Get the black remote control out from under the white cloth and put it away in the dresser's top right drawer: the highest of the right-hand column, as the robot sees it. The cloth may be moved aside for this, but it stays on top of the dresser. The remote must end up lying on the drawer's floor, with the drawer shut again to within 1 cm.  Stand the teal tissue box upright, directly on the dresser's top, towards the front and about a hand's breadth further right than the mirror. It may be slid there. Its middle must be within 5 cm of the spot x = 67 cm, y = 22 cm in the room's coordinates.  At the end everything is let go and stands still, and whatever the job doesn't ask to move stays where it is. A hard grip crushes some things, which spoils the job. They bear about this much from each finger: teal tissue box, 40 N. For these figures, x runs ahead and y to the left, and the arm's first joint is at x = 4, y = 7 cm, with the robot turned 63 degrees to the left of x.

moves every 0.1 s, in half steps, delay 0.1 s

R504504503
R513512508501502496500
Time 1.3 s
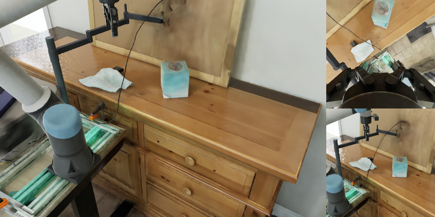C537 R453597500498600501536501407085

R528526518503504492500
R544544529504508488500
R561562540507510483500
R574580548507514479500
R583594553510516475500
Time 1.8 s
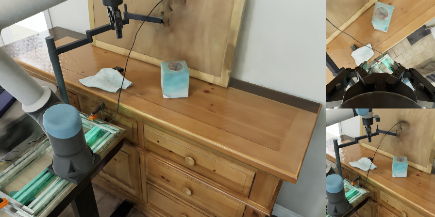C537 R458601503503600503534502406085

R588606556511520471500
R588612556513522470500
R584616556515522468500
R579618551517524468500
R570616545519524469500
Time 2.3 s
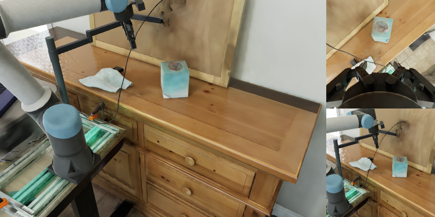C537 R471615512519598508524504403085

R559610537521524469500
R548602530521522471500
R537592522520520473500
R528582514518518476500
R521570509515516480500
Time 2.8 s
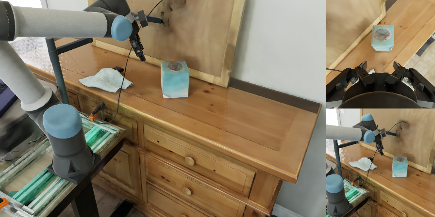C537 R481630518536592516514511402085

R514556504513514484500
R508542501510510489500
R502530500505508493500
R500520498503504496500
R498514498
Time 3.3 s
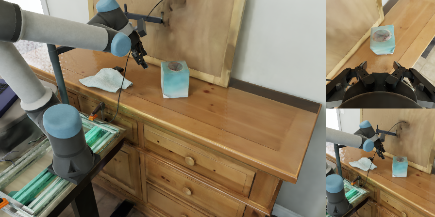C537 R483637519545587519509517402085

R496512497
R496510497
R496508497
R498506498
hold
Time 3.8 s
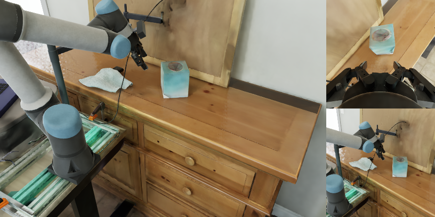C537 R483638519546587519508517402085

hold
hold
hold
hold
R504510501500500500481
R506522501500500500481
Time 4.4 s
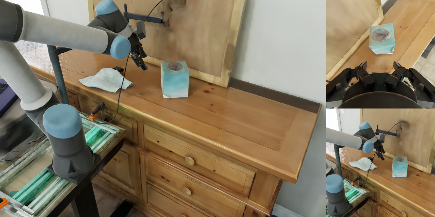C537 R483639518546587519508517402085

R510532502500500500481
R512540502
R512544502500500500489
R510538502
R510540502
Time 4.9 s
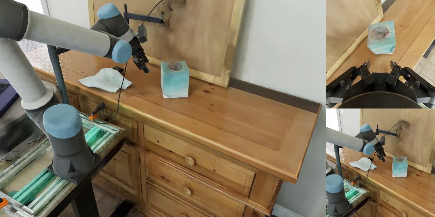C537 R484644519546587519508517402066

R510540502
R512544502
R512546500
R512548500
R512548500
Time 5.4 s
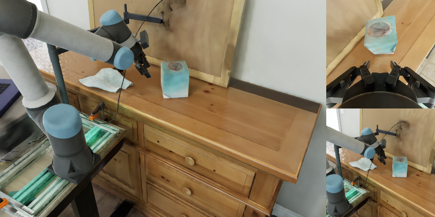C537 R486650519545587519508517402066

R512548500
R512540502
R512540502
R512540502
R512544502
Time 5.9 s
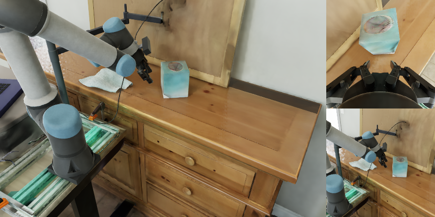C537 R487657519545587519508517402066

R512546500
R512548500
R512548500
R512548500
R510540502
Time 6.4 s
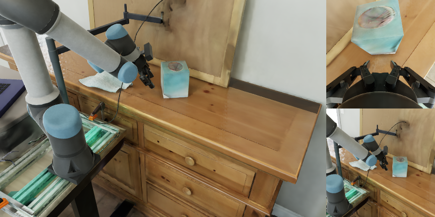C537 R489663519545587519508517402066

R520528503502502500500
R530518505
R538510504502504500500
R546504505
R550500506500504500500
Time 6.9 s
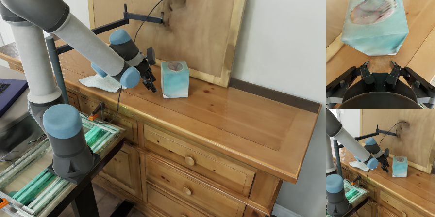C537 R492668519545587519507517402066

R543498507
R545496511500510498500
R545496513500518498500
R546496515500524498500
R548496518500528500500
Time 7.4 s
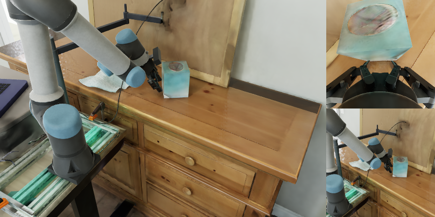C537 R499668520546587517503517402066

R542498515500526500500
R542498515500526500500
R543498513500526500500
R545498513500528500500
R547496513500530498500
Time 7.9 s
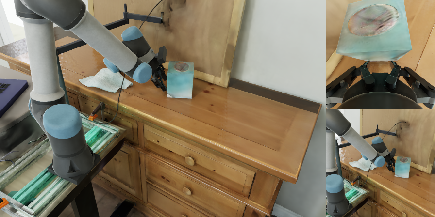C537 R505668522548587510489517402066

R541496512500526498500
R543496511500526498500
R543498509502526500500
R547498507502528500500
R550498506502530500500
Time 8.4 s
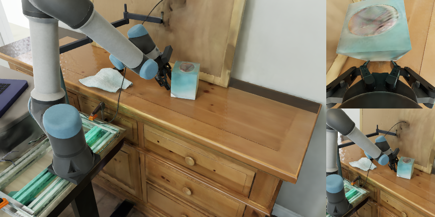C537 R511668523549587503476517404066

R544498505500526500500
R544498503500526500500
R544496501500526498500
R549496499500528498500
R551496498500530498500
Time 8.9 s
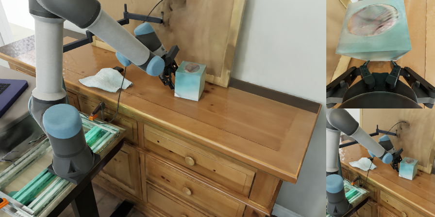C537 R518668524549587496463517409066

R545498499500526500500
R545498497500526500500
R545498495500528500500
R548498491500528500500
R550498492500530500500
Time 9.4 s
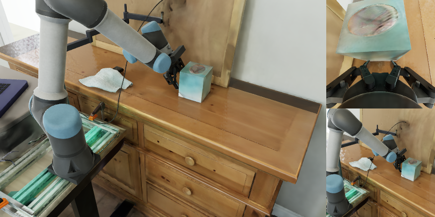C537 R524668523548587489450517415066

R544498491500526498500
R544498491500526498500
R544498489500528498500
R545498487500530500500
R547498485500530500500
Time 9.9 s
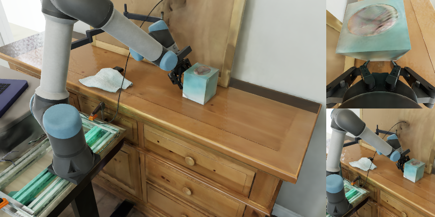C537 R531668522546587483439517423066

R541496486500526500500
R541496484500526500500
R541496482500528500500
R544498478500530500500
R546498477500530498500
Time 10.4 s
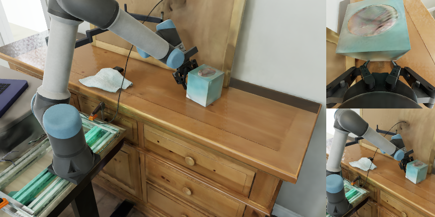C537 R536668519543587476428517432066

R540498480500526498500
R538498478500522498500
R535498473500518500500
R535498469500516500500
R536498465500514500500
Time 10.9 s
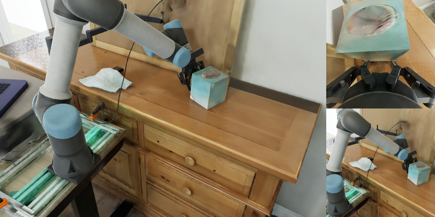C537 R542668516540587471420517442066

R536498463500514500500
R536498463500512500500
R536498463500512498500
R531498468500512498500
R530498466500508498500
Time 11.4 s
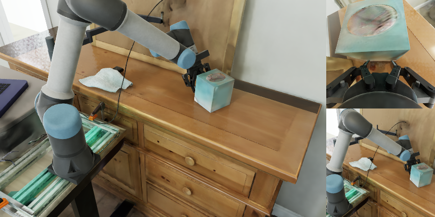C537 R547668510537587468417517448066

R530498464500506500500
R528498462
R528498460
R529498458
R529498458
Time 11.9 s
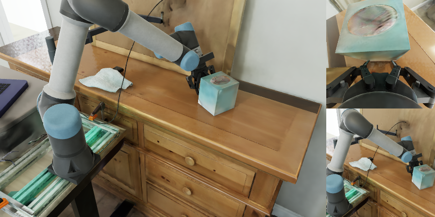C537 R551668505536587467415517450066

R527498458
R527496458
R527496458
R527496458
R527494458
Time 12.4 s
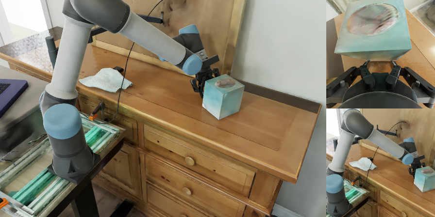C537 R555669499536587467415516450066

R527494458
R525494457
R525494455
R525494455
R525494457
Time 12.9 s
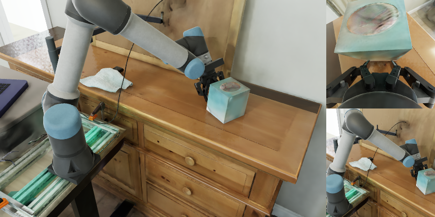C537 R558669492536587467415516450066

R527492458
R527492458
R527492458
R527494456
R527494456
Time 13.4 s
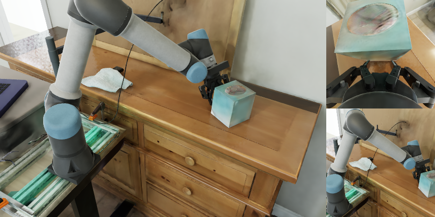C537 R562669486536587467415516450066

R527494456
R525496457
R525496457
R502472486
R477448515
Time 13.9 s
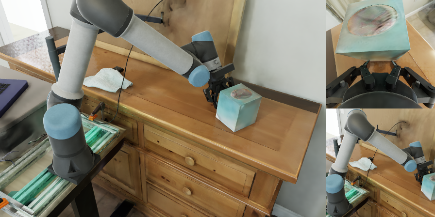C537 R566668479536587467415517450066

R457432514499484494500
R445424504497468491500
R436420480496454487500
R431422459494444485500
R427422446494438485500
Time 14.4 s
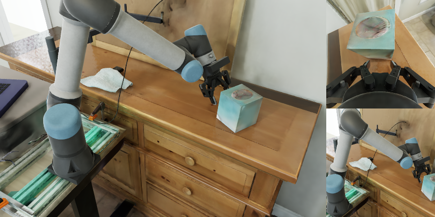C537 R560660479542586470421518441066

R427422438493434483500
R423422433493434483500
R424422431493434483500
R424422431493434483500
R422422431493434483500
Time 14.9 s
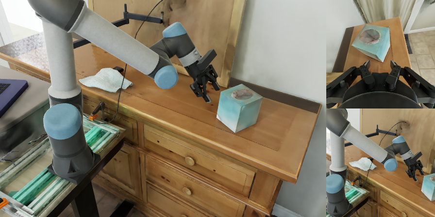C537 R549649470556582484447521418066

R441440448494450485500
R459458465496466489500
R477474480497480493500
R487484490499490496500
R495490495
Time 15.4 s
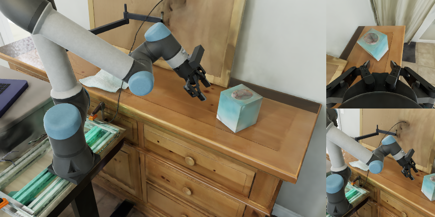C537 R541641463563578496469521407066

R498494498
R500496500
hold
hold
hold
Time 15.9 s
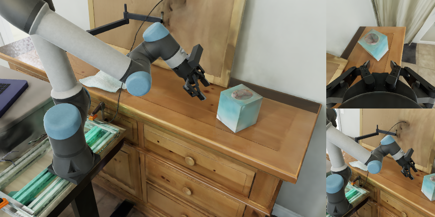C537 R541640462564577497471521407066

hold
R500504498
R502512490497496504500
R503524480497490506500
R504540464495484509500
R502556450494476511500
R500568435494470513500
R497578425496464516500
R495584416496460514500
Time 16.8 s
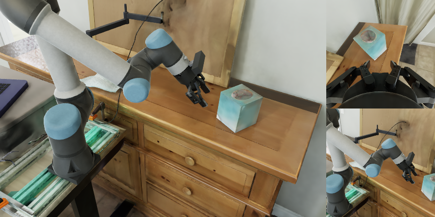C537 R541645457560580501478518404066

R492586410498456512500
R488584407501454506500
R484580404502454502500
R482574406505454497500
R480564408505454491500
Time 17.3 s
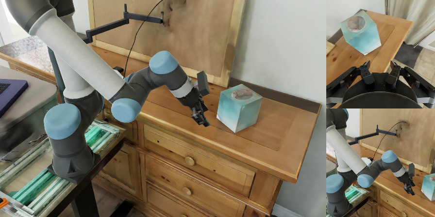C537 R540657443555582513500516401066

R479556412506456485500
R479544416505460479500
R478534420504466476500
R479526426504470474500
R482518434502476472500
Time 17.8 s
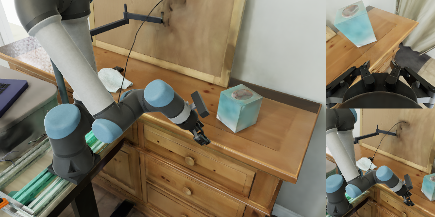C537 R537665430557578527523517404066

R485512443502480474500
R487508455501484478500
R491504468500490484500
R493504479502494490500
R496502489501496494500
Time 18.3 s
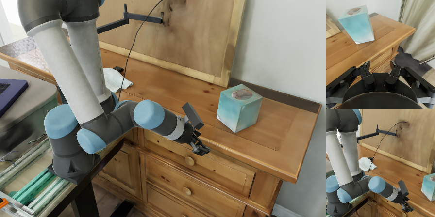C537 R535667422563570534534514407066

R497504493
R498504498
hold
hold
R500508502
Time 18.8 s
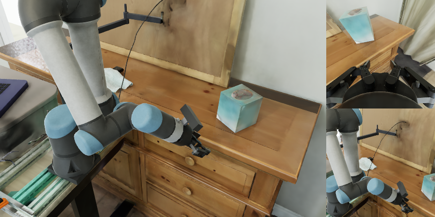C537 R535667421564568535536513408066

R503522507500494500500
R504546511498486500500
R507576519494476497500
R506606529492466497500
R504632541493458495500
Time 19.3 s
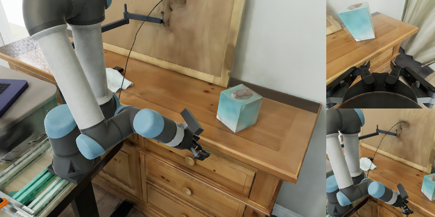C537 R535672422562569538540513409066

R496654554493452493500
R488668567493448491500
R478676578494446487500
R466676586494446485500
R458670591494448485500
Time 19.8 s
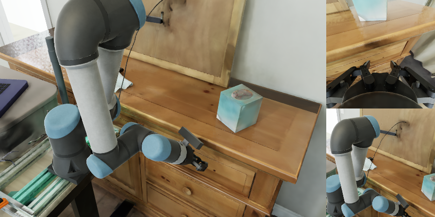C537 R534695430554568550562509422066

R449656591496450485500
R448636585496456485500
R452610574498464488500
R463580555498474490500
R476552537499484494500
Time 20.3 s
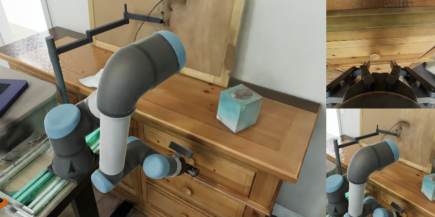C537 R526718443545565561579502439066

R489530521499490496500
R496514512498494498500
R501506504
R502502502
hold
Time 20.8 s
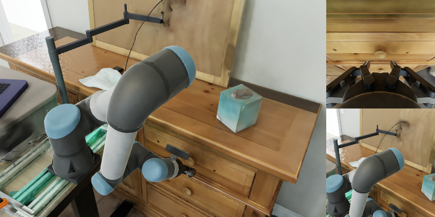C537 R524723447543564563582501443066

hold
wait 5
R505502505500500500490
R508504511500500500490
R512506516500500500490
R513508518
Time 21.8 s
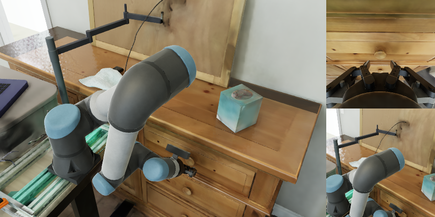C537 R525723447543565563583500444063

R511508518500500498495
R511508518
R510508516
R510506516
R508504513
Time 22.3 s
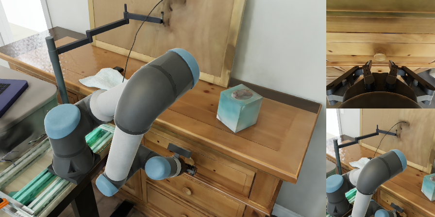C537 R526724450543565563583499444056

R508504511
R506504511
R506504511
R505504509
R505504509
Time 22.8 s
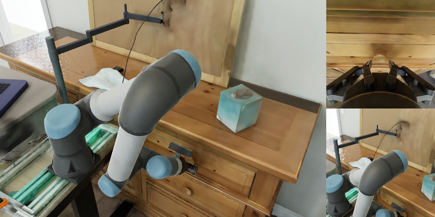C537 R528725451543564563583499444056

R505502509
R505502509
R505502509
R505502509
R505502507
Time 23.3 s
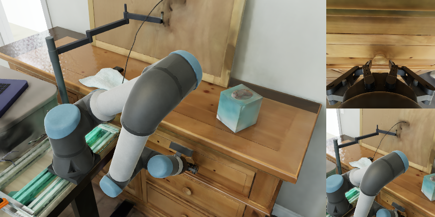C537 R528725452543564563583499444056

R505504507
R505504507
R503504507
R503502507
R501502504500500500494
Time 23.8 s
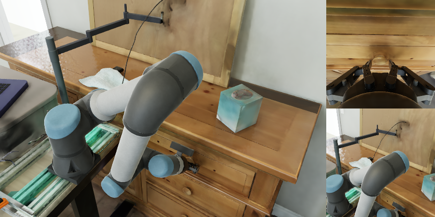C537 R529726453543564563583499444056

R499500504500500500494
R500500502500500500494
hold
R498500500500500500491
R498500500500500500494
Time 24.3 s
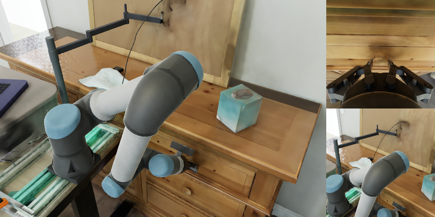C537 R529726454544564563583499444050

R498500500500500500494
R498500500500500500494
hold
hold
hold
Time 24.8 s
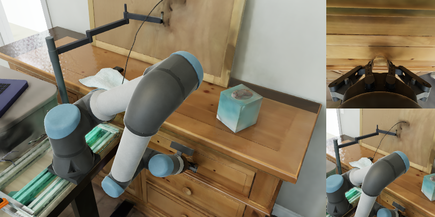C537 R529726454543564563583499444043

hold
R494500489
R487500480
R481500469
R476500462
R472500459
R477500466
R477500466
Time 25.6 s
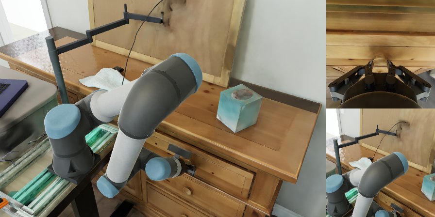C537 R526726450544564563583499444043

R477500464
R476500462
R474500460
R472500457
R470500457
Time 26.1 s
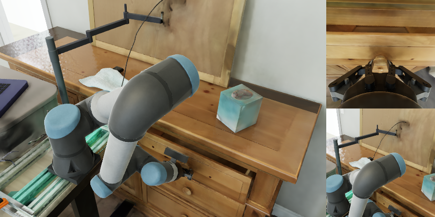C537 R523726445544564563583499444043

R470500457
R476500462
R476500462
R476500462
R474500460
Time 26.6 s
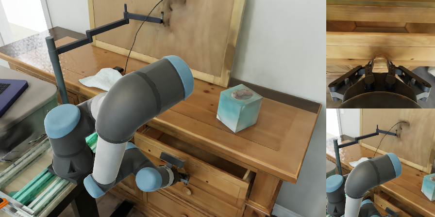C537 R519726439544564563583499444043

R472500457
R472500457
R470500457
R471500455
R476500462
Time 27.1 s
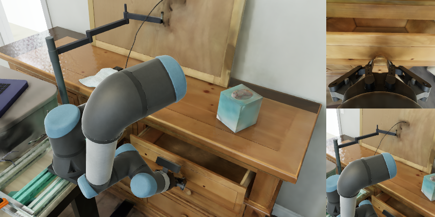C537 R515726433544564563583499444043

R476500462
R476500462
R474500460
R472500457
R470500457
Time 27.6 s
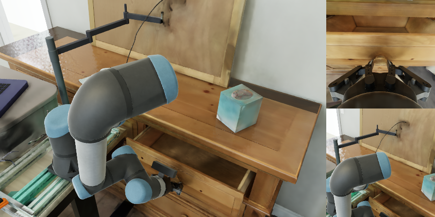C537 R512726428544564563583499444043

R471500455
R471500455
R476500462
R476500462
R476500462
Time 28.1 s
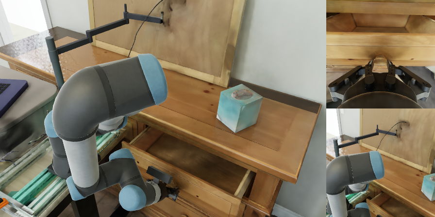C537 R507726422544564563583499444043

R474500460
R472500457
R470500457
R471500455
R471500455
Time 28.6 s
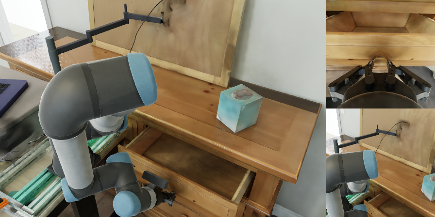C537 R504726416544564563583499444043

R474500462
R474500462
R474500462
R472500459
R472500457
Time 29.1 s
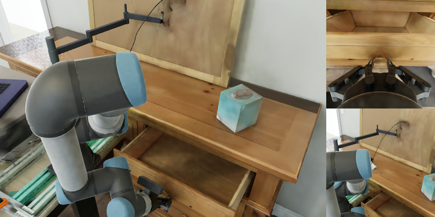C537 R500726411544564563583499444043

R470500457
R471500455
R471500455
R474500462
R480500471500500502519
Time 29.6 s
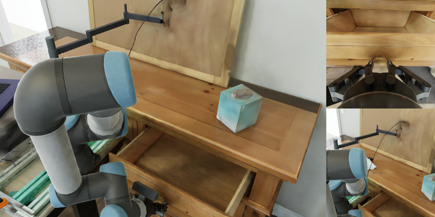C537 R496726405544564563583499444043

R487500480500500502519
R492500487500500502519
R495498491500500502519
R497498493500500502511
R499498496
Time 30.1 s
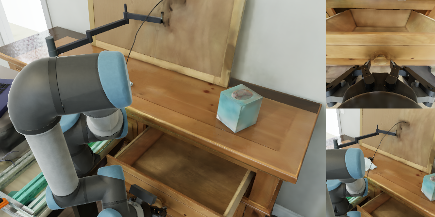C537 R494726402544564563583500444062

hold
hold
hold
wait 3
R490470488
R478438474498500500500
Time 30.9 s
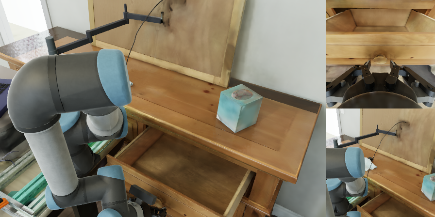C537 R494726402543564563583500443062

R472404482483496507500
R468378495469492515500
R470360514456488522495
R469348528449486529495
R472342538445486530492
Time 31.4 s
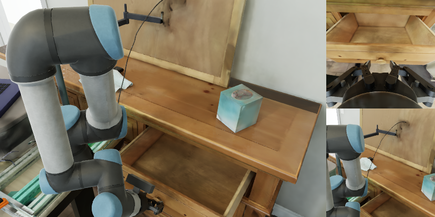C537 R490711399538573557584498446062

R471338542442486532492
R471336544442486532492
R471334546442486532494
R471334544441486531494
R471332542441486531495
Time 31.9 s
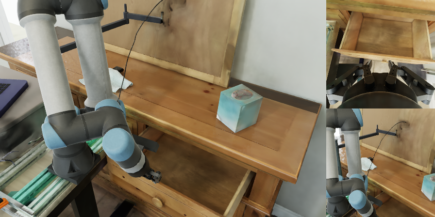C537 R487687404521592534588497453054

R477370533454490523500
R484410524469492515500
R490448515483496507500
R495474507491498505500
R497488504
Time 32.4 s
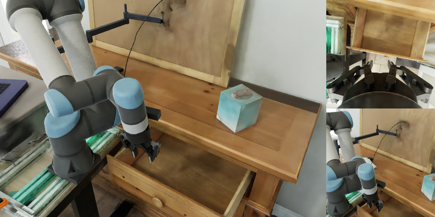C537 R484669409509599514591498458050

R498494502
hold
hold
hold
hold
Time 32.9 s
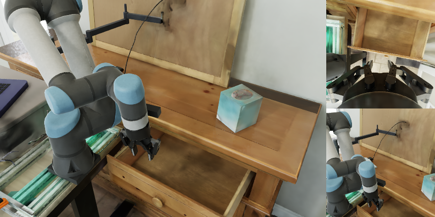C537 R483668409508599513591498459050

hold
R502502500
R507500509
R515498521502500502500
R523496536
R532492556499498506500
R539488573499498508500
R544486594497498508500
R547486613496498510500
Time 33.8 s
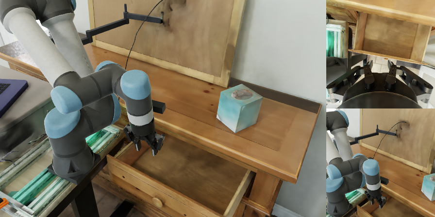C537 R487667416506599513591500459050

R548484633496498510500
R547486653495498509500
R540486670493498509500
R531486689493498509500
R519488705491498507500
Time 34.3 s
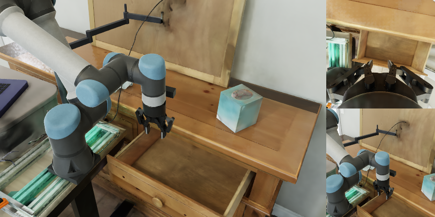C537 R494665436501599511592504460050

R503490719491498507500
R483492730489498504500
R464496735490498502500
R443498738490498500500
R423500735490498500500
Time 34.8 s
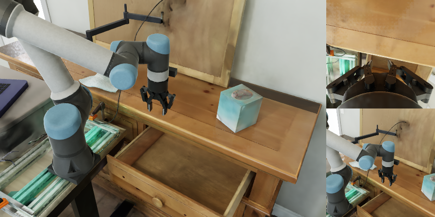C537 R494664468497600506592505461050

R404502730492498499500
R389504718492498497500
R377506704492498497500
R370506684495498495500
R370508662495500495500
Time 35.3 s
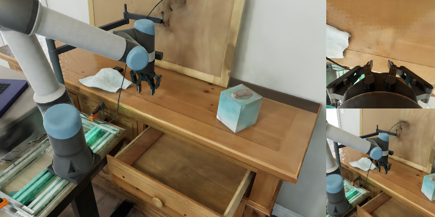C537 R480664502497600502592503462050

R373508638
R385506614
R405506589499500496500
R430504562
R453502539
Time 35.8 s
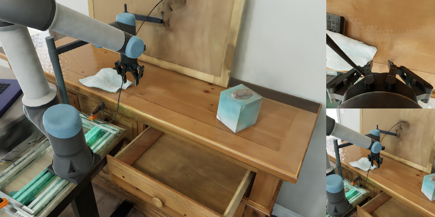C537 R462665522499600500592501461050

R474502522
R486500512
R495500507
R497500504
hold
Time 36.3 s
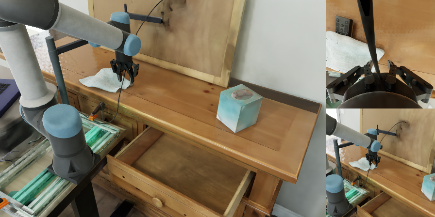C537 R458665526500600500592500462050

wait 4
R500502500
R498504502500502500500
R498504502500504500500
R498506502500506500500
R496506501500508500500
R496508501500508502500
R496508501500508502500
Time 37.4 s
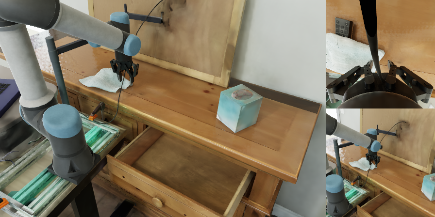C537 R458666527501600500591500460050

R496508501500506502500
R496508501500506502500
R494508501500506500500
R494510501500506500500
R494510501500508500500
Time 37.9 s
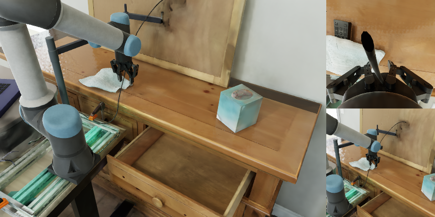C537 R458666527500600500590500456050

R494510501500508500500
R494510501498508502500
R494510501498508502500
R494510499498506502500
R494510499500506500500
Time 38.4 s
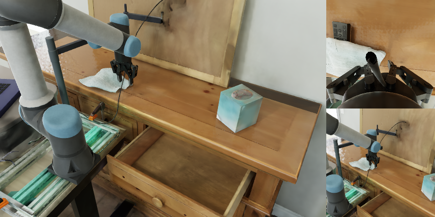C537 R457667528500600500588500453050

R496508501500506500500
R496508501500506500500
R496510501500508500500
R494510499500508502500
R494512499500508502500
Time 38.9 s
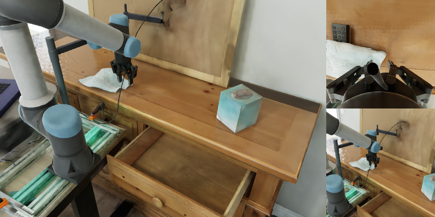C537 R457668528500600500587500450050

R494512499498508502500
R494510499498506502500
R494510499
R494510499500504500500
R496510499
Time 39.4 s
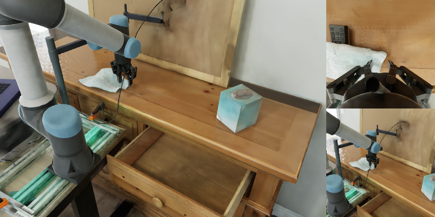C537 R456669529500600500585500447050

R496510499
R496512497500504500500
R496512497
R496510497
R496510497
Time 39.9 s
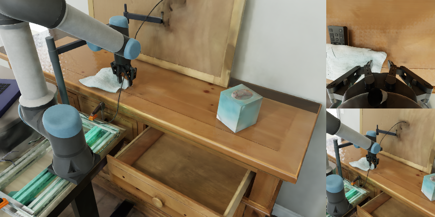C537 R456670529501600501584500445050

R496510497
R496512497
R497512495
R495512495
R495512495
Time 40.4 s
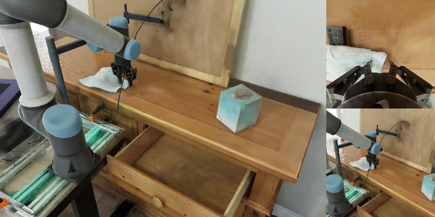C537 R456671529501600501583500445050

R497512495
R497514495
R497514495
R497514495
R500500500
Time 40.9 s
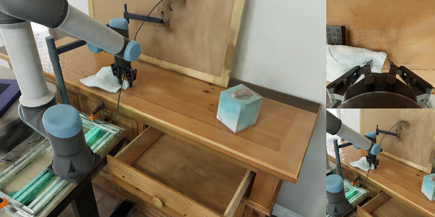C537 R456672529501600501583500445050

R500500500
hold
hold
R498498498
R498494498
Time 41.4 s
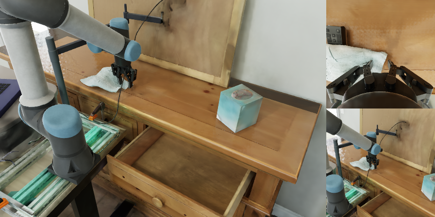C537 R456672529501600500583500445050

R498494498500500500460
R498494498500500500460
R500496500502500498460
hold
R500498500502500498460
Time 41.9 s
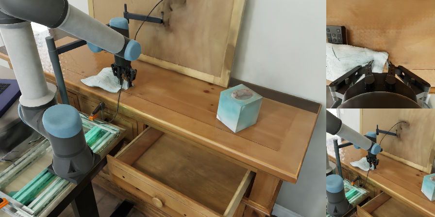C537 R456672529500600500583500445034

R498500498500500500473
R498500498500500500487
R498500498500500500488
R498500498500500500494
hold
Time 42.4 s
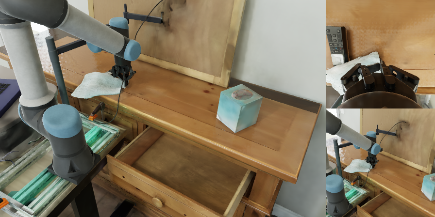C537 R456672529501600501583500445001

hold
hold
hold
hold
hold
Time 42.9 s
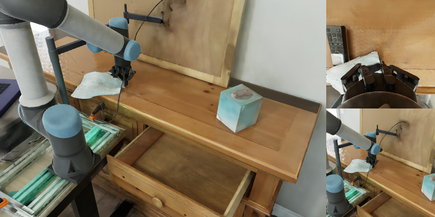C537 R456672529501600501583500445000

hold
R504484501
R506470499
R523444495
R539424494
R567414488
R588410483
R575430485
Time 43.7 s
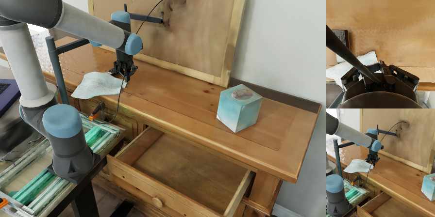C537 R460664528501600501583500445000

R556452489
R535472493
R519484497
R510490500
R506494501
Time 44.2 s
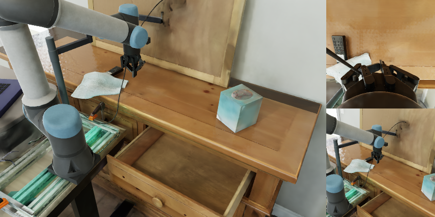C537 R468657526501600501583500445000

R504496503
hold
hold
hold
hold
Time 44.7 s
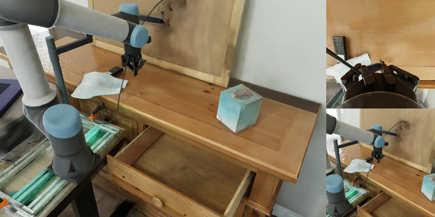C537 R469657527501600501583500445000

hold
R498502500500500500540
R498502500500500500540
R498502500500500500540
R498502500500500500540
R498502500500500500540
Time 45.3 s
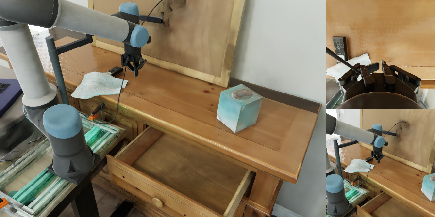C537 R469656527501600501583500445016

R498502498500500500540
R498502498500500500531
R500502498500500500528
R500500498500500500523
R500498500500500500512
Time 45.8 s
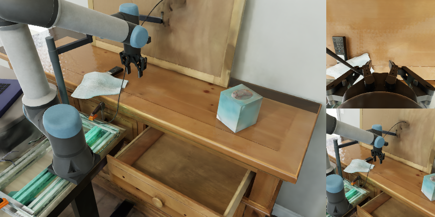C537 R468657527501600501583500445061

hold
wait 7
R496504510500508500500
R489510517500514500500
R484516526500522500500
R481520529500526500500
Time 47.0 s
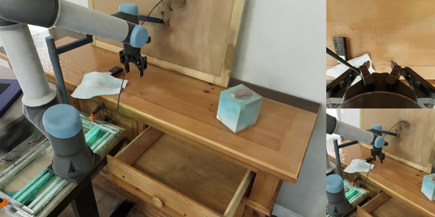C537 R468657527501600501582500443068

R479522533500528500500
R478524535500530502500
R476524535500530502494
R476524537498530502494
R476524537498530500493
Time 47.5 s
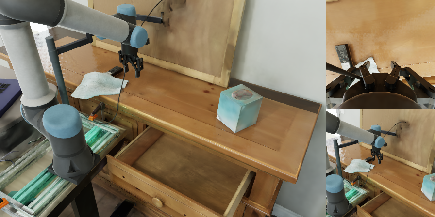C537 R465660532501600501573500431068

R476526537498530500490
R476524535500530500495
R479524533500528500500
R482520528500522500500
R484520526500522500500
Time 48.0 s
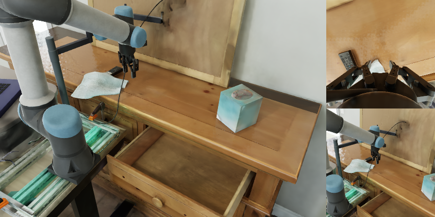C537 R461663537501600500561500421059

R484518522500520500500
R484518522500520500500
R487516516500516500500
R486514514500524500500
R486514510500530502500
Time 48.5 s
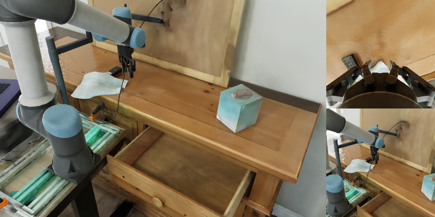C537 R459665540501600501552500415059

R487514508500532502500
R487514504498540502500
R488512502498548500500
R488512498498554500500
R489510494500558500500
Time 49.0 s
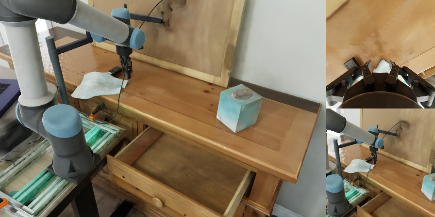C537 R457666541500600500536500407059

R491510493500548500500
R491510491500544502500
R491508491500538502500
R492506489500536502500
R494506489500532500500
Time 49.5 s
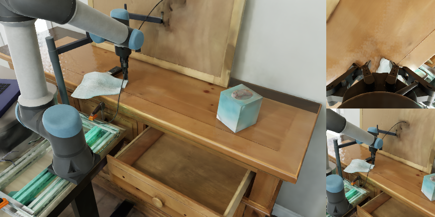C537 R456667541500600500511500401059

R494504489498530500500
R494504489498528500500
R494504489498528500500
R494506489500528500500
R494506489500526502500
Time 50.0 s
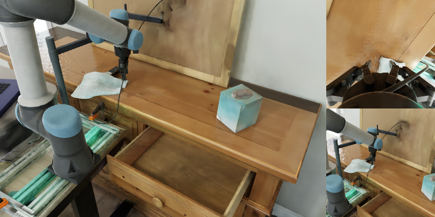C537 R455667540500600500495500400059

R494506489500526502500
R494506489500526502500
R494506489500526500500
R494506489498528500500
R496504489498526500500
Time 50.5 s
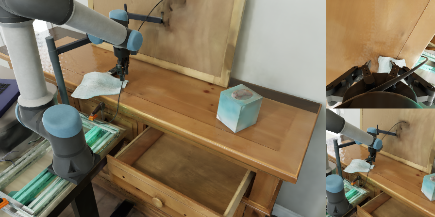C537 R454667538500600500482500402059

R495504491498520500500
R497504493500514500500
R497504493500508500500
R497504495
R497504495
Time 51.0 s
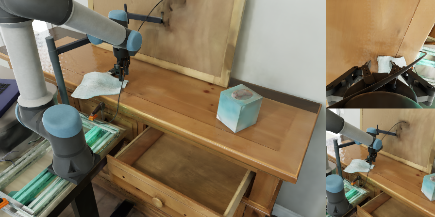C537 R454667538500600500472500404059

R499504496
R498504498
R498504498
hold
hold
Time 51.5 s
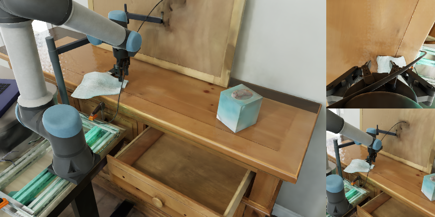C537 R454667537500600500471500404059

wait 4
R500502500
R500504500
R500506500
R498508498
R498510498
R498512498
R498510498
R498510498
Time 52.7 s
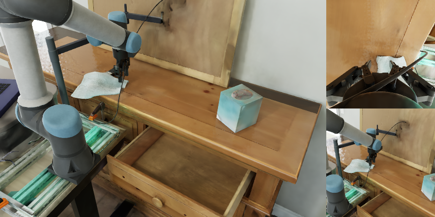C537 R454668537500600500471500404059

R498510498
R498512498
R498512498
R498512498
R498512498
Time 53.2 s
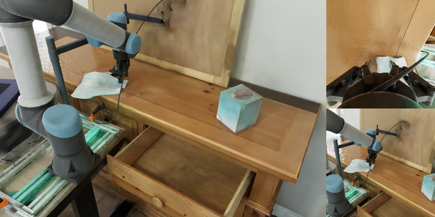C537 R454669537500600500471500404059

R498512498
R498512498
R498512498
R498512498
R498512498
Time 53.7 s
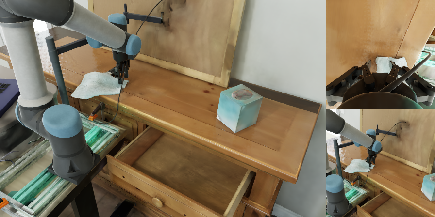C537 R454670537500600500471500404059

R498512498
R498512498
R498512500
R498512500
R498512500
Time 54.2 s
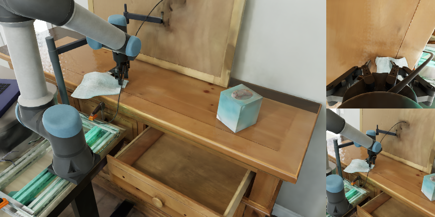C537 R453672537500600500471500404059

R498512500
R498512498
R498512498
R500500500
hold
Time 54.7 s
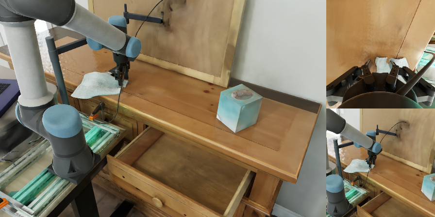C537 R454673537500600501472501404059

hold
hold
hold
hold
hold
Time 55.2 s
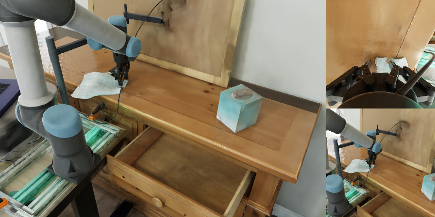C537 R453672537500600500472500404059

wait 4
R500498500
R500496500
R500496500502500500460
R500496500502500498460
R500496500502500498460
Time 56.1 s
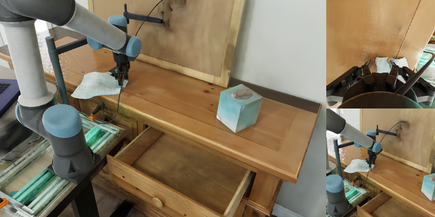C537 R453672537500600500472500404059

hold
R500498500500500500460
R498498498500500500463
R498500498500500500478
R498498498500500500481
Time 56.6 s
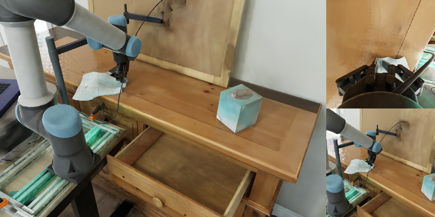C537 R454672537500600501472501404017

R498500498500500500485
R500500500500500500488
R500500500500500500488
R500500500500500500488
hold
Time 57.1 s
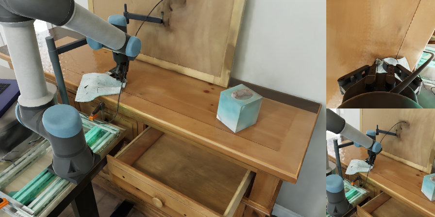C537 R454672537500600501472501404012

hold
hold
hold
R504488501
R510476504
R523466506
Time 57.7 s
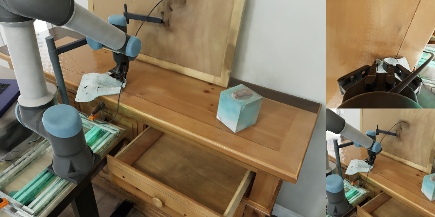C537 R453671537500600501472501404012

R539458512
R535464511
R529472511
R519482507
R511488506
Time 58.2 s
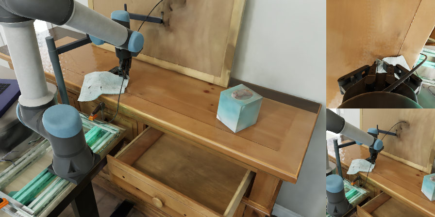C537 R457667538500600500472500404012

R508492503
R506494503
R504496503
R504496503
hold
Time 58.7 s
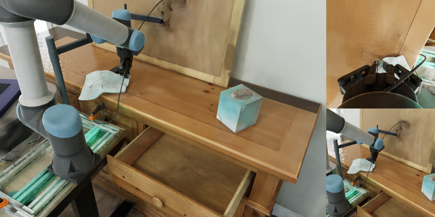C537 R458666538500600501472501404012

hold
hold
hold
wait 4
R530502503
R610504509
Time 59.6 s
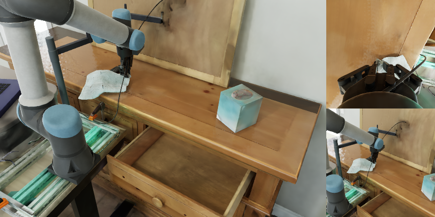C537 R459666538500600501472501404012

R713510507
R807518491
R767518487
R781524465
R700520466
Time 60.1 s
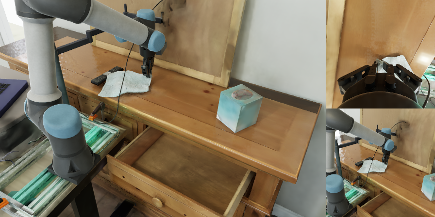C537 R488667539501600501472501404012

R670520464
R611516473
R570512480
R538510488
R519508495
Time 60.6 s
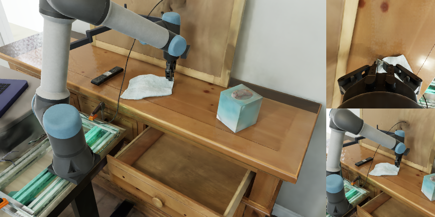C537 R511668534501600501472501404012

R509506497
R504506499
R502504500
hold
hold
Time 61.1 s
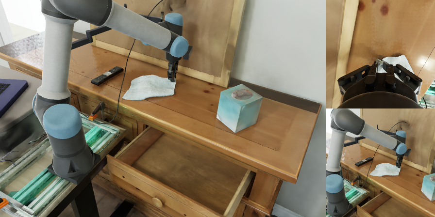C537 R513669534500600501472501404012

hold
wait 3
R500500500500500500528
R500500500500500500528
R500500500500500500528
R500500500500500500528
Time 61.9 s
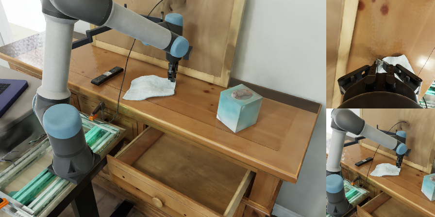C537 R513669534500600501472501404014

R500500500500500500525
R500500500500500500510
hold
hold
hold
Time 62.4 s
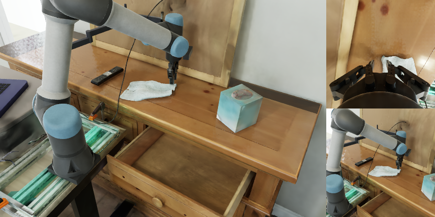C537 R513669534500600501472501404040

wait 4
R488476502500498500500
R477452503502496500500
R454436507504482501520
R436424510508470501520
R419420514510458502536
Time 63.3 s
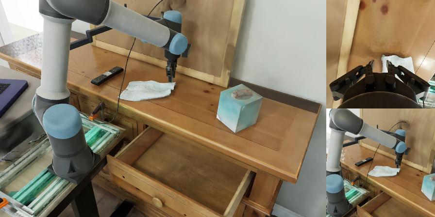C537 R511666534500600501474501403040

R406420516512450504536
R425440511508460503528
R446458508506472503516
R467476503504484501508
R482488499502492500500
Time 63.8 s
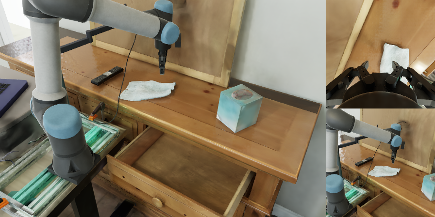C537 R500655536498600505494505400076

R490494498
R494496499
R496498499
hold
hold
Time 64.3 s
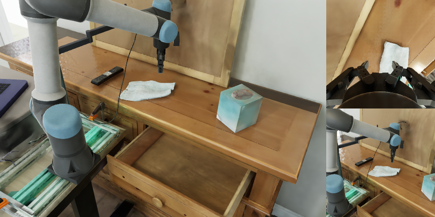C537 R498654536497600506497506400076

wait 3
R491502503500496500500
R466506513504482503500
R427512527506464503500
R380518540511442506500
R336522550515420506500
R300526552519404509500
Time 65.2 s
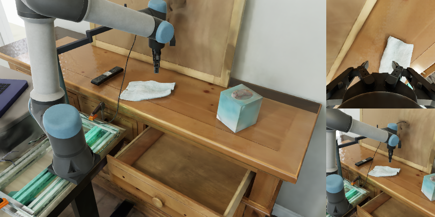C537 R491656539495600508509508401076

R276528548523392510500
R263530538525388510500
R267528527525388508500
R283526515525398508500
R315522506521412505500
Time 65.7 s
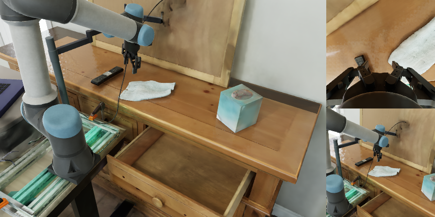C537 R458660546484598513558520421076

R360516501517434505500
R409510500512456504500
R447506500508474501500
R474502500504486501500
R488500500502494500500
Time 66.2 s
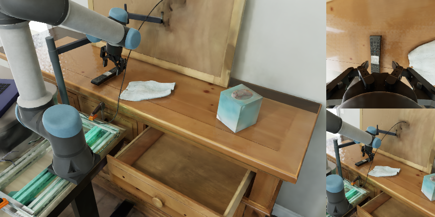C537 R438662546477596515580527446076

R494500501
hold
hold
hold
hold
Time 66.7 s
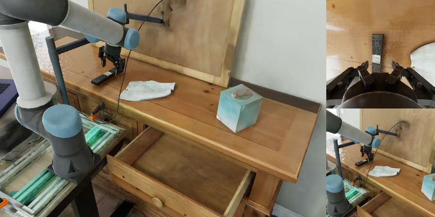C537 R437662546477596515581528448076

hold
R495510503
R491518509
R484528512
R482536513500502500500
R477540515
R477542515500504500500
R477542515
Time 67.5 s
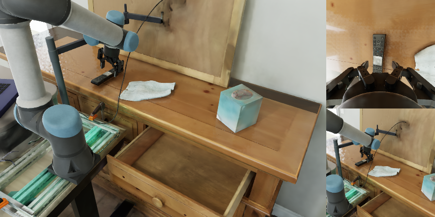C537 R434666548477596516581528448076

R482532511498504502460
R489524506498502502460
R493516503498502502460
R498510502
R498506500498500500460
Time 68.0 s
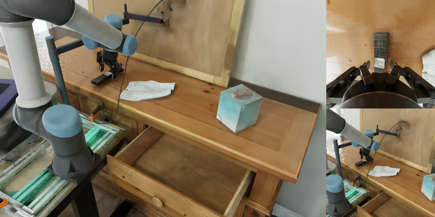C537 R432670549477596516580528446060

R500506500500500500460
R500504500500500500460
R500504500500500500460
R500504498498500500460
R500504498
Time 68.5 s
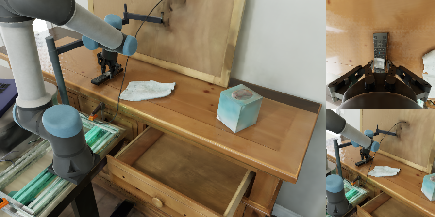C537 R432670550477596516580528446044

R500504498
R500504498
R500504498
R513480484
R525456469
R525424441
R524398421
R519382402
R515374391
R510372384
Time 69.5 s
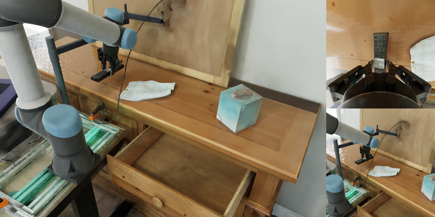C537 R435659541477596515580527446044

R508370380
R507370378
R507368378
R507368378
R507368380
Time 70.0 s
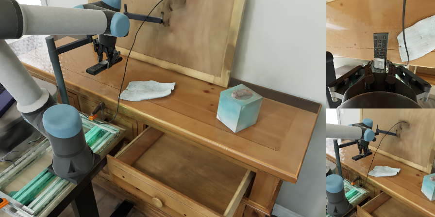C537 R436640523477596515580527446044

R504398408
R502428438
R502458464
R501476482
R504486490
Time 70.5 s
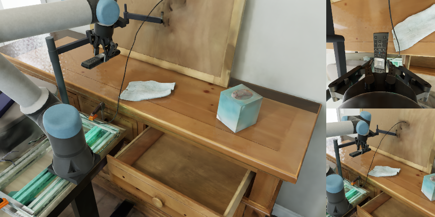C537 R437627511477596515580527446044

R503490496
R502494498
R502496500
hold
hold
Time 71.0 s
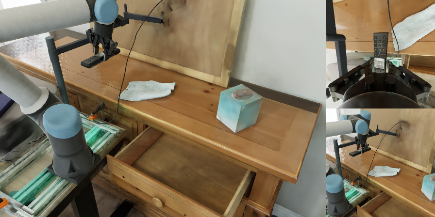C537 R437625510477596515580527446044

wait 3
R506504499
R524512492500506500490
R551524482500514500490
R584540466500524500490
R617556447500534502490
R643570423500542502490
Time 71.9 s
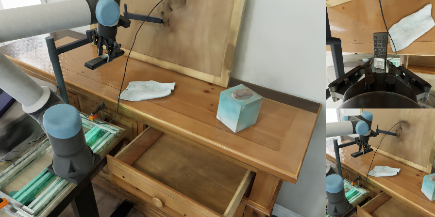C537 R443627508479596516577527442044

R662582398500550502490
R670592372500556500490
R669600348500560500490
R660604327500564500490
R645606308500566500490
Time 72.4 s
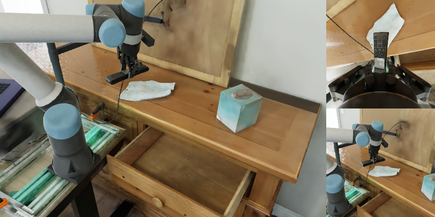C537 R467639493484596521559527424044

R602582348500550502490
R585580341500550502490
R568580338500550502490
R557584329500552502490
R543584327500554500490
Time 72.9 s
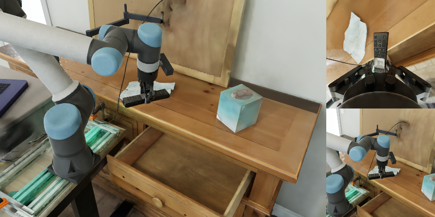C537 R484651468490596525535527410044

R529580337502550500490
R516572355502546500490
R506558382502538500490
R499544415500528500490
R496530447500518502490
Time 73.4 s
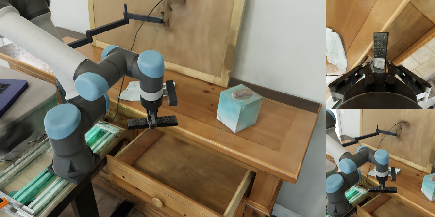C537 R490662444497596527512527405044

R496518471500510502490
R496510485
R497508493
R496506497
R496506499
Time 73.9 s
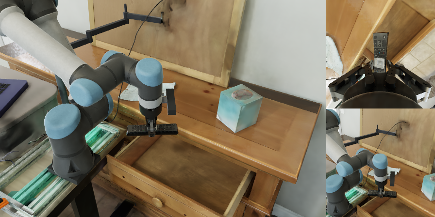C537 R490665439498596527506527404044

R496504501
R498504502
hold
hold
hold
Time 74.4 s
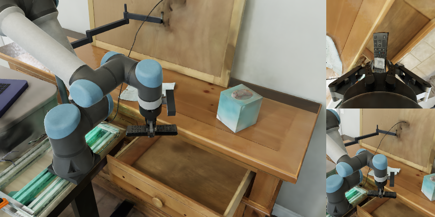C537 R489665439498596527506527404044

R505500497
R520506491500504500490
R544516478500510500490
R570528464498518500490
R600544453498526500490
R624564442496534499490
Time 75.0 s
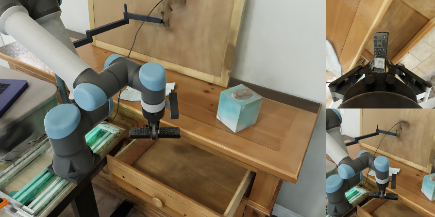C537 R493668437498596527502527404044

R644586435496540497490
R654610431496544497490
R660632432498548498490
R658654435498550498490
R651670442500550498490
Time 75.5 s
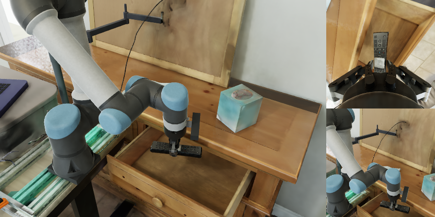C537 R513681427504597526482526405044

R637684450500550498490
R619690462500548498490
R600688471502546498490
R580678482502542498490
R560660489502536498490
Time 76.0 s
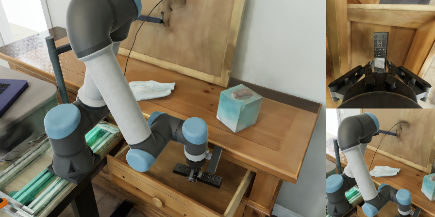C537 R533709420511597524459526413044

R545632495502530498490
R531598499502522498490
R520562499500514498490
R514536500500508498490
R510518500
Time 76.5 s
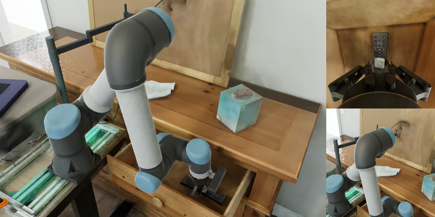C537 R539727419515596523446527420044

R508508499
R506502499
R506500499
R504500499
R504498501
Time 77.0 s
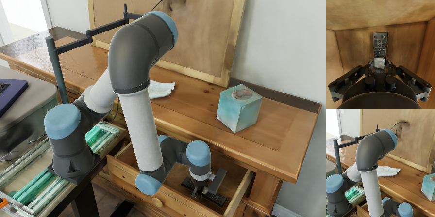C537 R539729419515596523446527421044

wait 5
R498502500
R498504500
R498506500
R498508500
R498510500
R498510500
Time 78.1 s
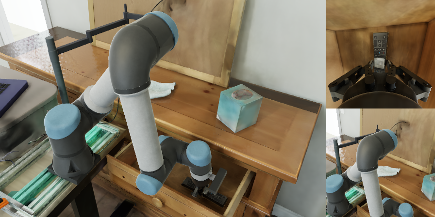C537 R540729419516596523446528421044

R500510500
R500510498
R500510498
R500510498
R500510500
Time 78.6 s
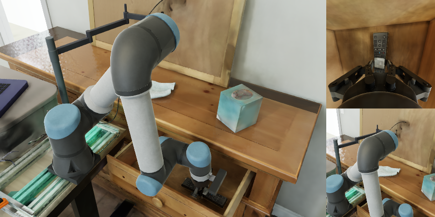C537 R540730420516596523446528421044

R500508500
R500508500
R498510500
R498510500
R498510498
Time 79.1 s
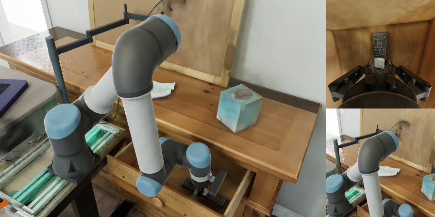C537 R540731420516596523446528421044

R500510498
R500510498
R500510498
R500510498
R500510500
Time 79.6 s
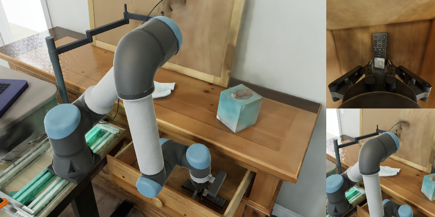C537 R540732420516596523446528421044

R500510500
R500500500
hold
R498498500
hold
R498498500500500500519
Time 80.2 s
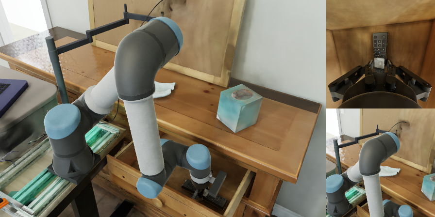C537 R540733420516596523446528421044

R500496500500500500519
R495466493500500500519
R490434486500500500519
R482394475500500500519
R475364468500500500505
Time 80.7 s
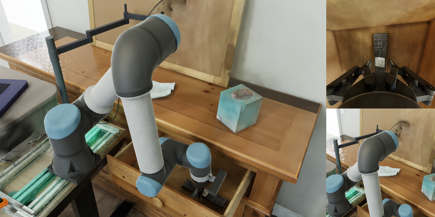C537 R540729419516596523446528421060

R464348458502500498494
R455340451507500495494
R442342442514500490479
R433346435520500487479
R424350430525500484469
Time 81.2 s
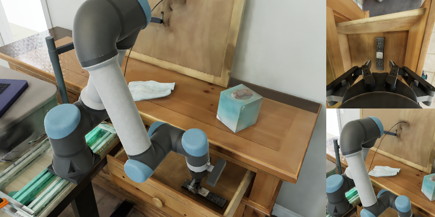C537 R535707412517595525446531421058

R418356427527500482472
R415358424527500480465
R413360422529500480473
R413360422530502478466
R413360422530502478472
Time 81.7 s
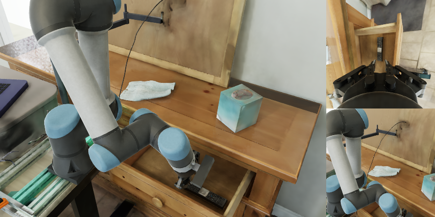C537 R523685401526589538450546426024

R435392439523502483479
R456426459514502488486
R475456476507500493493
R488478488
R495490493
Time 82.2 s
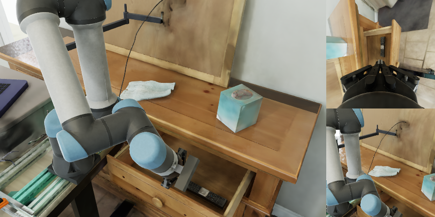C537 R514671393532582547454557432001

R497494495
R499498496
hold
hold
hold
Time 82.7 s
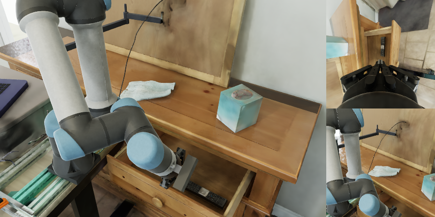C537 R513669392533582548454558432001

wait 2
R500514498
R500546488506500499499
R495592477511500496499
R486644472517498493499
R476688474522498489499
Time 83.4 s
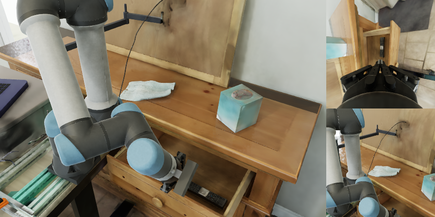C537 R513674390533581549455559433001

R464716484524498488499
R455722501524500486499
R450710521523500483499
R452680533521502485499
R460636534516502488499
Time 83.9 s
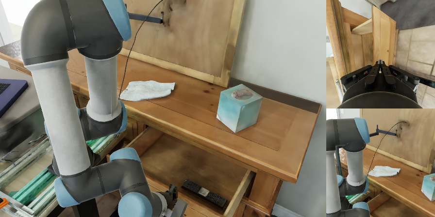C537 R509704387538572557459569440001

R471588530511502492499
R482550522507502495499
R490526515
R495512509
R497506508
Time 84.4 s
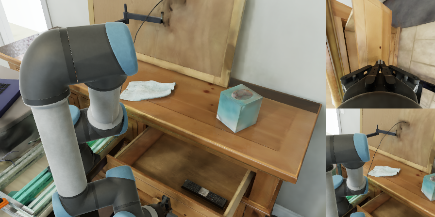C537 R505718390542568561462574444001

R497504506
R497502506
R497502504
hold
hold
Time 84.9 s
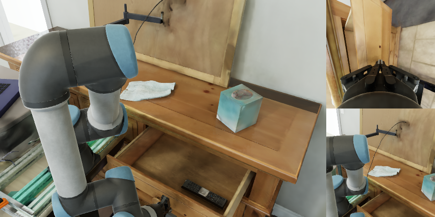C537 R504718391542567561462574445001

hold
R505498505
R509498509
R512498514
R515498519
R515498521
R517498521
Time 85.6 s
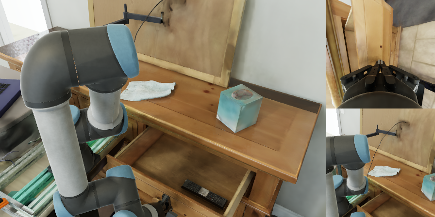C537 R505718393542567561462574445001

R520500525
R523500532
R525500536
R523500534
R525500536
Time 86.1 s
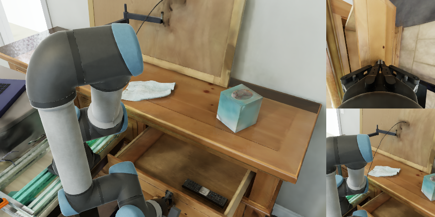C537 R508718396542567561462574445001

R525500536
R526500540
R528498543
R530498543
R530498543
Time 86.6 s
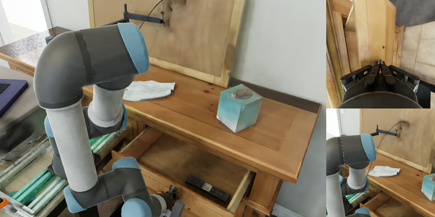C537 R512718402542567561462574444001

R529498545
R524500538
R526500538
R526500538
R528500541
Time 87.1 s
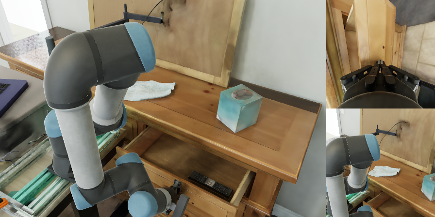C537 R516718407542567561462574444001

R528498543
R528498543
R529498545
R529498545
R524498538
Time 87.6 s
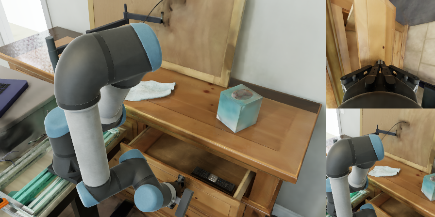C537 R520718413542567561462574444001

R524498538
R526498538
R528498541
R528498543
R529500545
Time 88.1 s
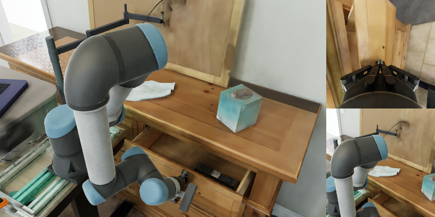C537 R524718419542567561462574444001

R529500545
R529500545
R524500538
R524500538
R526500538
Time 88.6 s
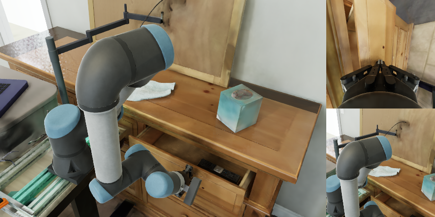C537 R528718425542567561462574445001

R528500541
R528500543
R530500543
R530498543
R528498541
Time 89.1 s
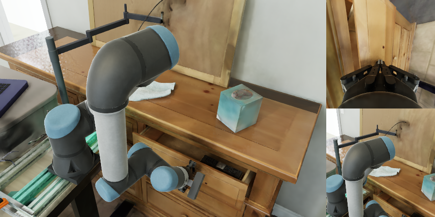C537 R531718430542567561462574445001

R527498537
R525500534
R523500532
R521500532
R520500529
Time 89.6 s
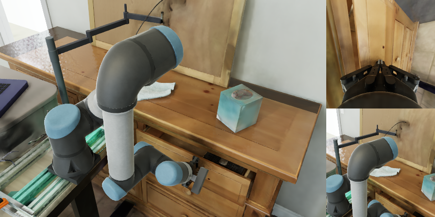C537 R535718436542567561462574445001

R518498527
R516498525
R517498523
R515500521
R513500518
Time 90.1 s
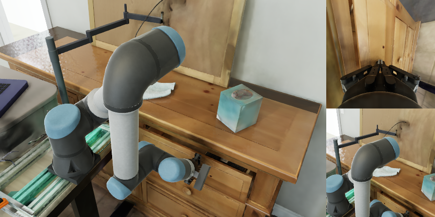C537 R537718439542567561462574445001

R514500516
R512500516
R512500514
R510498512
R508498511
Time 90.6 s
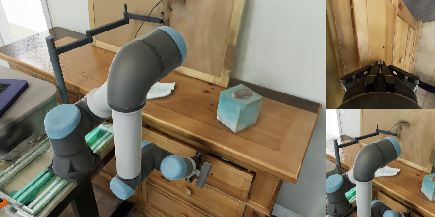C537 R539718441542567561462574445001

R509498509
R509498509
R509500509
R509500509
R509500509
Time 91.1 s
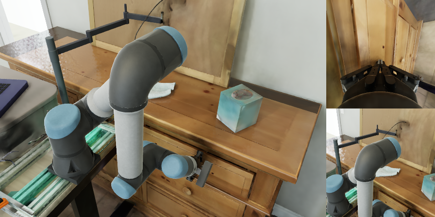C537 R539718443542567561462574445001

R509500509
R509498509
R509498509
R509498509
R509498509
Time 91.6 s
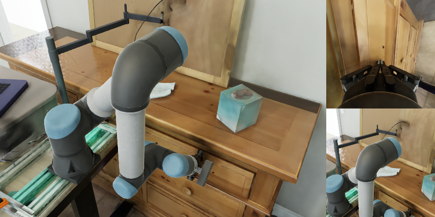C537 R540718444542567561462574445001

R507498507
R505498505
R504498503
R504500503
R504500503
R504500503
R504498503
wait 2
R504498503
R503498505
R505498505
R505500505
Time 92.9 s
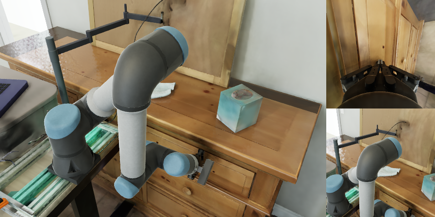C537 R541718445542567561462574445001

R507500507
R507500507
R507500507
R507498507
R507498507
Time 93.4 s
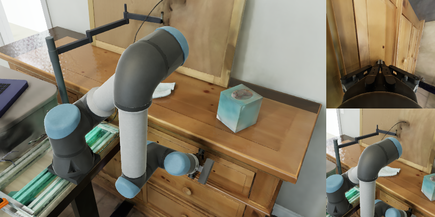C537 R542718446542567561462574445001

R507498507
R507500507
R507500507
R507500507
R500500500
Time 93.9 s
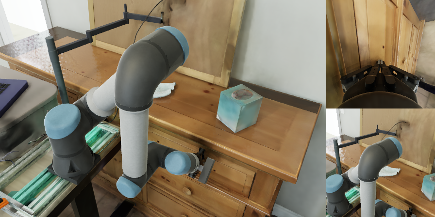C537 R542718446542567561462574445001

hold
R498500500
hold
R489486482
R477472464
R461452441500500500533
R449436423500500500533
R439424412500500500540
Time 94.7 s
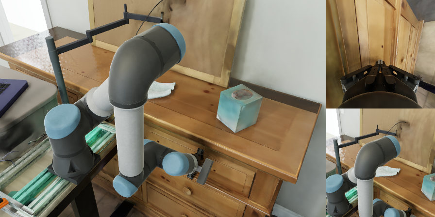C537 R539716443542567561462574445001

R434418405500500500540
R449436425500500500540
R464454448500500500540
R478474470500500500540
R488486484500500500540
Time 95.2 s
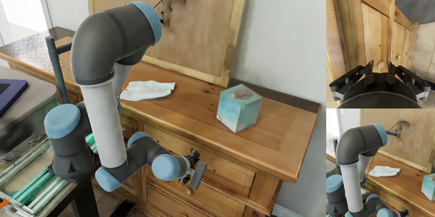C537 R531706431542567561462574445044

R495492493500500500539
R499496496498500500528
R498496498498500500515
R500498500498500500506
hold
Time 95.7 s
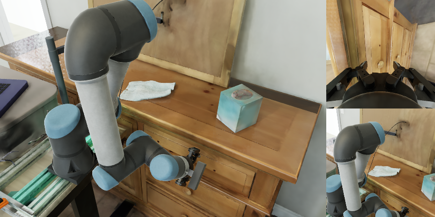C537 R530705430542567561462574445084

hold
hold
hold
hold
hold
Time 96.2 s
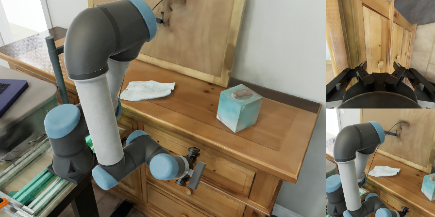C537 R530704430542568561462574444085

hold
hold
hold
hold
hold
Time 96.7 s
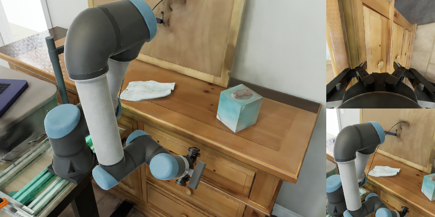C537 R530704430542568561462574444085

hold
hold
hold
hold
hold
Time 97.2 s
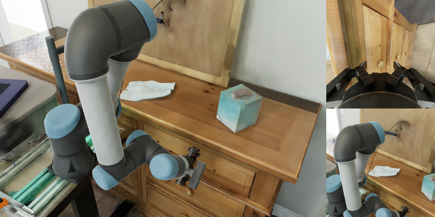C537 R530705430542568561462574444085

done
